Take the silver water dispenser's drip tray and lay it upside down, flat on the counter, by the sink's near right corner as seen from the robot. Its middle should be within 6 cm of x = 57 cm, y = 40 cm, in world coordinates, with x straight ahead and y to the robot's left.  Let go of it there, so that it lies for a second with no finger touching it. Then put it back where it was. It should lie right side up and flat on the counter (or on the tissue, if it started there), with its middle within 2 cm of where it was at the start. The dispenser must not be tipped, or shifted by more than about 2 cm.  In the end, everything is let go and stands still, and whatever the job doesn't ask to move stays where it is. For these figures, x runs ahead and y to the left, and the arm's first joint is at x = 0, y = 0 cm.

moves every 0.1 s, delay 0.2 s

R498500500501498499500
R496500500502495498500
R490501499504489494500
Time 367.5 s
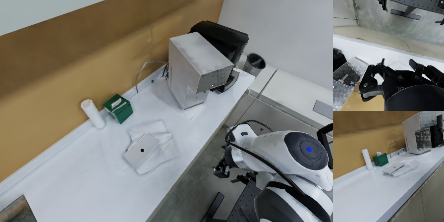C555 R554647299487596525448515416082e631552191

R485501499507483491500
R476502500508478488495
R469502500509476487495
R463503501509475486495
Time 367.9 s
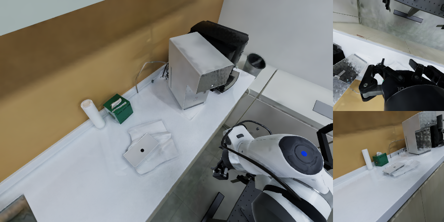C555 R552647298489595528457520412081e631552192

R458502502509475485500
R454503503508475484500
R452504504507475484500
R450505504507475483495
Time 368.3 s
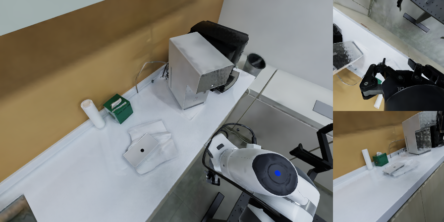C555 R543649296494594534482532407076e626549196

R450506505506475483495
R449506505506476483494
R449507505505476482500
R449508504505476481500
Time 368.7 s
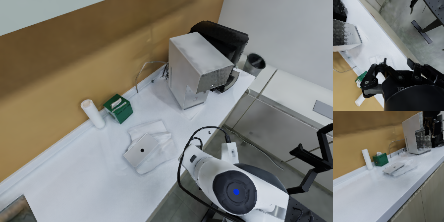C555 R530650295499592540510539409070e617546203

R450508504505477480500
R450508504504477480500
R450508505504478479500
R450509505504478479494
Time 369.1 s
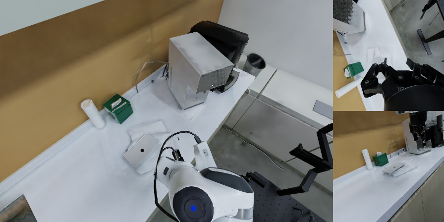C555 R516653294504589545538540417068e605544211

R449510506504478479494
R449511506503478479493
R449511506503479478500
R450511506503479478500
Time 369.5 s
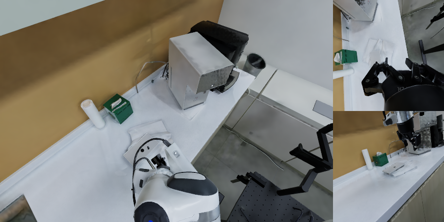C555 R503657293510586550562534429062e593545219

R450512506503479478500
R450513507502480478500
R451513507502480477500
R452513508501481477494
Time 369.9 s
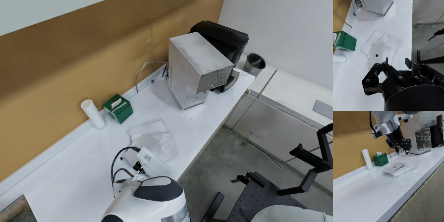C555 R490661293516582555582520446059e580548227

R452514508501481477494
R453514508500481477495
R454515509500481477500
R456515509500482476500
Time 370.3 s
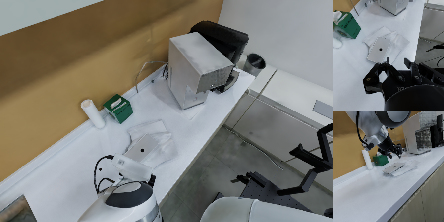C555 R479665294522578559593501464053e567555233

R457515510500482476500
R458515510499483476500
R459516510499483476500
R461516511499483475500
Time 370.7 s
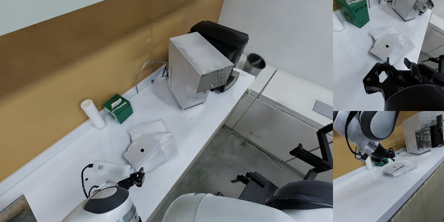C555 R469670295527573563596480482053e555564237

R463516512498484475500
R465516513498484475500
R466516514498485475500
R469516515498485475500
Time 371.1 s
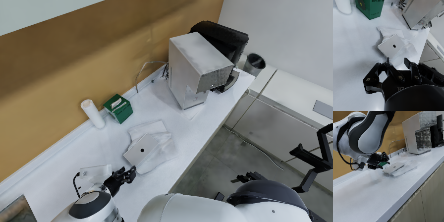C555 R460676296532567567590457500053e544575239

R472515515498486475500
R479510512498490481500
R482508511498491482500
R484505511498491482500
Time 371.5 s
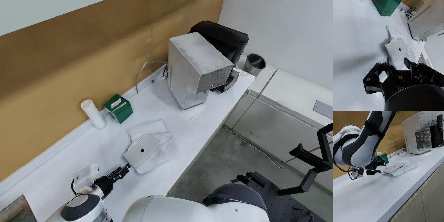C555 R453681299537562570577438515053e536587239

R486502510499492484500
R487502509499492483500
R489502508498492482500
R490502508498492482500
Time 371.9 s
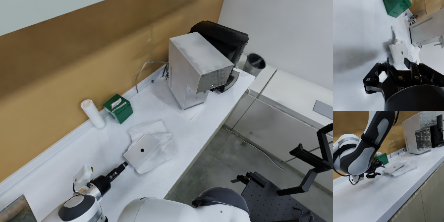C555 R450685301540558571564427523053e532596238

R490502508497491481500
R491501508497490479500
R492500507497492481500
R493499506498494485500
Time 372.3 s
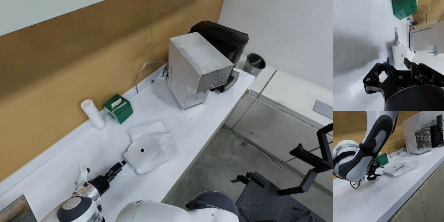C555 R449686303543553573548418532053e529603237

R493497504500497490500
R494495503501498494500
R495494503501499496500
R496494502
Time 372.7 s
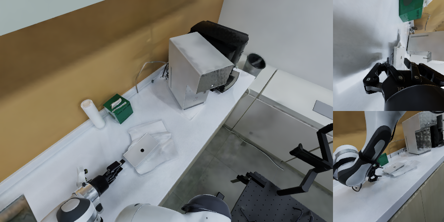C555 R448688304545550574535414537053e527609236

R497493503
R497495502
R498497501
hold
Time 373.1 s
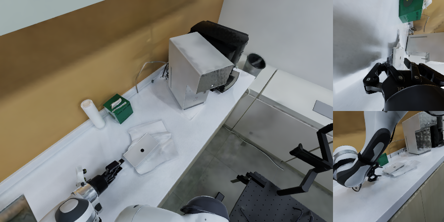C555 R447687304546548574532413537053e526612235

hold
hold
hold
hold
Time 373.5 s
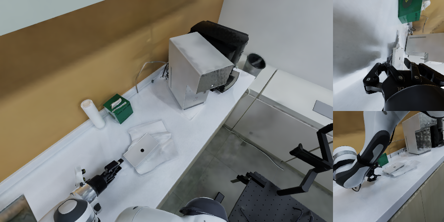C555 R447686304546548575532412536053e526613235

hold
R501501502
R501502504
R502506510
R503509515
R503513519
R502516522
R500517522
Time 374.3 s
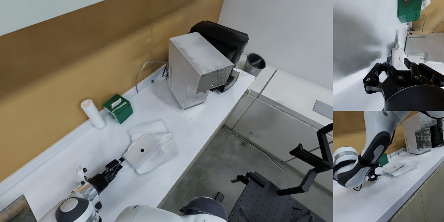C555 R448687306547546575531412535053e526614235

R500516522
R498513516
R498510513499499502500
R499508512499499502500
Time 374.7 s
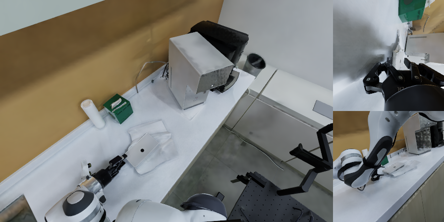C555 R450690312548546575531411534053e526616237

R498507509498498502500
R499507509498498502500
R501506510498498502500
R502506508498498502500
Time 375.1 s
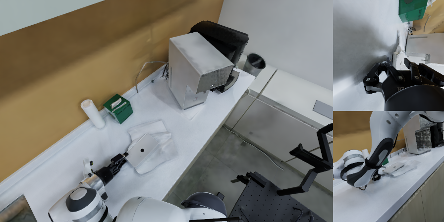C555 R450691314548546575531411534053e526617238

R503506508
R505506509
R505506507
R506506507
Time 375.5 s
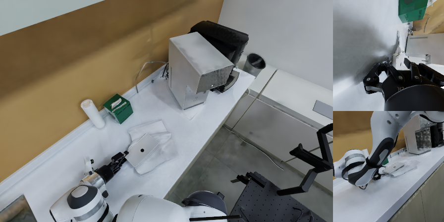C555 R451691316548546575531411534052e527617239

R506506506
R506506504
R505506503
R505506502
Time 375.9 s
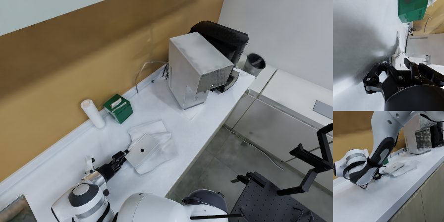C555 R451691318548546575531411534052e527616240

R504506502
R504506502
R505506501
R506506498
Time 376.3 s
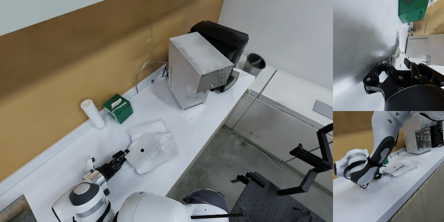C555 R451691318547547575531412535052e527615240

R506506495
R504505494
R502505494
R501505496
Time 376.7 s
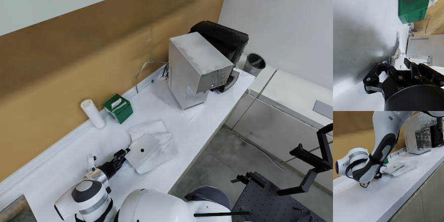C555 R452692320546548575532412536052e528613241

R500505497
R500505497
R500505497
R500505497
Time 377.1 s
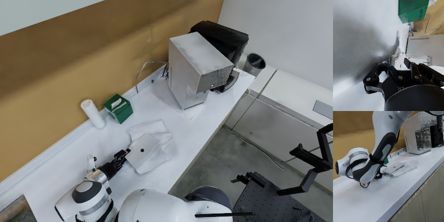C555 R452692319546547575532412536052e528612241

R500505497
R500505497
R500505497
R500505497
R500505497
R500505497
R500502498
R500499499
R500493500500501499500
R500487501
R500481501502501498493
R500474502503501497493
R501468503505501495490
R502462505506501495495
R502458509507500494492
R502455512507500493500
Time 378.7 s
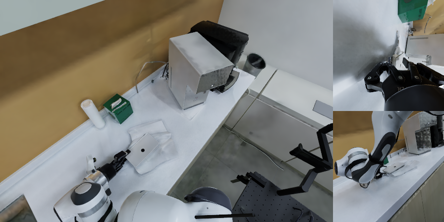C555 R453690318547546575531412535042e528611241

R502457514507499493500
R502460514507499494500
R501466512506499495500
R500471511505499496500
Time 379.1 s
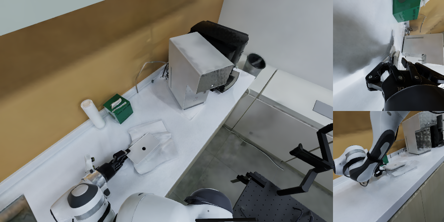C555 R454685318549543576528410532036e528610240

R500473510505499496500
R500474509505499496500
R500475509504499496500
R500475509504499496500
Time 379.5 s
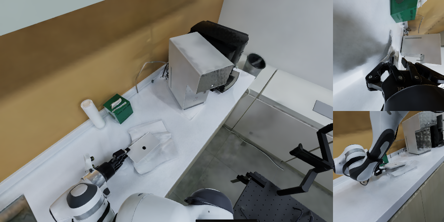C555 R454683318549541577528409531036e528610239

R499479508503500497500
R499485505
R498493502
R498499500
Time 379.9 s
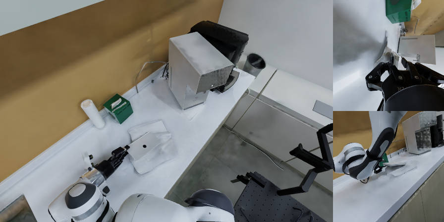C555 R454678320550537578525407528036e528609239

R498502500
R499503500
R499503500
R499503501
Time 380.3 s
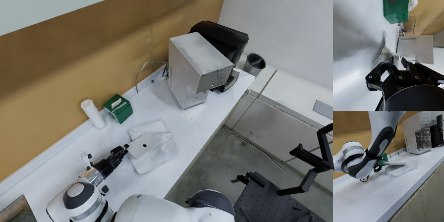C555 R454676321550537578524407528036e528609239

R499503501
R500503501
R500502500
hold
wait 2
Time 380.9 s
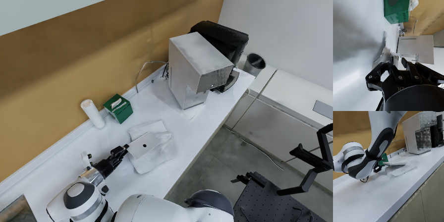C555 R454677321550537578525407528036e528609239

hold
R500502499500499501500
R499505499500498501500
R498510497501496502500
R496515496501494502500
R496520495501493503495
R496521494501492504495
R497521494501492505495
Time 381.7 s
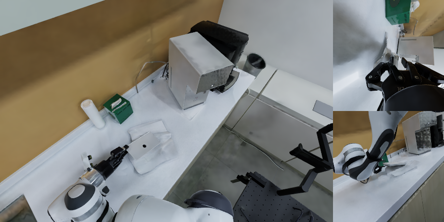C555 R453679320548536580523407528035e528610238

R499520495501492505500
R500516495501493505500
R502512495501494505500
R502507496500496504480
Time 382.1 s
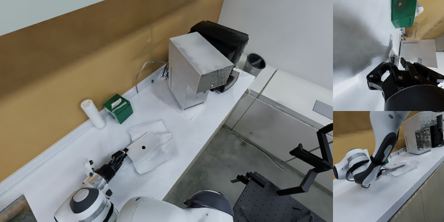C555 R451686319542536583523407529029e527610238

R503503496500497504480
R502500496500498504483
R501499495500498504490
R499499492500498503491
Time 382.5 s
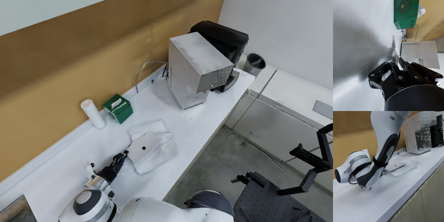C555 R451689319540536584523407528018e528609238

R496499489500498503491
R493500485500498503490
R491500482499499503490
R489500480499499503490
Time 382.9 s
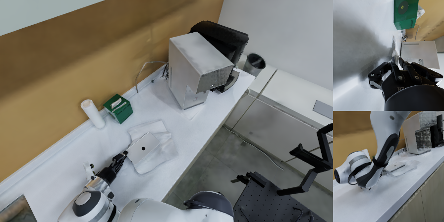C555 R450689317539536585523407528018e527609237

R488500480499500503490
R491501482499501503490
R493503485499502502490
R497506489499502502490
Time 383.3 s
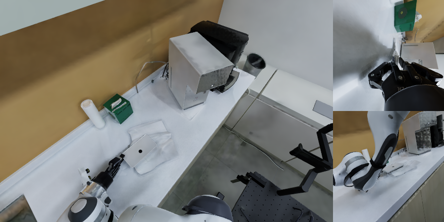C555 R446688313536536586523407529018e527609235

R500508493498503502490
R503510497495503504527
R504511499493503506527
R505511501490504507531
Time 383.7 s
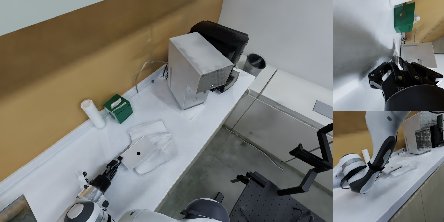C555 R445688311536535586524407528018e526611234

R505511503488504509522
R505509500488505508515
R505507496488506507506
R508506489489508505500
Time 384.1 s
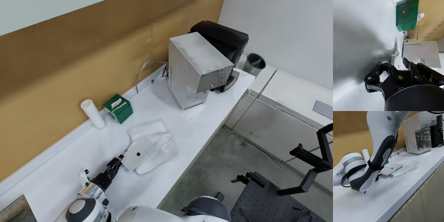C555 R446690312538540584527409531048e526611235

R511506484489509503500
R515506481490511500500
R516505481490511499500
R512506484491509499500
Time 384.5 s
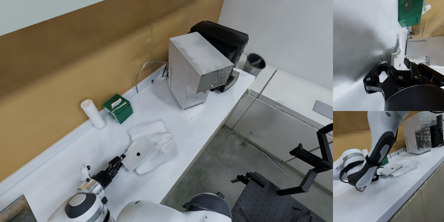C555 R448690311542546578532412535052e527610237

R510507487492508499500
R509508488493507499500
R509508488493507499500
R509508488493507500500
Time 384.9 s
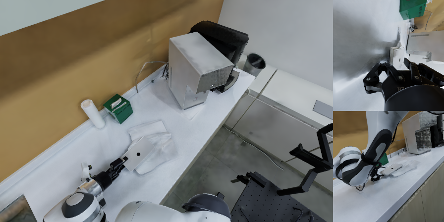C555 R452690308549549572533413537052e527611236

R508508488494507500500
R508507488494507500500
R505507489494506500500
R503506491495504501500
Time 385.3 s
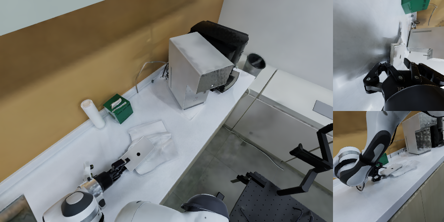C555 R454690306554549568533413537052e526613236

R500506492496503501500
R500505493496502501500
R500505493496502501500
R500505493496502502500
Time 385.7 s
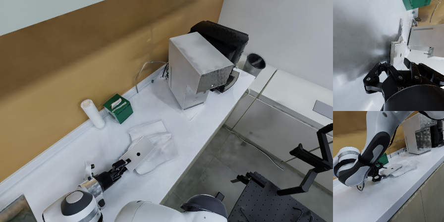C555 R455690305556550566533413537052e526615236

R500504494497502502500
R500503496
R501502499
hold
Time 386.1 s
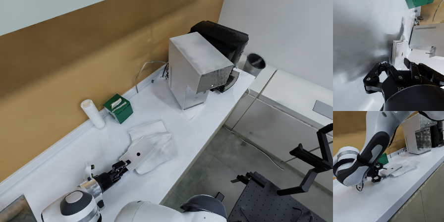C555 R455691303556552564534415539052e526615236

R501501501
hold
hold
hold
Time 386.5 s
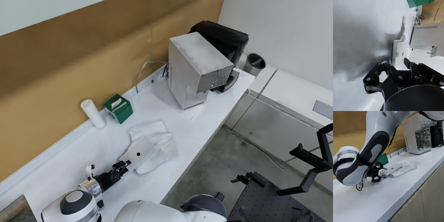C555 R455692303557553563535415540052e526615237

hold
R500501502499500501500
R501502504498500502500
R501503507496500504500
R500504510494499506500
R501503511494499507500
R503503511494498506500
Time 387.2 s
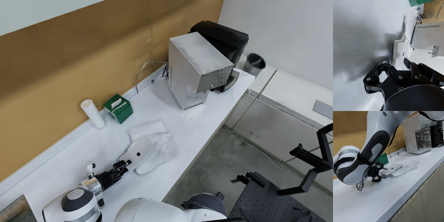C555 R455692304557555561536416541051e526615238

R506503508496498504500
R508502506498498502500
R509502504
R509502503
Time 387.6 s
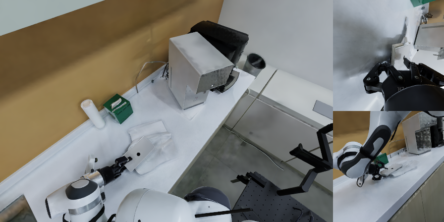C555 R455693308554561558541421545051e528612241

R509501503
R509501504
R508496504
R508492504501499499500
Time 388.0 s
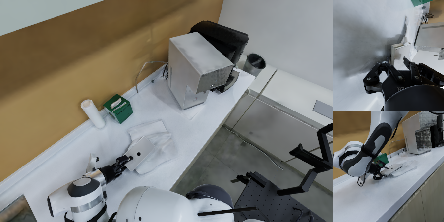C555 R456693309553561558541421546051e529610242

R507486504504499497500
R506479503506498495500
R506473503509498492491
R505468504512498490491
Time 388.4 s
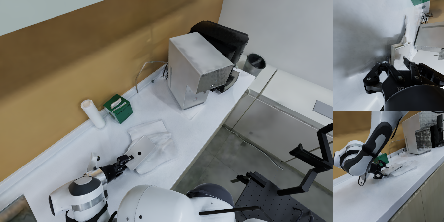C555 R457693309554561558541421545051e529609242

R503465505514497489489
R501466507514497488495
R500471508513497489493
R499476509511497490500
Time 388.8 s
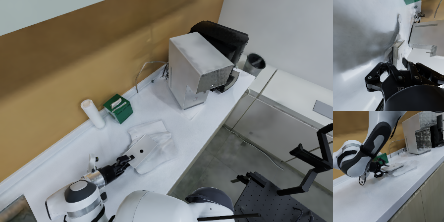C555 R460686309558552562536415538039e528609240

R498483509508497492500
R497487509506497494500
R497489508505497495500
R497489508504497496500
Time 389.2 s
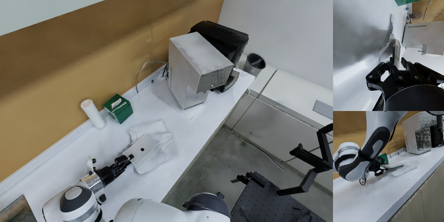C555 R460682309561544566530410532033e527612237

R497489507504497496500
R497489506503497496500
R498491504503498497500
R498495502
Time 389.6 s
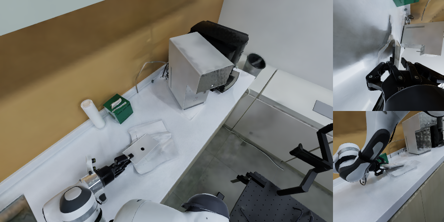C555 R460681310562541567528409531033e526613237

R499498501
hold
hold
hold
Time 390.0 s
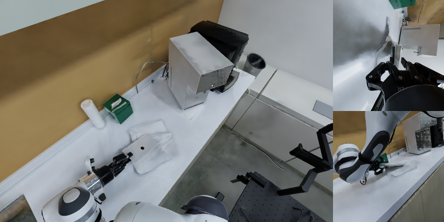C555 R459679311561538569525408529033e526614236

hold
hold
R501501500499500500467
R501501500499500500467
R501501500499500500470
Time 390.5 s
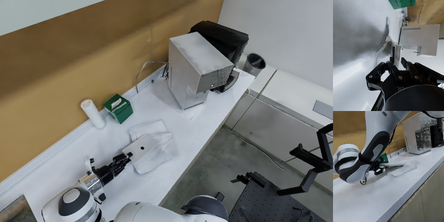C555 R459679311561538569525408529032e526614236

R501501500500500500476
R501501500500500501476
R501501500500500501476
hold
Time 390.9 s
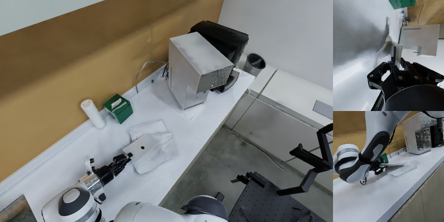C555 R459679311561538569525408529024e526614236

hold
hold
hold
hold
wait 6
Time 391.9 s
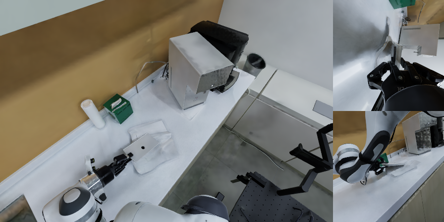C555 R460679311561538569525408529024e526614236

hold
hold
hold
hold
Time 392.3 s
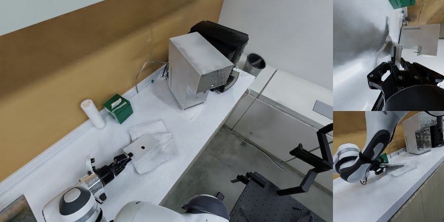C555 R460679311561539569526408529024e526613236

R500496500498500502490
R501492501498500504490
R504480503495500510490
R508469504493500515490
R512458503490500520490
R516451501489501522490
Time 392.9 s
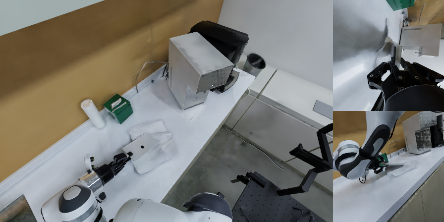C555 R459677312559543569531410531024e528607238

R517449495490501523490
R517452489490501523490
R512460480491500524490
R508466473492500524490
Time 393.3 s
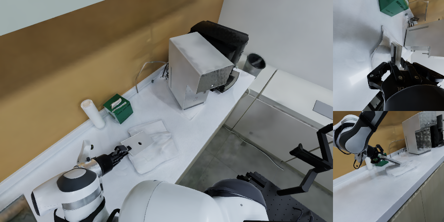C555 R459664314546563563551424540024e538586242

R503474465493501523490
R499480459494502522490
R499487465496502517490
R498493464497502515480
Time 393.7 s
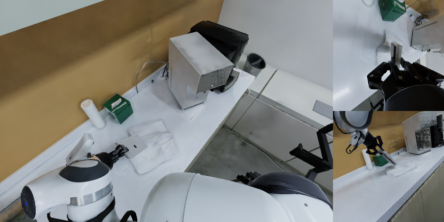C555 R457653306527578556568443546022e551569241

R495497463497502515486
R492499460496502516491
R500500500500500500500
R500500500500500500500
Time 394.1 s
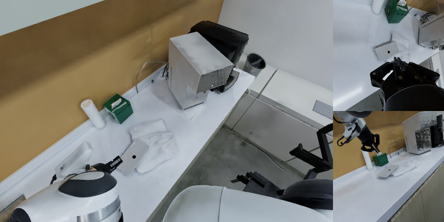C555 R454650294513583554578458547002e558561237

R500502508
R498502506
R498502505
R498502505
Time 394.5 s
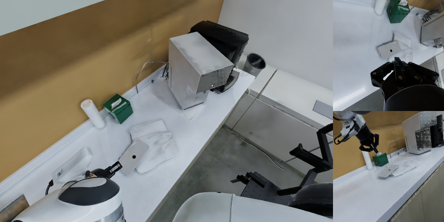C555 R454649291510584554579460547001e560559235

R498502505502512506500
R498502505503523514500
R498502505505541525500
R497502505507554534500
R497502503507560538500
R496502502506546529500
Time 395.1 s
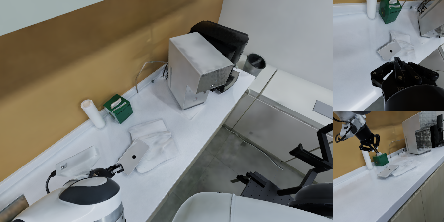C555 R454649292511584554593473524001e560559235

R496501502506549531500
R496501502506554534500
R496500502507560538500
R496499502506547529500
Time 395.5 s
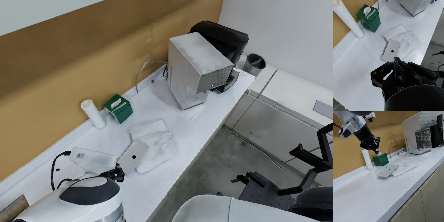C555 R454650292511584554596505473001e560559234

R496498502506544528500
R496498502506544528500
R497499506502541524514
R498501509498536518513
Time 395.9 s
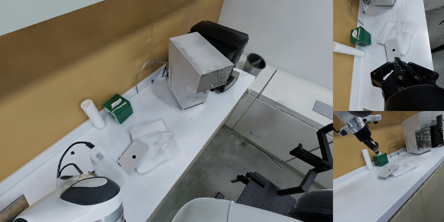C555 R454651292511584554564535432001e559559233

R499505518495531513523
R499509527494529510514
R499517536493528508527
R500523543493527507519
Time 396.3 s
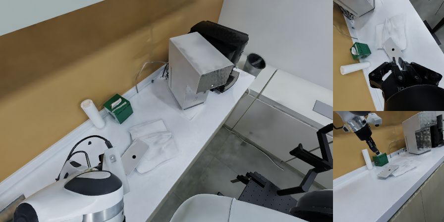C555 R455651294512587548529543415018e559560234

R498521536495521505511
R497523536495520505516
R495524536494521505513
R494520530495517505510
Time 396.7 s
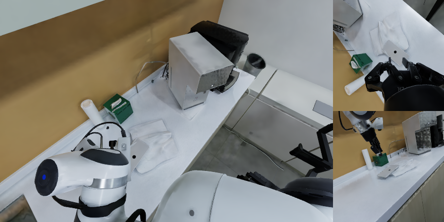C555 R458656304515591539503539408043e556563239

R494523534495519505515
R494526536494521506513
R492522529495517505510
R492526532495519506515
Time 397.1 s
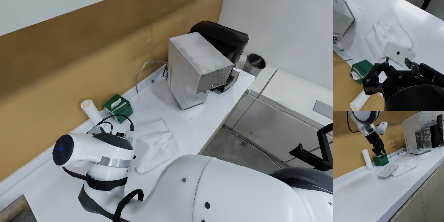C555 R459662312516594531484534407062e553568244

R491529534494521506513
R490523527496516505510
R490527529495518506500
R490531530495520506500
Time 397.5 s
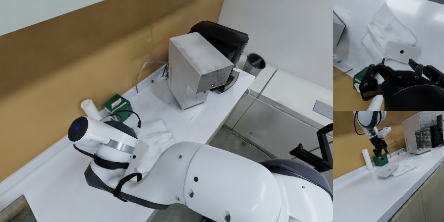C555 R459668320515596523464527410081e551573249

R489535531494523508500
R489536532494523508500
R489531527495519506500
R488527523496517505500
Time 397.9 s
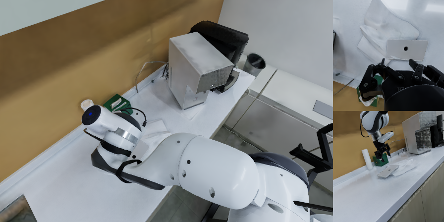C555 R459676327512598514445519418081e549580255

R487523518496516505500
R487520514496515505500
R489517512497512504500
R491515511497511503500
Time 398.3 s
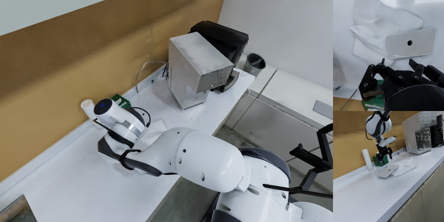C555 R458683332508599507431511429081e547587260

R492514510497511503500
R492514510497511504500
R492514509497511504500
R493513509498510503500
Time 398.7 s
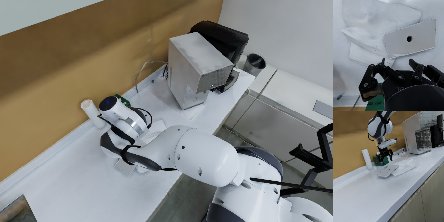C555 R457686334505600503422506437081e547590262

R493512508498509503500
R493510506498506502500
R494508504499504501500
R494506504
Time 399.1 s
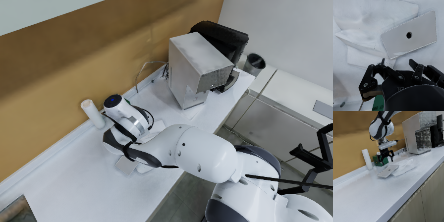C555 R457688336501600501416502445081e547592264

R494506503
R494505503
R494506503
R495505503
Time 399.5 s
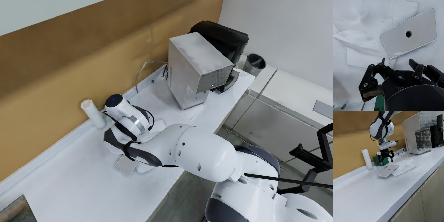C555 R456689336501600500415501447081e547593264

R497503502
hold
R500498499
R501497498
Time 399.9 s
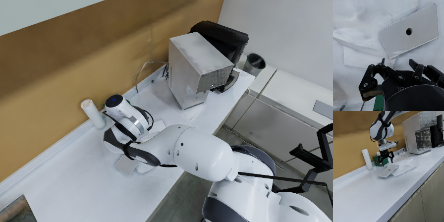C555 R455691337500600500415500447081e546595265

R502497499
R503499499
R503500500
R503500500
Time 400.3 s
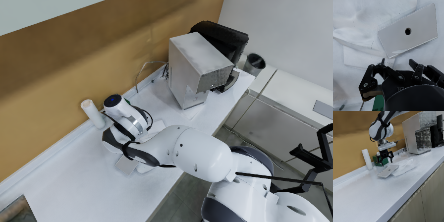C555 R454690337500600500415500447081e546596265

R502500499
hold
hold
hold
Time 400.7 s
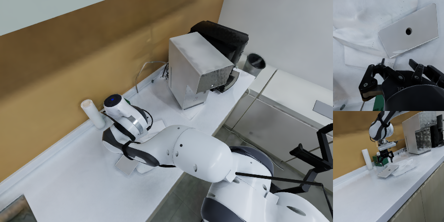C555 R455690337501600500415501447081e546596265

R502503497
R503505495499498500500
R504510493
R505514491500497501500
R503517492500497501500
R502518493500497502500
R501513491501497502500
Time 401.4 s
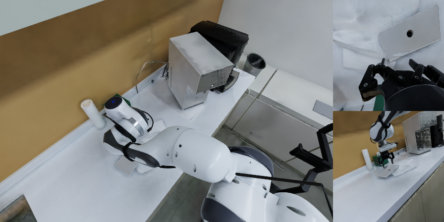C555 R456693336502600499415501447081e546596265

R500509489501498502500
R498505481501498502500
R496500475
R494497468
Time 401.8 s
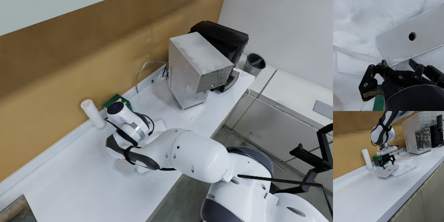C555 R456698333502600499416501446081e545595264

R493496464
R494496460
R495497459
R499497459
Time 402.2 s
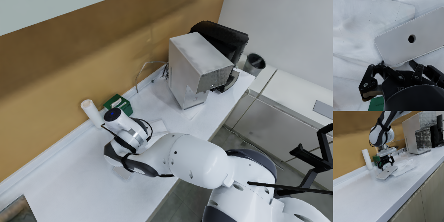C555 R454699326502600499416501445081e545592261

R503497459
R509496458
R514496457
R519495456500501502500
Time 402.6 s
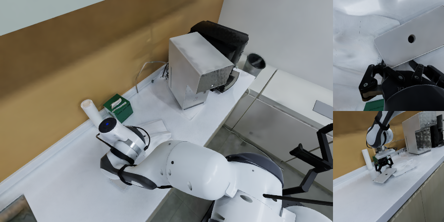C555 R453699315502600499416501445081e545587257

R523495455
R526495456500502502500
R529495456500503502500
R530495456501504502500
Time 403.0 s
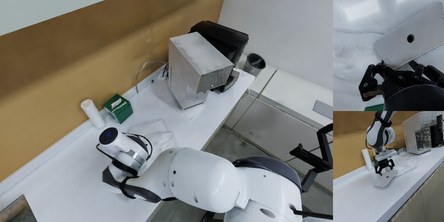C555 R456700305502600499416501447081e547580252

R531495455501504502500
R530496456500504501500
R530496457500504501500
R529497460500504502500
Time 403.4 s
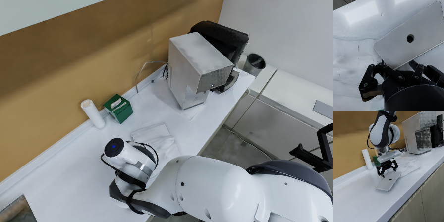C555 R463700294502600499413501450081e551572247

R528499461501505502500
R527500462501505502500
R526500464501505502500
R522500471501503501500
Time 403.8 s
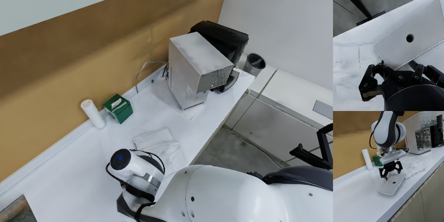C555 R470700285502600499411501455081e555566243

R520501474500502501500
R518501476500502501500
R516501478
R514501479500502501500
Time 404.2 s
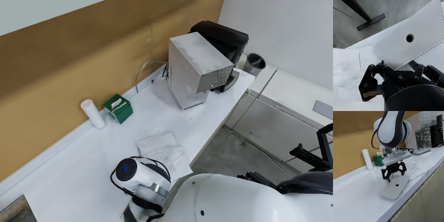C555 R475700278501600499409501459081e558562240

R513501480
R512501481
R511501482501501501500
R510501483
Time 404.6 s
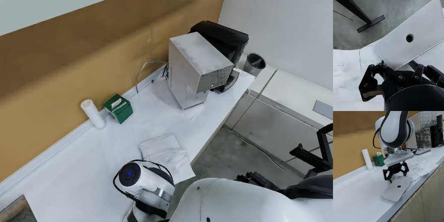C555 R478700275501600499408501461081e560561238

R510501483
R508501485
R507501488
R506501490
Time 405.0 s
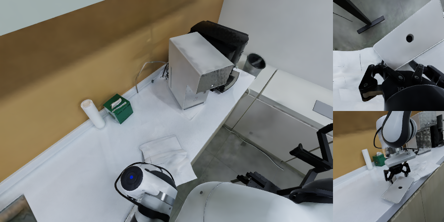C555 R479700273501600499407501462081e561559237

R505501491
R504501492
R504501492
R504501493
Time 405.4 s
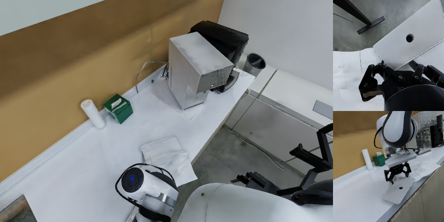C555 R480700272501600499407501462081e561559237

R503501494
R502501496
R501501498
hold
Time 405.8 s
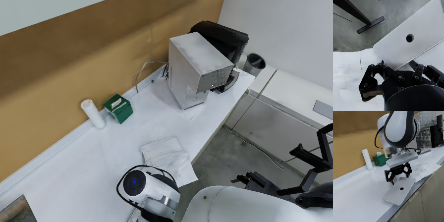C555 R481700270500600500408500462081e562558236

hold
hold
hold
hold
hold
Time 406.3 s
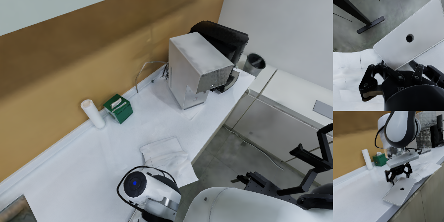C555 R481700270500600500408500462081e562558236

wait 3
R499501504
R500501507
R502501515
R503501520
R504501522
R504501525
R504501525
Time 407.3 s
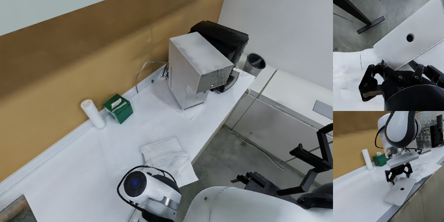C555 R482700271501600500407501462081e563558236

R503501525
R502501523
R501501521
R500501521
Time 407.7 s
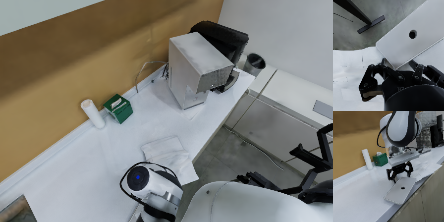C555 R483700274501600500407501463081e563558237

R500501522
R499501520
R498501518
R498501516
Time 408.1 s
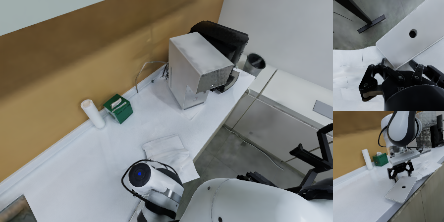C555 R484700276500600500407500463081e563558238

R498501514
R498501514
R498501514
R498501513
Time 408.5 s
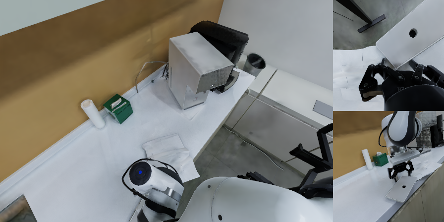C555 R484700277500600500407500463081e563558238

R498501509
R498501504
hold
R499501498
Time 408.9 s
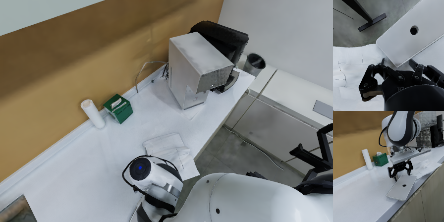C555 R484700281501600501408501461081e563559239

R499501498
R499501497
R499501497
R499501497
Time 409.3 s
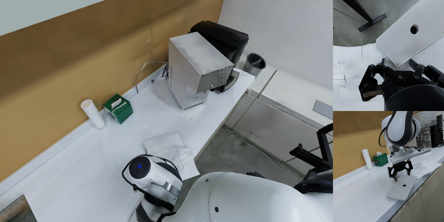C555 R484700281501600500408501461081e562559240

R499501497
R499501497
R499501497
R499501497
R497501499
R495501501
R488501507
R481501513
R473501519
R468501524
R465501527
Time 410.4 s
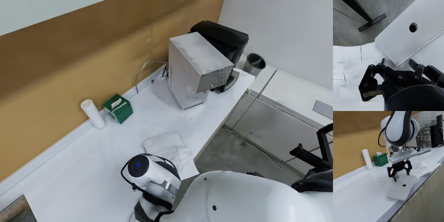C555 R482700283501600500408501462082e561560240

R464501529
R465501530
R466500530
R466499530
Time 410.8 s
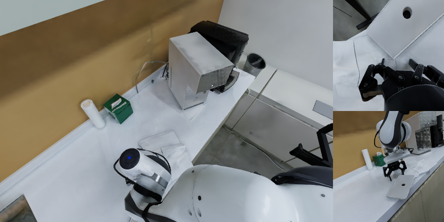C555 R474701288501600500408501462082e557565243

R468499528
R473499524
R476499521
R480499519
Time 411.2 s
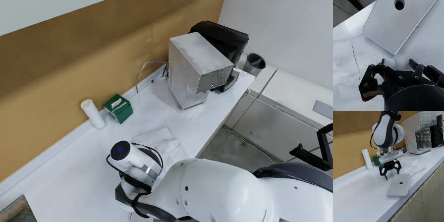C555 R466701295501600500408501462082e552570246

R482499517
R484499516
R485499515
R487499513
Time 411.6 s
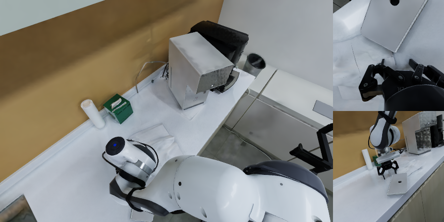C555 R462701298501600500408501462082e549574248

R488499513
R487499513
R488498513
R490498512
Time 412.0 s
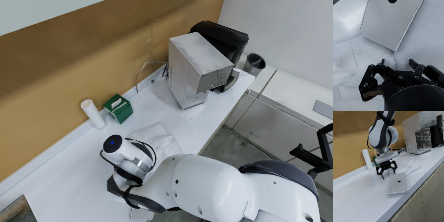C555 R460701300502600499408501462082e548576249

R492499510
R494499508
R495498508
R495498507
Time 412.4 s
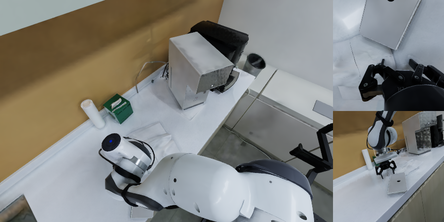C555 R458701301502600499408501462082e547578250

R496498507
R496498507
R496498507
R496498507
R496498506
R497498506
R497498506
R497498506
R497498506
R497498506
R497498505
R498498505
R498498505
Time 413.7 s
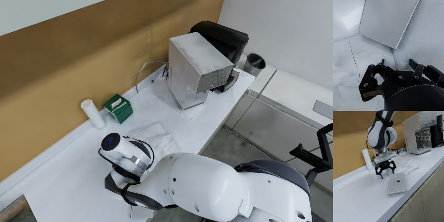C555 R457701302501600500408501462082e547578250

R498498504
R498498504
R499499504
R499499503
R500499502
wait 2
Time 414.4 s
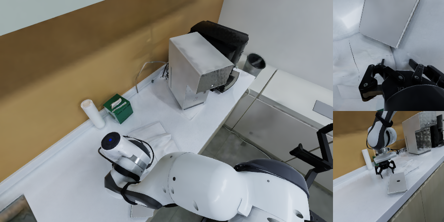C555 R457701303501600500408501461082e547579250

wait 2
R501495500
R501491500
R504484501499498500500
R508479501499496500500
R515478500498489501489
R522478497497483502489
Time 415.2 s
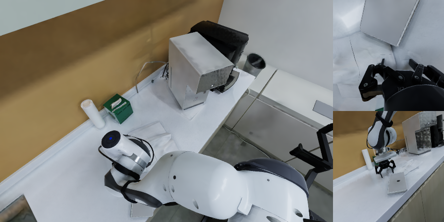C555 R457700304500600500408500460081e547579251

R529480493496478502483
R534482491496475502491
R536483489496474503482
R535483488496473504490
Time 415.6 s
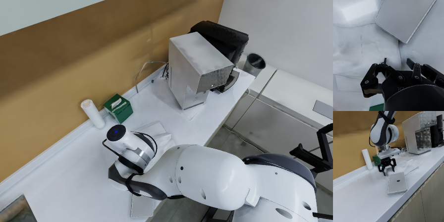C555 R461698308499600498416498445065e551577253

R534483488496473504482
R534484489497473504490
R534485489497473504483
R533486487497473504491
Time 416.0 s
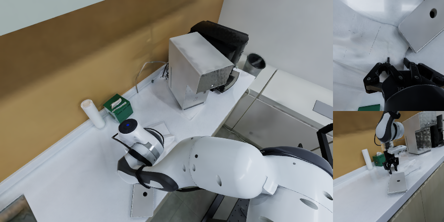C555 R469697308498600492434493425045e557572256

R530490481498476504490
R528493476498478503500
R524498472499482503500
R521501471499486502500
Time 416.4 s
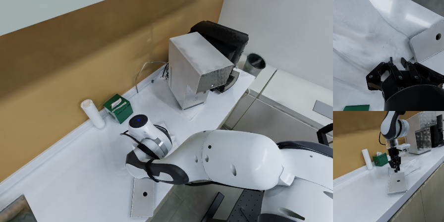C555 R476696308497599487457487411031e562569257

R517503475500491501500
R515504478500495500500
R513504479500498500508
R512504478500499499508
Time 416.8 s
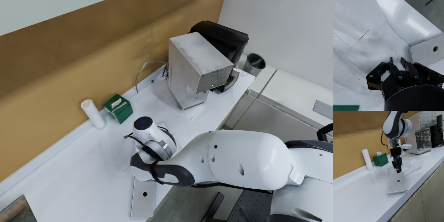C555 R479696305496599486470486406030e564567257

R511504477500500499517
R511504478500500499511
R511504476500500498519
R511504478500501498511
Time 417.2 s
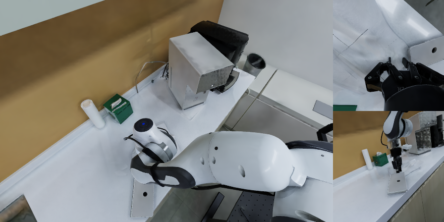C555 R479696303495599486472485405046e564567257

R510505476500501498519
R510505477500501498510
R510505477500501498513
R510505478501502498506
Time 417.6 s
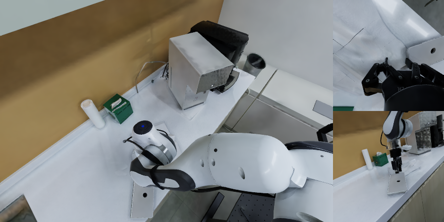C555 R478697301495599486473485405065e564567256

R508504481501502498505
R506503486
R502503491501502498500
R499503495501502498500
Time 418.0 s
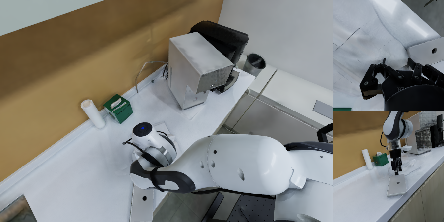C555 R478698300495599485473485405075e564567256

R496500498501502498500
R494497501501502498500
R491489499501502498500
R489480496501502498500
R484476488502505497500
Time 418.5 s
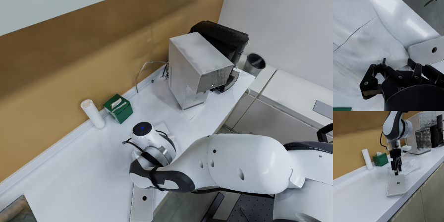C555 R477697300495599485473484405075e564567256

R480472480503508497500
R474477470504513496500
R472483464506517495500
R480487470506515494500
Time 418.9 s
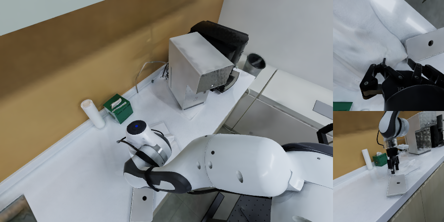C555 R472693299494599486470485406075e562567255

R480491471507517494505
R479493472508519494505
R482495477508518494500
R479497476508517495500
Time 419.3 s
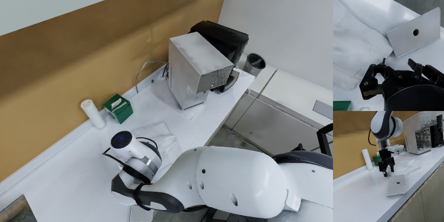C555 R463692289495599489456488411078e558567250

R479498477507516495500
R480499479507515496500
R487498486506511496500
R490498488505508496500
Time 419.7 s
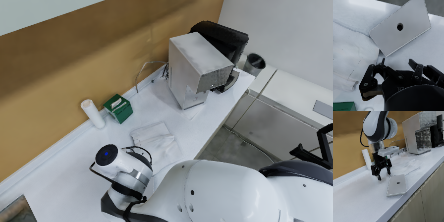C555 R456692281497600494443493418080e554568246

R492497491504506497500
R492496491504505497500
R493496491504504497500
R494496491504503497500
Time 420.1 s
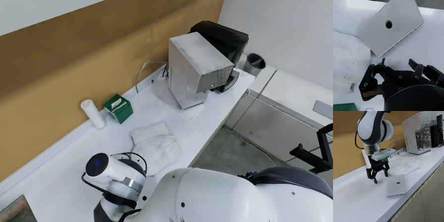C555 R452693277498600496437495422080e551570244

R497496493504503497500
R498496494504503498500
R498496493504503498500
R497496493504502498500
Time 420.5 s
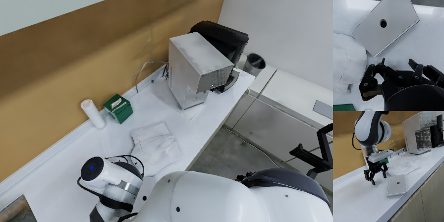C555 R449694275499600496436496423080e549572244

R497495493504502498500
R499495495504502498500
R500494497504502498500
R502494499504502498500
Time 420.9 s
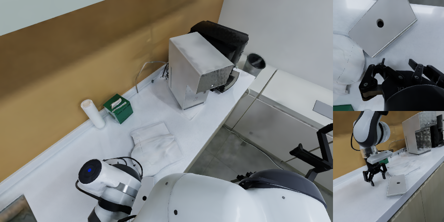C555 R448694274499600496436496423080e549572243

R502494499504502498500
R502494499504502498500
R502494497503502498500
R502494497
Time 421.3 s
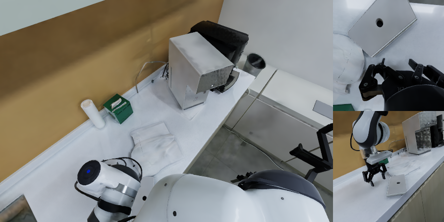C555 R448694274499600497435497424080e548572243

R503495499
R504495500
R504497501
R503498500
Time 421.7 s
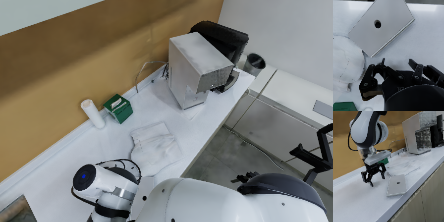C555 R448693273500600500434500425080e548572241

R503500499
R502501498
R502501498
R502501499
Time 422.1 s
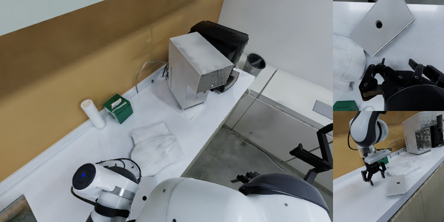C555 R448692273501600500434500425080e548572241

hold
hold
hold
hold
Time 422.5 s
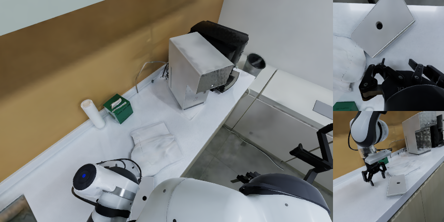C555 R449693273501600500434501425080e548572241

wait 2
R500502503
R502504506
R504508510
R506512513
R507516511
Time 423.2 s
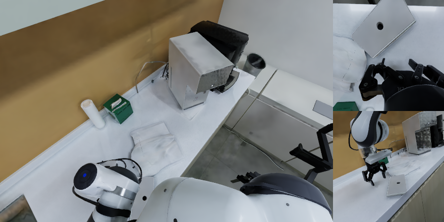C555 R449693274501600500434501425080e549571241

R507518508
R510516504
R514512502
R519508501
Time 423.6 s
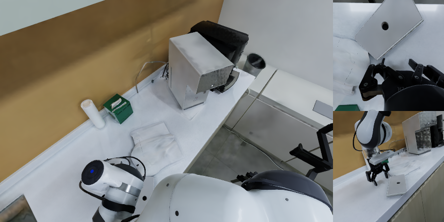C555 R453696276501600499433500426080e549571243

R523503500
R526499500
R527497499
R528497500
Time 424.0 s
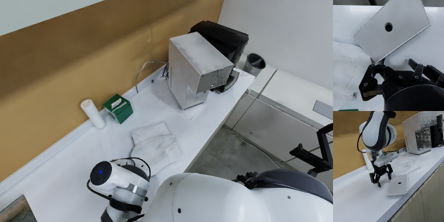C555 R457699276501600499433500426080e551570243

R528498501
R527498502
R524499504
R519498504
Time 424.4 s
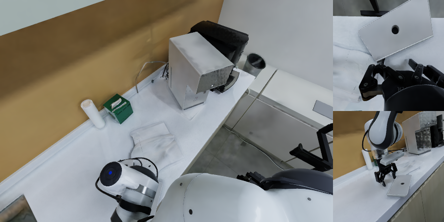C555 R465699276501600500433501425080e555566242

R516498504
R512498503
R511499503
R510499503
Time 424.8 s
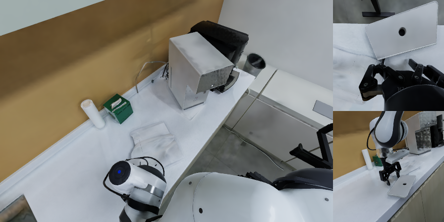C555 R471699277502600500434501425080e558563242

R507499503
R507499503
R506499503
R504499503
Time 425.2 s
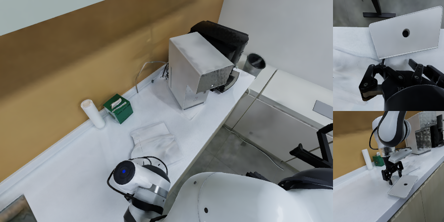C555 R474699277502600500434501425080e560562241

R502499503
R500499502
R498499502
R498499501
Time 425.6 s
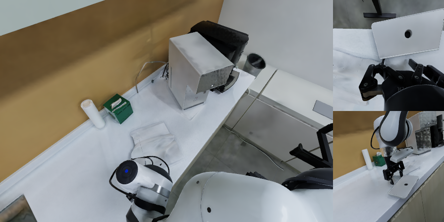C555 R476699278502600500434501425080e560561241

R498499501
hold
hold
hold
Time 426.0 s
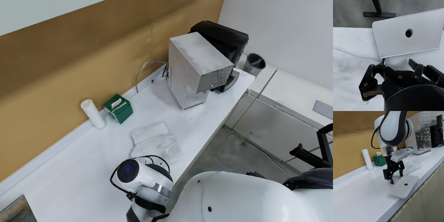C555 R476698278501600500434500425080e561561241

hold
R499496501
R499491502
R505484507500502500500
R512479511500504500500
R527483516500508499500
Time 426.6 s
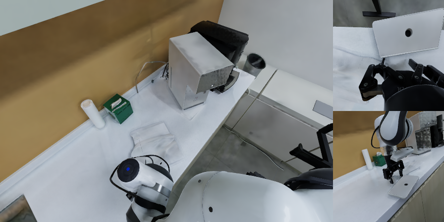C555 R475697279500600500434500425080e561561241

R540488519499511498500
R545493518499512497500
R547496517499513498500
R547497516499514498500
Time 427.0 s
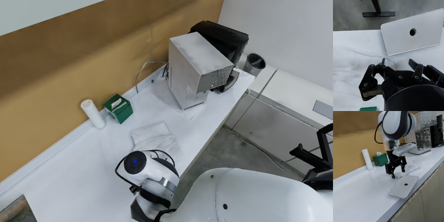C555 R481693284499600500429499430080e565558240

R545497515500515499500
R545497517500516500500
R544497517501516500500
R543497517500516500500
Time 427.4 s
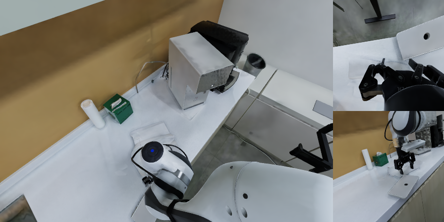C555 R495693290500600499421500439080e571555240

R543500517501516500500
R542503517500516500500
R531510512501513500500
R520516507500509500500
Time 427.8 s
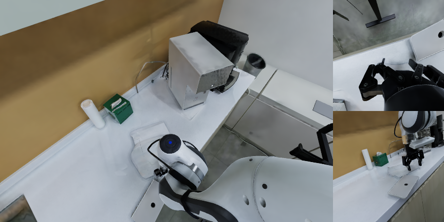C555 R508693297500600499413500450080e576552239

R508520503500506500500
R500522501500504500500
R493520506
R489516510
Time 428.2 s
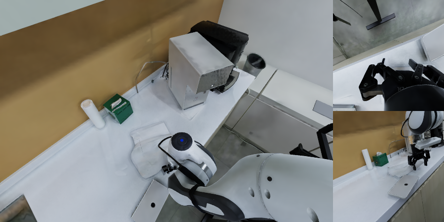C555 R515696299500600499410499457080e578552240

R484511515
R480507518
R479506520
R480506520
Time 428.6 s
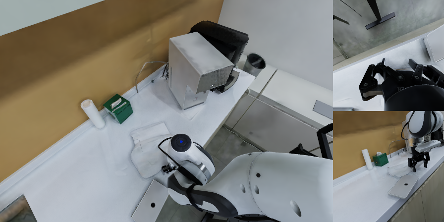C555 R514699300499600500410499457080e575554242

R485504513499502498500
R490502507499502497500
R495490499498502497500
R497479494498502497500
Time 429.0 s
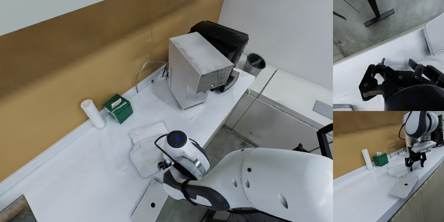C555 R510699304498600501410498457080e573555244

R497474492499502497500
R497472491499502498500
R498479492499502498500
R500488493499502498500
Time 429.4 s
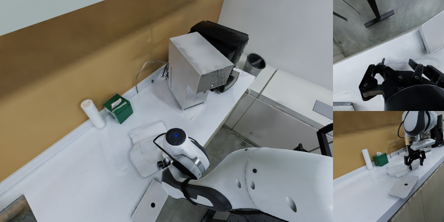C555 R509695304498600500409499458080e575554243

R501495494499502497500
R501499494499502497500
R501500494499502497500
R500500495499502497500
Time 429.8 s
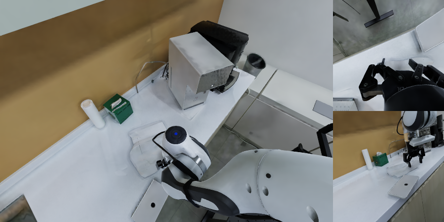C555 R508690304498600500409498458080e577552241

R500500496
hold
R499499501
R499498503
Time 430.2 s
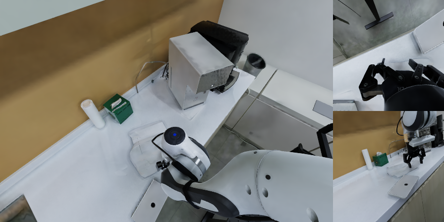C555 R509691302500600499409499459080e577552240

R499499503
R499499502
hold
hold
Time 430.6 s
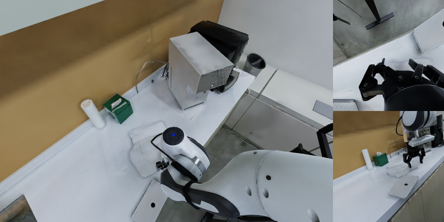C555 R509690302500600500409500459080e577552240

hold
R500505502
R500510503
R501519505
R501527507
R499531511
R496531515
R491524518501501502500
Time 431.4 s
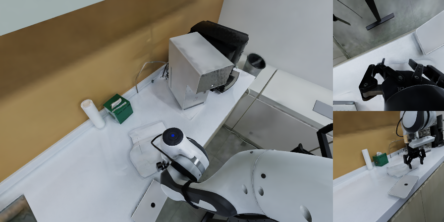C555 R509693302502600499409501459080e575553242

R487517520
R485510520501502502500
R485507518501502502500
R491504512
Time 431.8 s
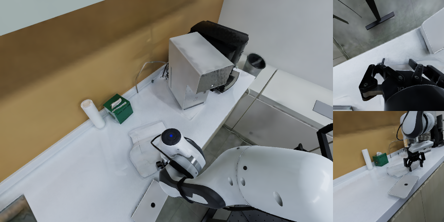C555 R508699305502600499408501460080e572556245

R496501506
R502488502498502505500
R506474500495502510500
R513468494491501517500
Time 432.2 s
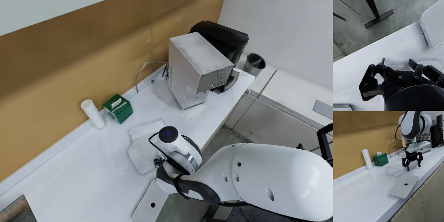C555 R505699307501600500408501461080e571557246

R521467488488499521500
R529474478488498524494
R533482472488498525494
R532490463489499525492
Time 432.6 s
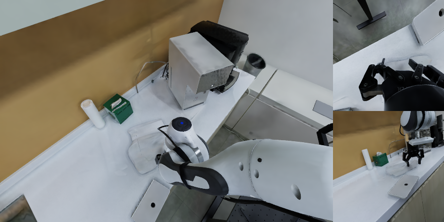C555 R507691307486599491408483464079e577554245

R531494459490499525500
R528498454490500525492
R525500452491501525500
R519500465495501518500
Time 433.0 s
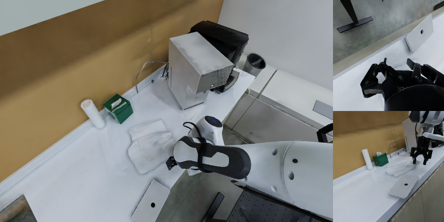C555 R514688297462589476416456468069e585550241

R515501465496502518500
R510502462495503519500
R509502468496503516500
R508505467496503517494
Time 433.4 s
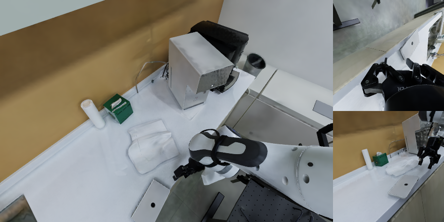C555 R517688285445577468427437474066e589548239

R505506465496504519494
R504506472497505516500
R501511470497506517500
R496513469497506519500
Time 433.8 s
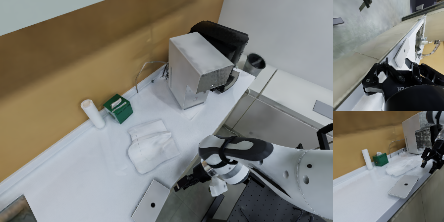C555 R516688273431563463440422480060e590548239

R498514476498506515500
R494517476498507516500
R489518476497509518500
R483519475498512521500
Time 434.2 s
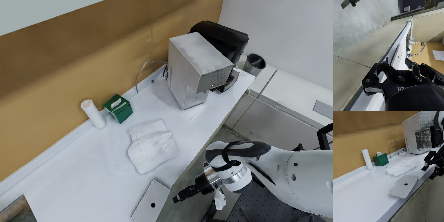C555 R513688263420547462455412486060e588550243

R480523475498514521500
R478525480499518520500
R477525485499521518500
R486523492500517510500
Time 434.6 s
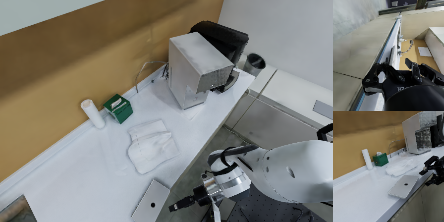C555 R506689254409524467476403494060e583556253

R488523497500518507500
R488519501501519506500
R490517503501518504500
R491518503501517502500
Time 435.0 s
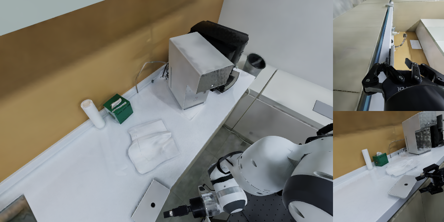C555 R499691251402508482492400500060e577566265

R493518503501517500500
R495517504501516500500
R497516503501514499500
R499517503501511497500
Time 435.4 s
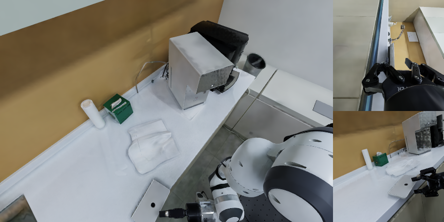C555 R493691252400500498500400501060e573573270

R500517504501510496500
R500516504501509496500
R500516503502507496500
R501517502502505495500
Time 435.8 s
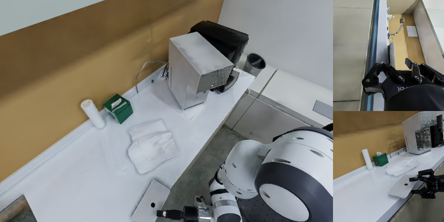C555 R491691252400496507504400502060e572576273

R503517502502504494500
R504517501501503494500
R505516500501503494500e504506507
R506517500501503494500
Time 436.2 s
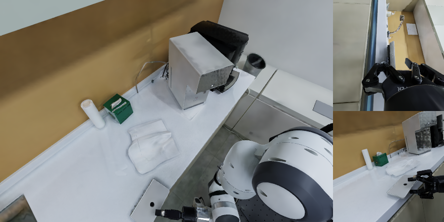C555 R489691253401495510505400502060e571578273

R507517500502502494500
R507517499501502494500
R505512498501501495500
R502507497500500497500
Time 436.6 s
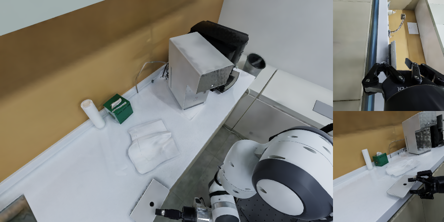C555 R490692254401497512503400501060e572579275

R501502497
hold
hold
R500498500
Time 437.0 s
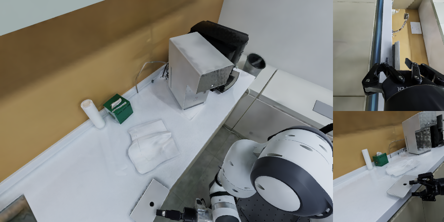C555 R491695253401500513500400501060e572580276

R500498500
R500498500
R500498500
R500498500
R500498500
R500498500
R500498500
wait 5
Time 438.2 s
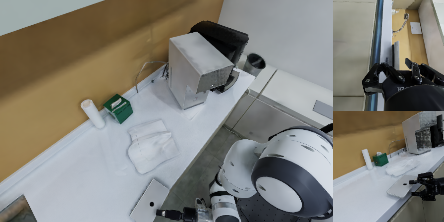C555 R491695253401500512500400500060e572579275

hold
R498500498
R495501496
R490502491500500500489
R486503488500500500489
R485504487500500500489
R486505488
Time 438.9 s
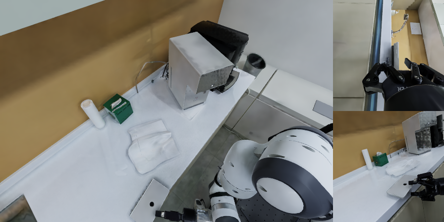C555 R490694252401500512500400501053e572579275

R490506492501500500460
R493507496501501500460
R495508499501501500460
R496508500501501500468
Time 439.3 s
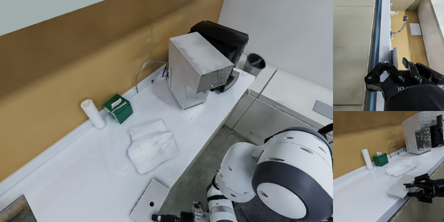C555 R487694249401500511500400502037e570579274

R496508500502501500477
R496507500502501500485
R496507500501501500485
R496506500501501500485
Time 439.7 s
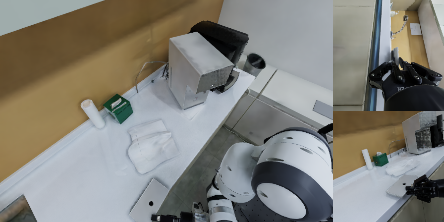C555 R487694249401500511500400501015e570579274

R498504500
R499504500
R500504500
R501504500
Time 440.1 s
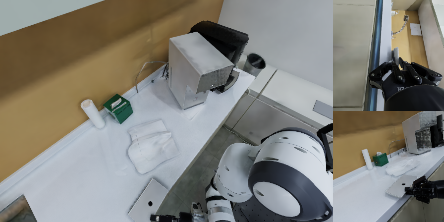C555 R486694249401500512500400500015e569581275

R502504501499502499490
R504504503499503499490
R507504506499507499490
R510503509499511499490
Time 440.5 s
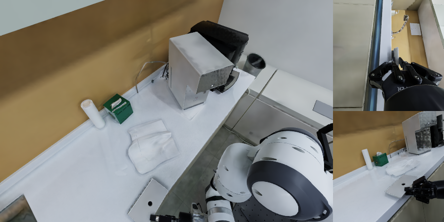C555 R485694249401499513501400500015e569581275

R514503512499514498490
R516503514499516498490
R517503514499513498490e517514519
R517503513499511498490e522514521
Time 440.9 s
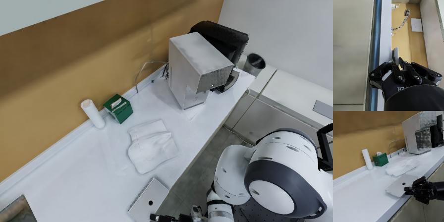C555 R485695250402499521501400500015e568583276

R516503512499508499533
R515503511499507499533
R513502509499505499532
R510498506499503500523
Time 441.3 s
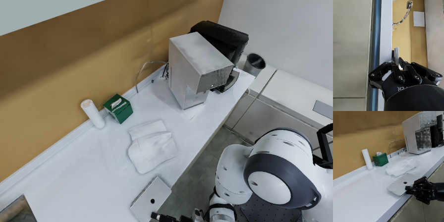C555 R487695251404500529500400500021e570586279

R507494505500502501514
R505492504500501501506
R503490501
R501490499
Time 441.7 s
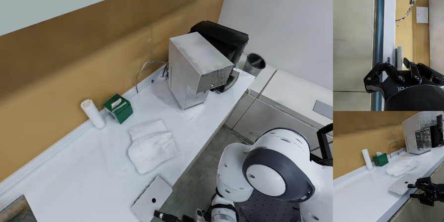C555 R489698253405502532498400501048e572589281

R500491498
R499493498
R499495499
R499496499
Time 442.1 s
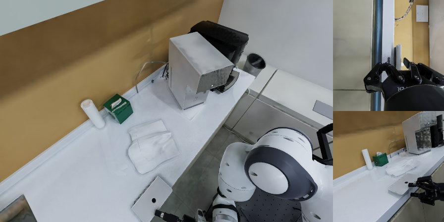C555 R490696254406501533499400501048e573588282

R499498499
R504500503
R509501507
R519502518
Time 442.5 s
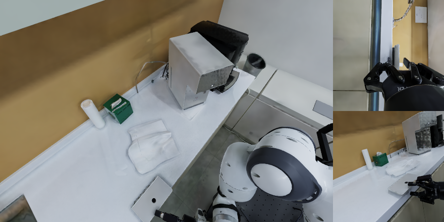C555 R490695253405500533500400500048e574587281

R528503530499501500500e522492504
R527503529e522493505
R528503532498503500500
R526505530498502499500
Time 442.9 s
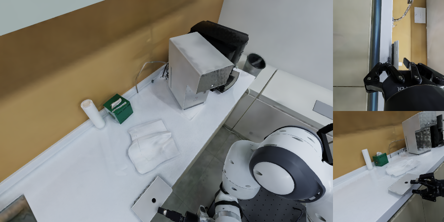C555 R494694257405499532500400499048e576585281

R524505528
R518505522
R515505519497500499500
R513505516
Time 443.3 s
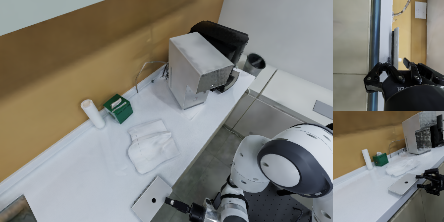C555 R501694266406499535501400498048e582583283

R512506514497500499500
R511506513
R510506512
R509506511
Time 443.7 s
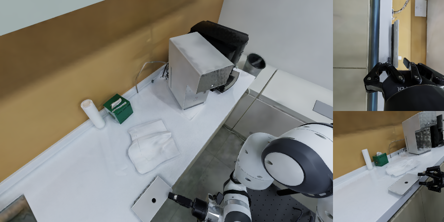C555 R505694271407498536501400498048e584582282

R506506509
R506507509
R506507510e509498501
R506507509e509499502
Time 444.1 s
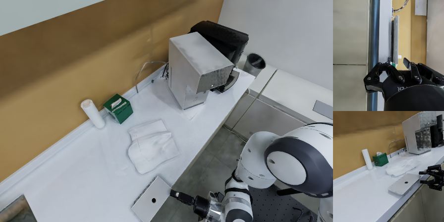C555 R507694273407498536501400498048e586581282

R505507509
R503507507
R501507505
R500507504
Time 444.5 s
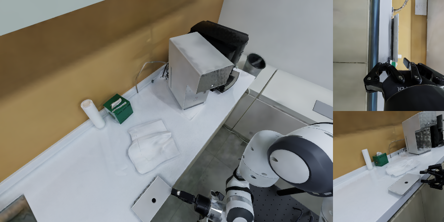C555 R508694274407499536501400498048e588580282

R500507504
R500506504
R500505504
R500503502
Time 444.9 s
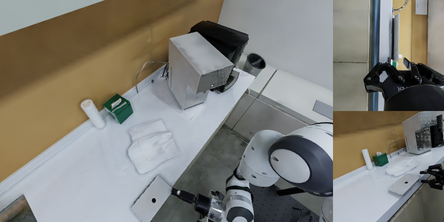C555 R508694275407500536500400500048e588580282

R500502501
hold
hold
hold
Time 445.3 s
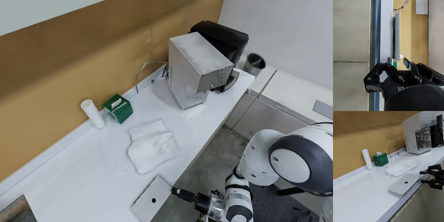C555 R508695276406500535500400501048e588580282

R498501496499498497500
R495501494499496494500
R491499491498494491500
R488495490498493490500
R488493491498493490500
R489492490498494491500
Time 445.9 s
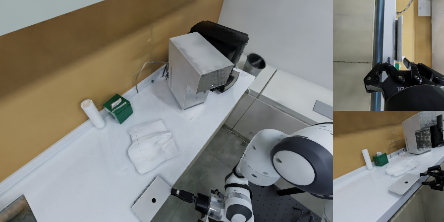C555 R507697274405506531494400502048e588578280

R492493490498495492500
R492494489498496493500
R492495488498496492500
R493495489499496493500
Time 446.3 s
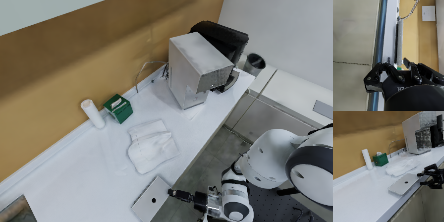C555 R505697273404514524486401504048e587570274

R495495490499498495460
R496494493500499497460
R498495494500500498460
R498497494500501499465
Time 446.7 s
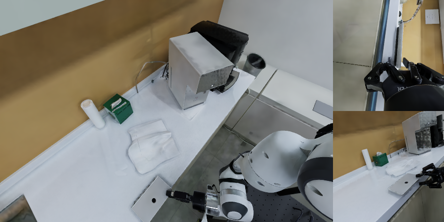C555 R503697271404520520481402504040e586566269

R499499494499501498474
R499503494499501498482
R499503494500500499482
R499503495500500499482
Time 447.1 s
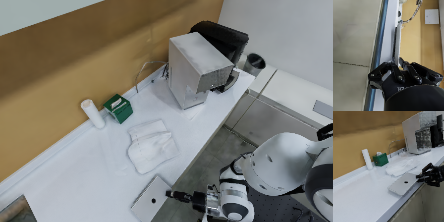C555 R503695271404520520480402504019e586564266

R500503496
R500503497
R501503497
R501503497
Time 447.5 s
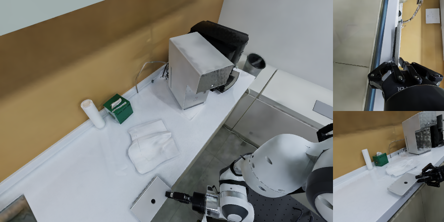C555 R502695270404521521480402505019e585563266

R501503497
R501503497
R501503497
R501503497
R501503497
R501503497
R501503497
R501503497
R501503497
R501503497
R501503497
R501503497
R501503497
R503503498
R505503498500501499490
R510502499500503499490
R514502500500504499490
R515502501500505499490
R516502503501505500490
R516502505501506500490
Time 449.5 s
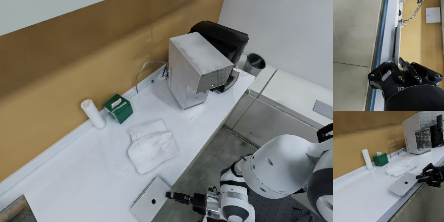C555 R503695270405521522480402506019e585563265

R517501507501506500490
R516501508501506500490
R516501509502506500490
R516501510502506500490
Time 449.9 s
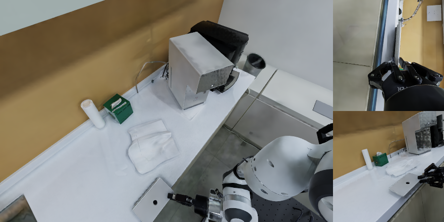C555 R505695269405522524480402507019e585563265

R514500511502505500490
R513500511502505500490
R511500512502504500490
R510500512502504500490
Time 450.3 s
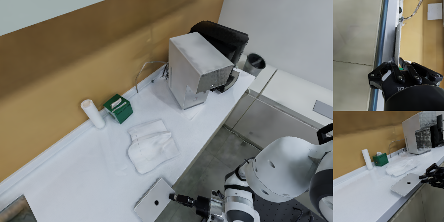C555 R507695268406522526479402507018e586562265

R510500512502504500490
R510500512502504500490e510503507
R509500511502503500490e509503507
R506500509
R501500504
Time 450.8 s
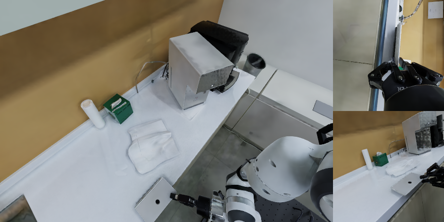C555 R509695270406522528479402507019e586562265

R498500500
R496500499
R496500499
R496500499
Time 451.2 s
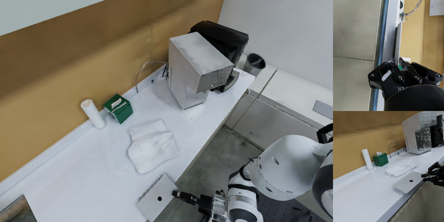C555 R511695272407522530479402507019e588562266

R496500498
R496500498
R496500498
R496500498
R497500498
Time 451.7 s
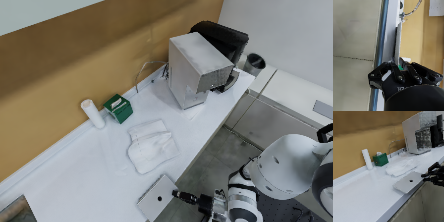C555 R510695272407522530479402506019e588563266

R498500498
hold
R500500499499500500531
R500500499499500500531
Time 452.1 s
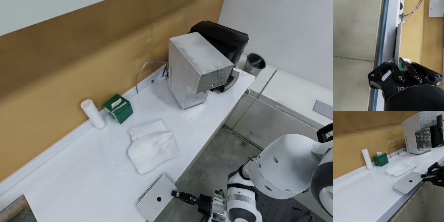C555 R510695271407521529480402506019e588563267

R500500499499500500530
R499498501500501501521
R499497502500501501513
R499497502
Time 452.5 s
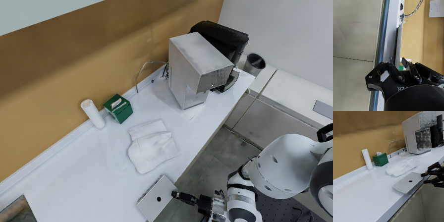C555 R510696271407522529479402506041e588563267

R500497502
R500497502
R500497501
R500497501
R500497501
R500498501
hold
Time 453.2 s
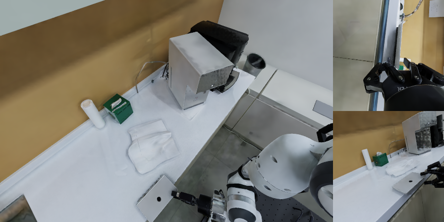C555 R509695271407522529479402506050e588563267

hold
hold
hold
hold
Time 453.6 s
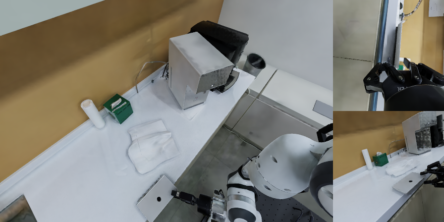C555 R509695272407521530480402506050e588563267

hold
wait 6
R501499502501500502500
R501500503501501503500
R501501506502502507500
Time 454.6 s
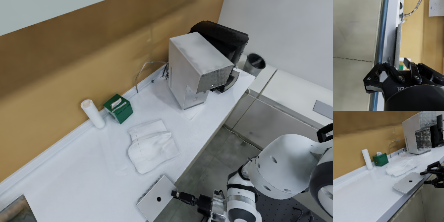C555 R509695271407521530480402507050e588563267

R501504508503502509500
R502507506503502508500
R501512507504502508500
R499513508505502509500
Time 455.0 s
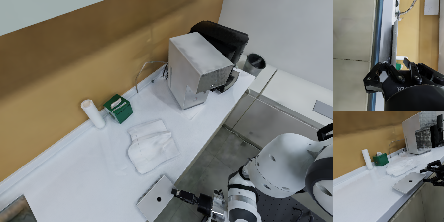C555 R509692273406514532487401506050e588565269

R499513508505501508500
R499514508504501507500
R499514507504501506500
R500512505503501504500e509531525
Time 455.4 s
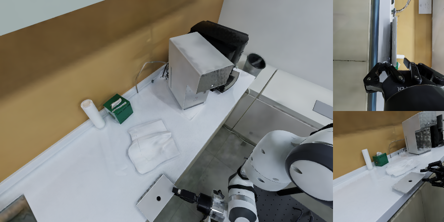C555 R509693275406506535495400503050e589572276

R501511503503500503500e509525520
R502509502503500501460
R502507503503500501460
R503506503503500501460
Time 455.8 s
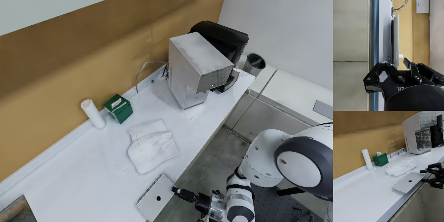C555 R508694276407502536499400503048e589577280

R503506503502500501463
R502505502501501501472
R501504501500501500475
R500502500500500499475
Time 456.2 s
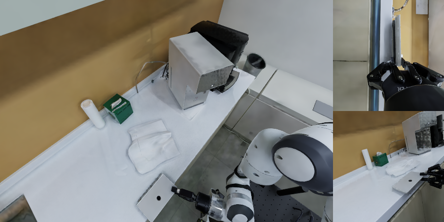C555 R509695276406500535500400501026e590580282

R500501500501500499475
hold
hold
hold
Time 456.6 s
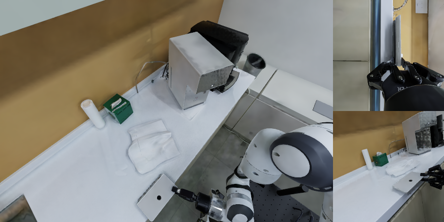C555 R509696276407500536501400501025e591582284

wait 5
R500501498
R500501496
R500501496
R500501496
R500501496499500499514
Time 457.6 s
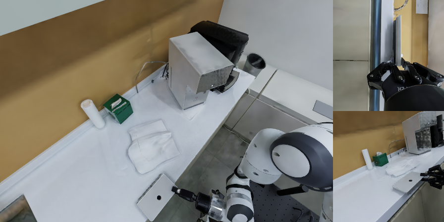C555 R509696276407500536500400500025e591582284

R500501496499500499513
R500501496499500499513
R500500496499500500505
R499499497
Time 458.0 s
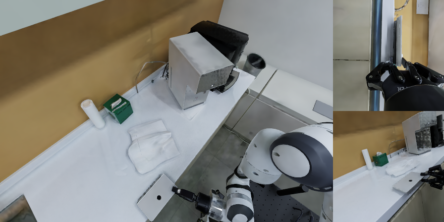C555 R509696276407500536499400499035e591582284

R499498498
hold
R500498501
R500498501
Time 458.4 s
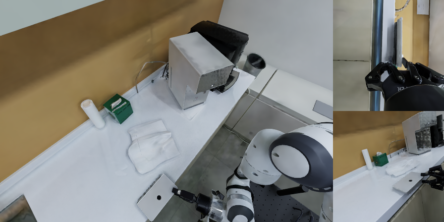C555 R509696275407501536499400500038e591582284

R500498501
R500498501
R500498504
R499498506
R499498509
R499498511
R499498510
R499499508
R500499506499500500462
R500500505499500500462
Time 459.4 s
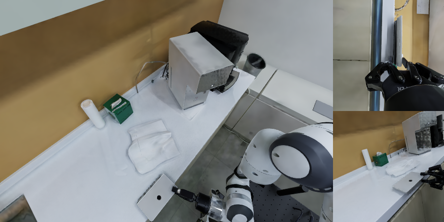C555 R509696276407500536499400500038e590581284

R500500505499499500466
R500501504499499500475
R500501504499499500475
R500501503500499500475
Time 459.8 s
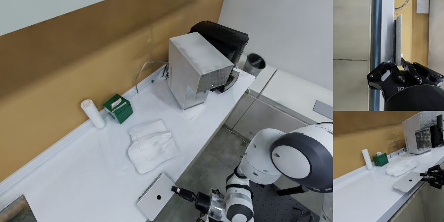C555 R509696277407500537500400500025e590581283

R501501502
hold
hold
hold
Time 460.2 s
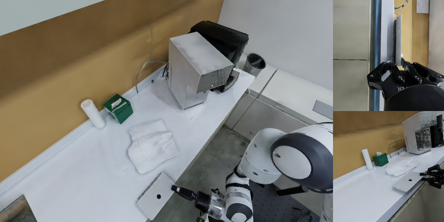C555 R509696278407500536500400500025e591581283

hold
hold
hold
hold
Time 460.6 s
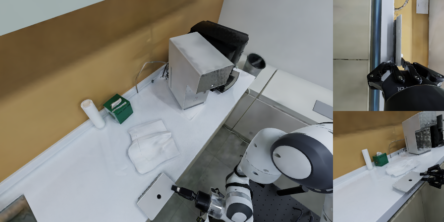C555 R509696278407500536500400500025e591581283

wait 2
R503501499
R505501498
R507501497
R508501496
R507501496499501500518
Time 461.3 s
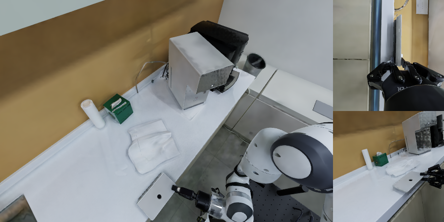C555 R509696278406500535500400500025e591581283

R505501496499501500518
R504501496499501500518
R503500496499501500510
R501499495
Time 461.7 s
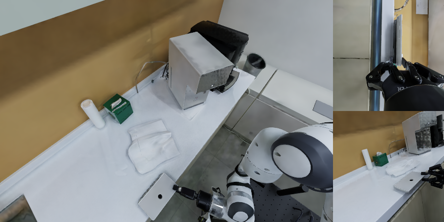C555 R511696278406500535500400500037e591581283

R500498496
R500498497
R499498499
R499498500
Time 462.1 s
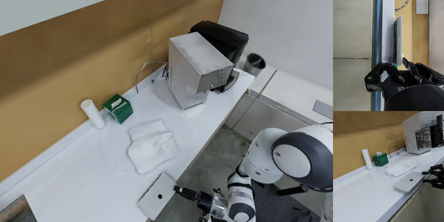C555 R511697277406501535499400501043e592581283

R499497501
R499497501
R499498501
hold
hold
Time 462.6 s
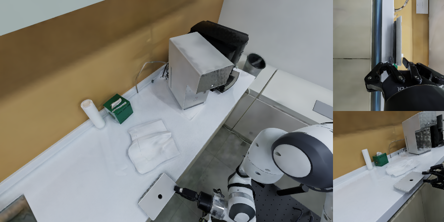C555 R511696277406501535500400501043e592581283

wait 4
R499501502
R498500505
R497500506
R496501508
R497501507501500499460
R497501506501500499460
R497501505500500499461
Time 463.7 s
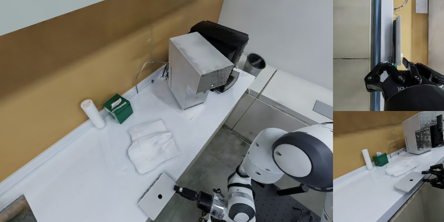C555 R511696277407500536500400501041e592581283

R497501504500500499471
R497501504500500499475
R498501504500499499475
R498501503500499499475
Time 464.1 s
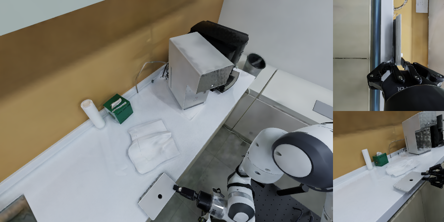C555 R511696278407500536500400501025e592581283

R498501503
R499502502
hold
hold
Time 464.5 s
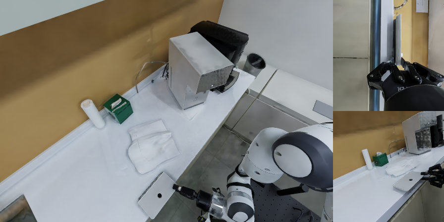C555 R510696279407500537500400500025e592581283

R501501499
R502500498
R503500497
R504500496
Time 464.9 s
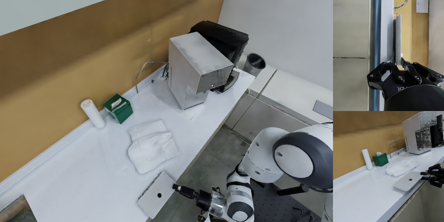C555 R510696279407500536500400500025e592580283

R504501495
R505501495
R505501495
R505501495e504503503
R505501495e504503503
R505501495
R505501495
R504501495
R503501496
R502501497
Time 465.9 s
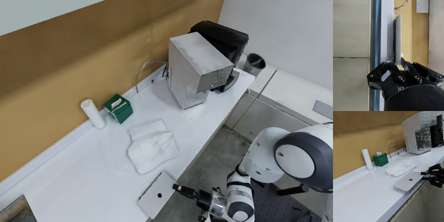C555 R511696279407501536500400501025e592580283

R501501498
R500501498
hold
hold
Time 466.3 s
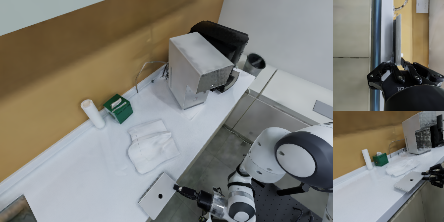C555 R511696278407501536499400501025e593580283

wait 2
R501501498
R503501497
R503501497
R502501498
R502501500
R501501501
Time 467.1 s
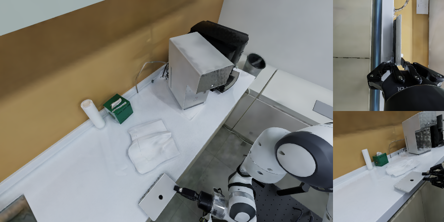C555 R512696277406501535499400500025e593580283

R501501501
R501501501
R501501501
R501501502
R501501502
R500501502
R500501502
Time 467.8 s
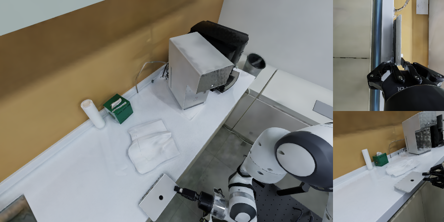C555 R512696277406501535499400500025e593580283

R500501502
R500501502
R499501502
R499501502
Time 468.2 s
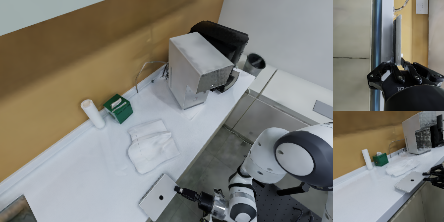C555 R512696277407501536499400501025e593581284

R499501502500500500514
R499501502500500500514
R499501502500500500514
R498499501500500500506
R496496499
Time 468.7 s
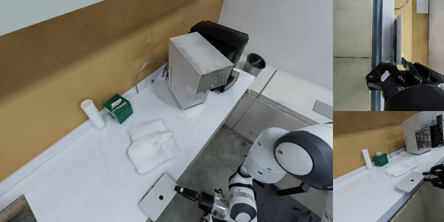C555 R513697277407501536499400501036e594581284

R496495498
R496495498
R496495498
R497496499
R499497500
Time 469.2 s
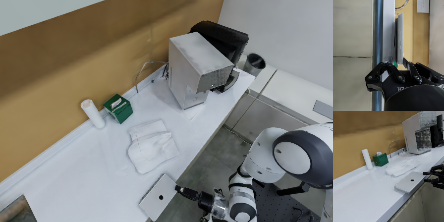C555 R513697277407501536499400501039e594582284

R500497501
R499498503
R497498504
R496499504
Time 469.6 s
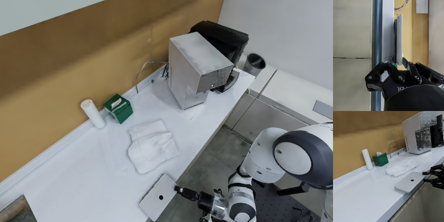C555 R512696277407500536500400501039e593582284

R496500504
R497501503
R498502502
R499503502
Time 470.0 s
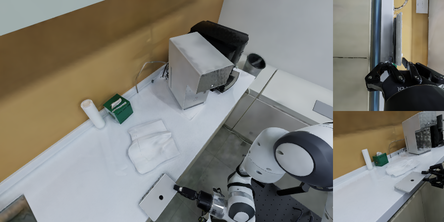C555 R511695278407500536500400500039e593581284

R500503501
R500503501
hold
hold
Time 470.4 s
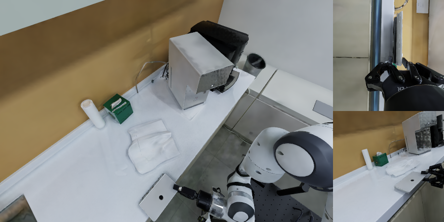C555 R511696278407500536500400500039e593581283

hold
hold
hold
R500500500500500500462
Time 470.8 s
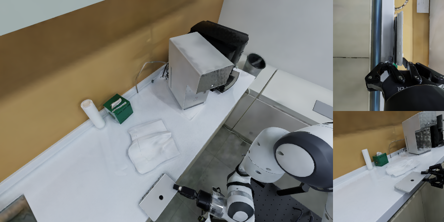C555 R511696279407501536499400501039e593580283

R500500500500500500462
R500500500500500500465
R501501500500500500474
R501501500500500500475
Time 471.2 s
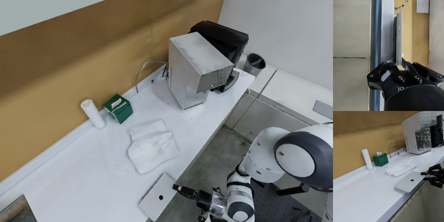C555 R511696279407501536499400501026e593580283

R501501500500500500475
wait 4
R501496500
R501490500
R501483500498500501490
R500475500495500502490
R498467500489500505490
R498460501484499507490
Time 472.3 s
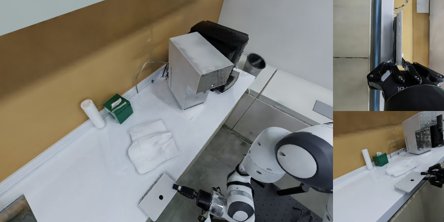C555 R510695279407501536499400502026e593579282

R497458502479498509490
R497457503477497509490
R496459502476496509490
R494461500475495509490
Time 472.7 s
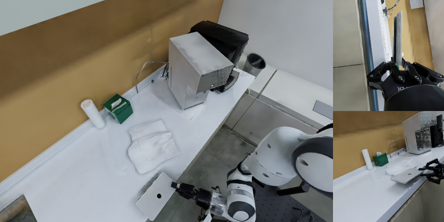C555 R508688279406501534506402519026e594571276

R494466495475494508490
R493471492475493508490
R493478488475492507490
R493482485475491507490
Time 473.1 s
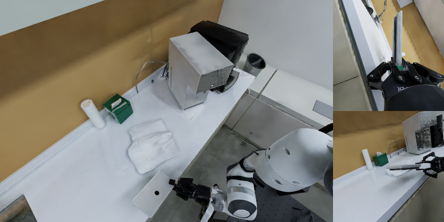C555 R505679280404501528512411544026e595562266

R492485481475490507490
R492487479475489506490
R490488479475488506490
R489488479475488505490
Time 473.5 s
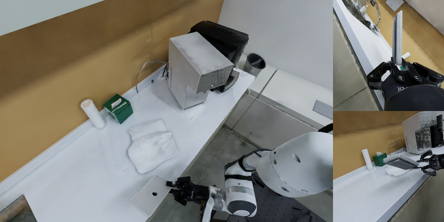C555 R502676276402502520512426566026e594558261

R488488479475487505490
R487488479475487504490
R487489479475487503490
R486490478475487503490
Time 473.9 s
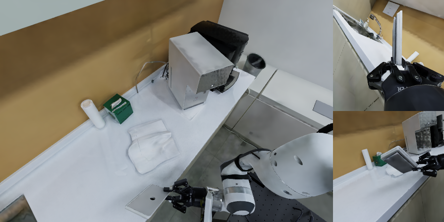C555 R499675269400503508506445584026e594557260

R486490477475487502490
R485491476475487501490
R484492475474488501490
R483493474474488500490
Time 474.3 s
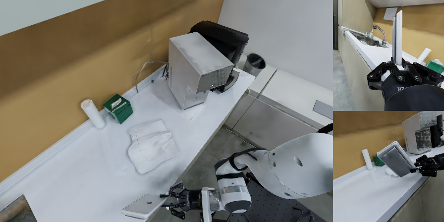C555 R496674263400503496496468595026e593557260

R482493473474488499490
R480494471474488499490
R479494471473488498490e497509513
R478494470473489498490
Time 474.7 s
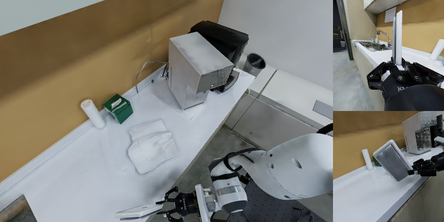C555 R492674256401503486485493599026e592557259

R477494471473490497490
R477494471472491497490
R476495470472492496490
R475495469472493496490
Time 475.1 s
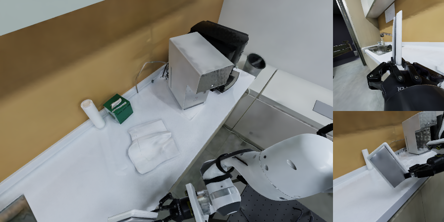C555 R487674248403504476477520595026e590558261

R474495469472495496490
R472495470472496495490
R470496471472499495490
R469496472472500495490
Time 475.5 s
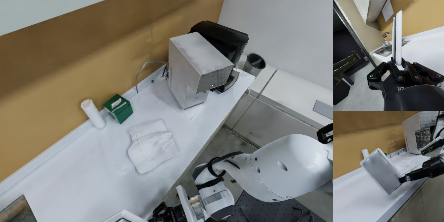C555 R482674239405504469474546585026e588561263

R468497472472502495490
R468498472472503494490
R467499472472504494490e483523519
R467499472472504495490
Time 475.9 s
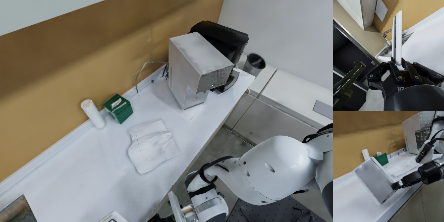C555 R475675230405503468479569569026e584564266

R467501473472504495490
R468504474472504495490
R470509477472505495490
R471514480472505496490
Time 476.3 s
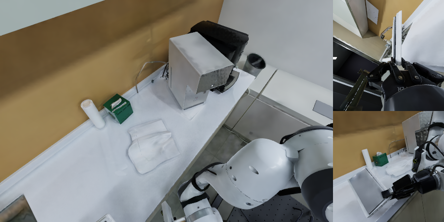C555 R468676221405504470488586549026e579570270

R475519484471505496490
R478524489471505496490
R482528495474505496490
R485528499478505497490
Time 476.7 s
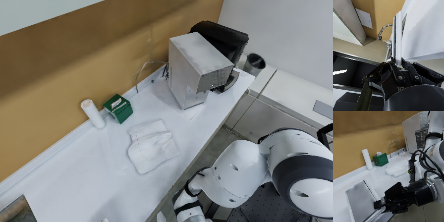C555 R462681214404503472496597524026e573580276

R487521501485503498490
R488516502490502500490
R489511502495501502490
R490508501497500503490
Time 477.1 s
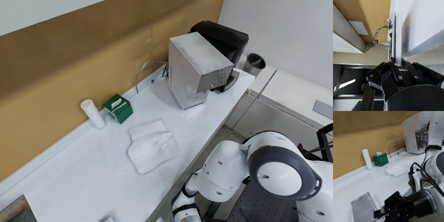C555 R460690213403504476503600504026e570591282

R491505500498499504490
R491504500499499504490
R491504501499499504490
R492505501500499504490
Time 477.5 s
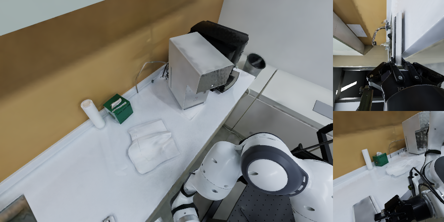C555 R459693214403504476504600500026e569596284

R493505501499500503490
R495504501
R496504501
R497504501
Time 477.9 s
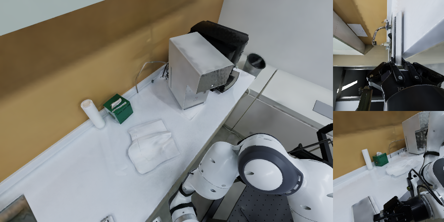C555 R458694214403503476503600500026e568598284

R497504501
R497504501
R497504501
R498503501
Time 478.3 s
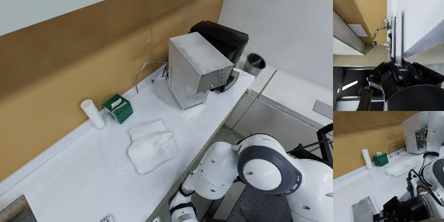C555 R457694214403502476502600500026e568598284

R499503501
R500502501
R500502501
R501502501
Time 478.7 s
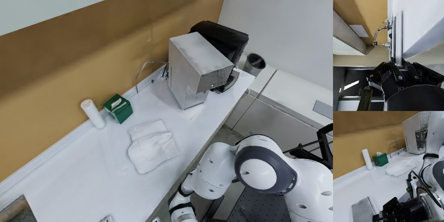C555 R457695214403500476500600498026e567600284

R501502501
R501502501
R501502501
R501502501
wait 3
R501502501501500500523
R501501501501500500523
R501501501501500500523
R499495498500500501514
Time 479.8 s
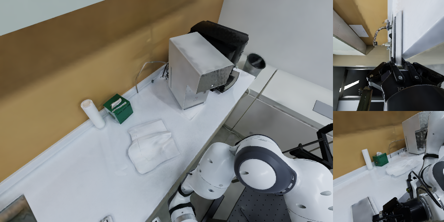C555 R457696215403500476501600499030e567600284

R498492496500499501505
R497491495
R497491496
R498492497
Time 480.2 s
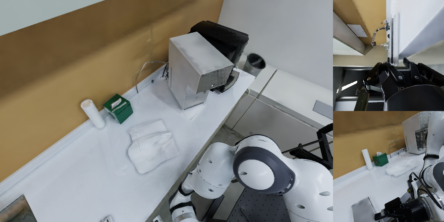C555 R457697215403502476502600500048e567601284

R499494499
R500497500
R501498502
R501499502
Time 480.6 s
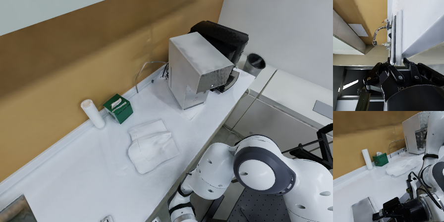C555 R456696214403500475501600500048e567600284

R501499503
R501499502
R501499502
hold
hold
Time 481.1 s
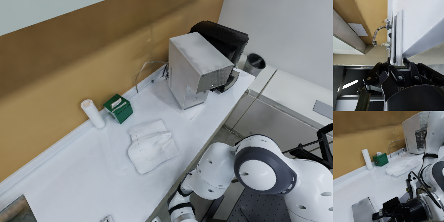C555 R456695214403501475501600500048e567600284

hold
hold
hold
hold
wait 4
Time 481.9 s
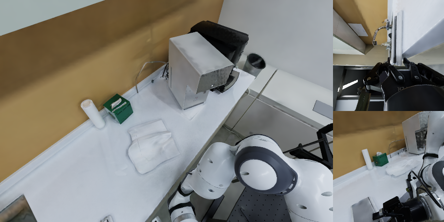C555 R457695214403501475501600500048e567600284

hold
R500500500500501500460
R500500500500500500460
R500500500500501500460
R500500501500501500466
R500500501500501500474
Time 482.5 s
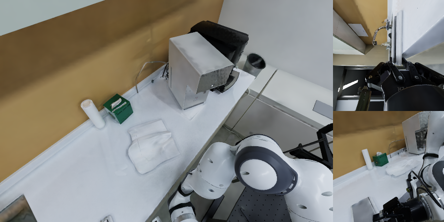C555 R457695214403501475501600500031e567600284

R500500501500501500475
R500500501500501500475
hold
hold
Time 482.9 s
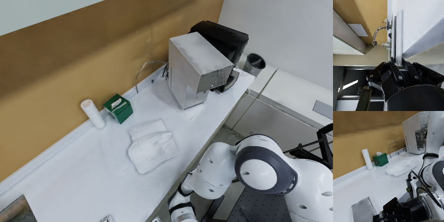C555 R457695214403501475501600500026e567600284

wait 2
R501495500
R503489498
R504482497503500501490
R505475496506499502490
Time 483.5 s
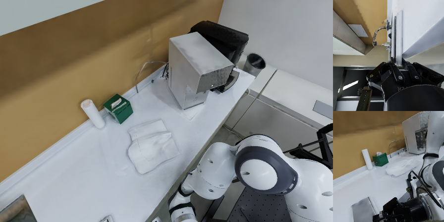C555 R457695214403501476501600499026e567599284

R505468498514498505490
R505464499520497506490
R507462503525496507490
R509461506528496508490
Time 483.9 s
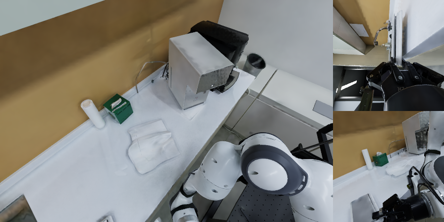C555 R458690214403501477500600505026e570595283

R512463511529495508490
R514465514530495508490
R516470518530494509490
R517473521530493509490
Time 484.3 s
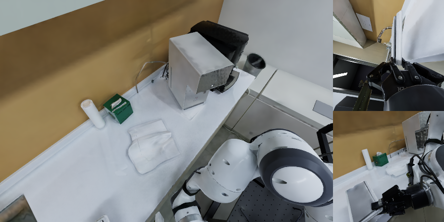C555 R460681217403501475494596529026e573583279

R519478525530493510490
R519481528530493510490
R519484532529494511490
R519486535529494511490
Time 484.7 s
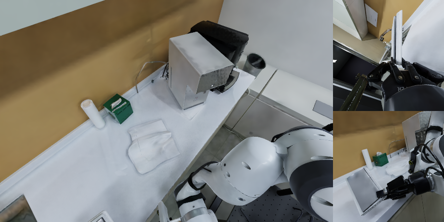C555 R464676225404502473486583554026e579572272

R518487536529495511490
R517488537529496511490
R517488536528497511490
R517489536528498511490
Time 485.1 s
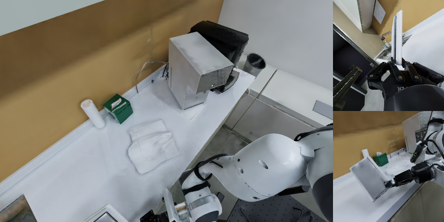C555 R470674236404502471479564574026e583565267

R519490536528500510490
R520490536528502510490
R522490536528503508490
R524491535528504506490e508484479
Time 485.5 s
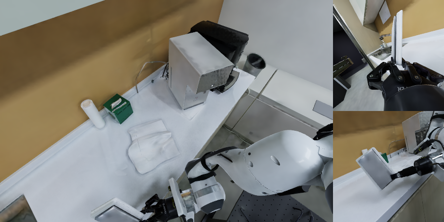C555 R475672249404503473477539589026e587562265

R524490536528505504490e506481474
R523489537528505502490
R520488540528506500490
R518487543528508498490
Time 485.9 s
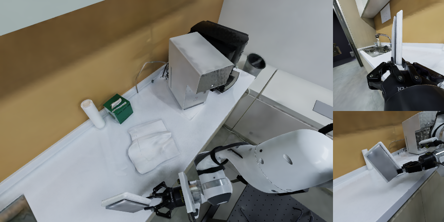C555 R481672261402505481482513598026e589558261

R512489530520506498490
R511492530519505496490
R511494533521506493490
R508496528517504494490
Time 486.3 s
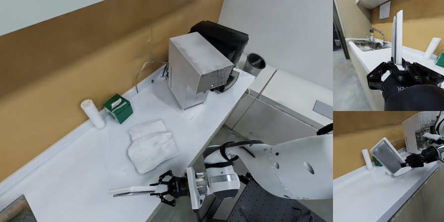C555 R486669273401509491490490599026e591554253

R507495533518505493490
R507495537519505492490
R505496532516504493490
R503495537517503492490
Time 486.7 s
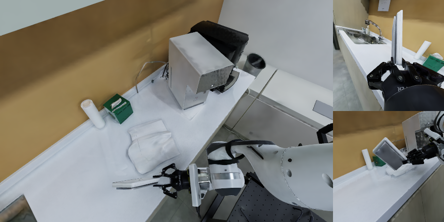C555 R489669282401516500495473596026e591551247

R501495542519503490490
R499496536516502491490
R498495540517502491490
R497496544518502489490
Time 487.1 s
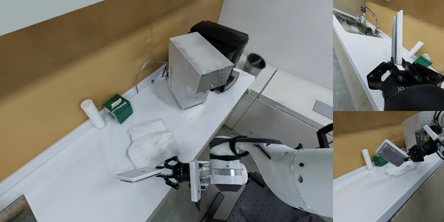C555 R492668292403524508497458590026e591549242

R496497538515501491490
R494497542517500490490
R492499545518500489490
R492500538515499490490
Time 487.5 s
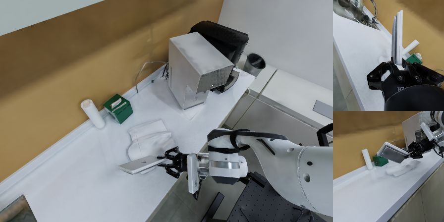C555 R493667303406531515495444583026e591548241

R488504541517498489490
R485509544519497488490
R485511536515497490490
R482517538516496490490
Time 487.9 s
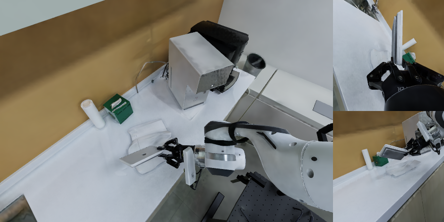C555 R493665313410537521489432572026e591549242

R481523540518495489490
R479529542521493487490
R477532541521492487490
R480529532516493490490
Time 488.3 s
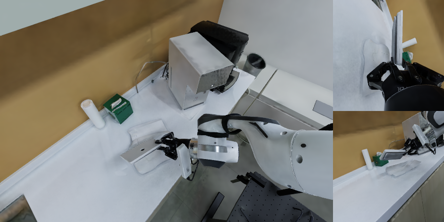C555 R490667322413542525479422558026e590551248

R481530527514493492490
R483529523512494494490
R485528521511495494490
R487527518508496495490e485521524
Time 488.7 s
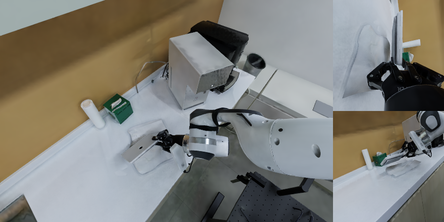C555 R486673328415545527468415543026e587556256

R488525515505497496490
R489523513504498497490
R490520511503499498490
R492519510502499498490
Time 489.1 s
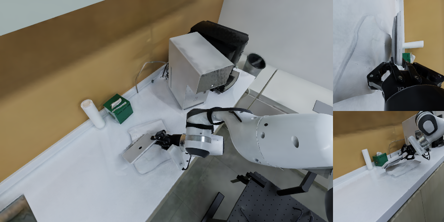C555 R484678331415546527465414536026e585560261

R494520509
R494520509
R494517509
R494514508
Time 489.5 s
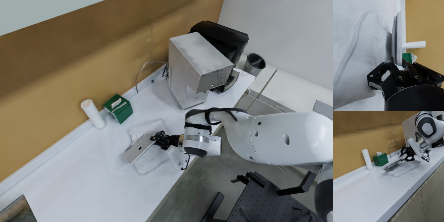C555 R484681332416546527464414535026e584561263

R494511508
R494510507
R494509507
R495509507
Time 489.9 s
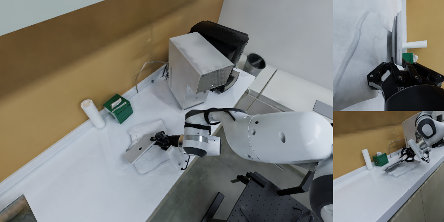C555 R484682332416547527464414535026e584563264

R495509506
R497508505
R499505503
R500502501
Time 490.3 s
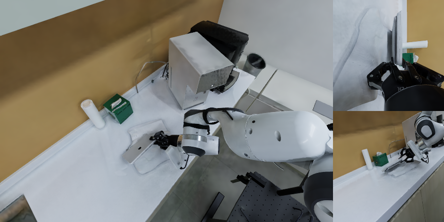C555 R482684333416546527463413534026e583564265

hold
R501498499
R501498498
R501498498
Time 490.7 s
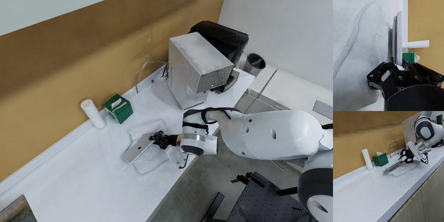C555 R482685334416547527463414534026e582565267

R501498498
R501498498
R501498498
R501498498
R501498498
R501499499
R501500500
R501501501
R501502502
R500503502500500500515
R500504502500500500515
R500506501500500500521
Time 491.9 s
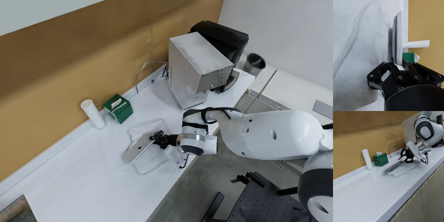C555 R482685334416547527462414534026e582565266

R500508501500500500513
R500510501500500500510
R501512501500500500505
R505512499500500500505
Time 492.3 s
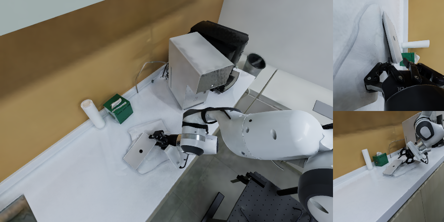C555 R482685334416547527462414534048e582565266

R509511498
R513510497
R516507496
R519504495
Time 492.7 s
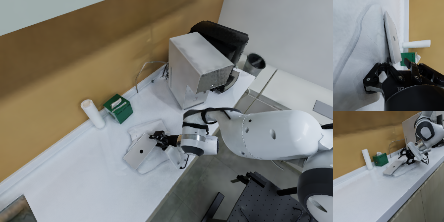C555 R483686334417548527462414534054e582565267

R520501495
R523493494
R525488492502499502500
R530476489502499502500
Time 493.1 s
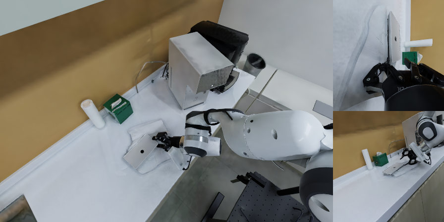C555 R487688333417549527461415535054e583564266

R533466486501498502500
R535459484
R535454483499498502500
R528462482
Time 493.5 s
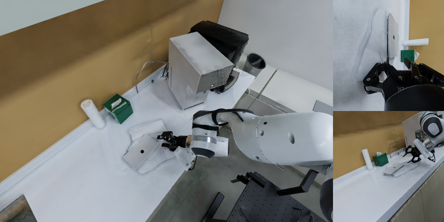C555 R494683333417549529461414534054e587559260

R522470482
R513483484499498502500
R508493487498498502500
R504499490498498503500
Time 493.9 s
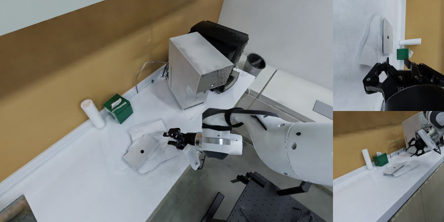C555 R502671331418548529461414533054e590552249

R502502493498498503500
R501502495498498503500
R501501496498498502500
R501501497
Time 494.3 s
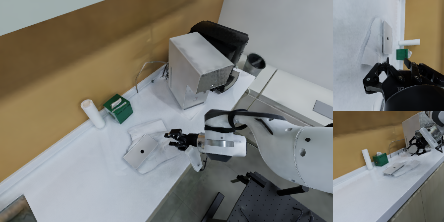C555 R503670329417548529461414533054e591551246

R500501498
hold
hold
hold
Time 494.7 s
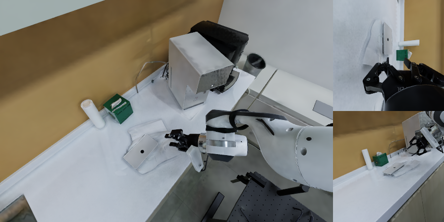C555 R503670328416547527462414533054e591551246

hold
hold
hold
hold
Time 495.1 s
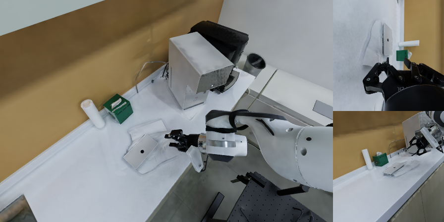C555 R503670328416547527462414534054e591551246

hold
hold
hold
hold
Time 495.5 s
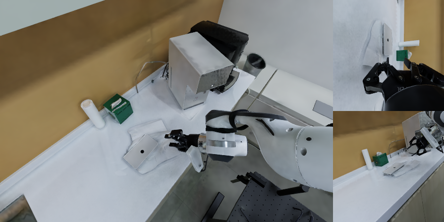C555 R503670328416547527462414534054e591551246

hold
hold
hold
hold
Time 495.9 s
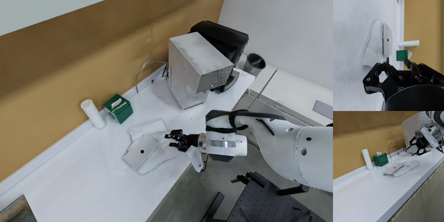C555 R503670328416547527462414534054e591551246

hold
hold
hold
hold
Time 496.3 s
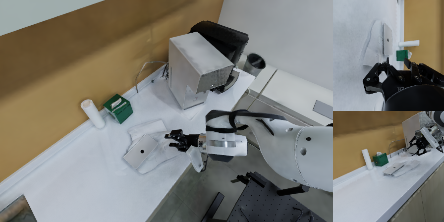C555 R503670328416547527462414534054e591551247

done
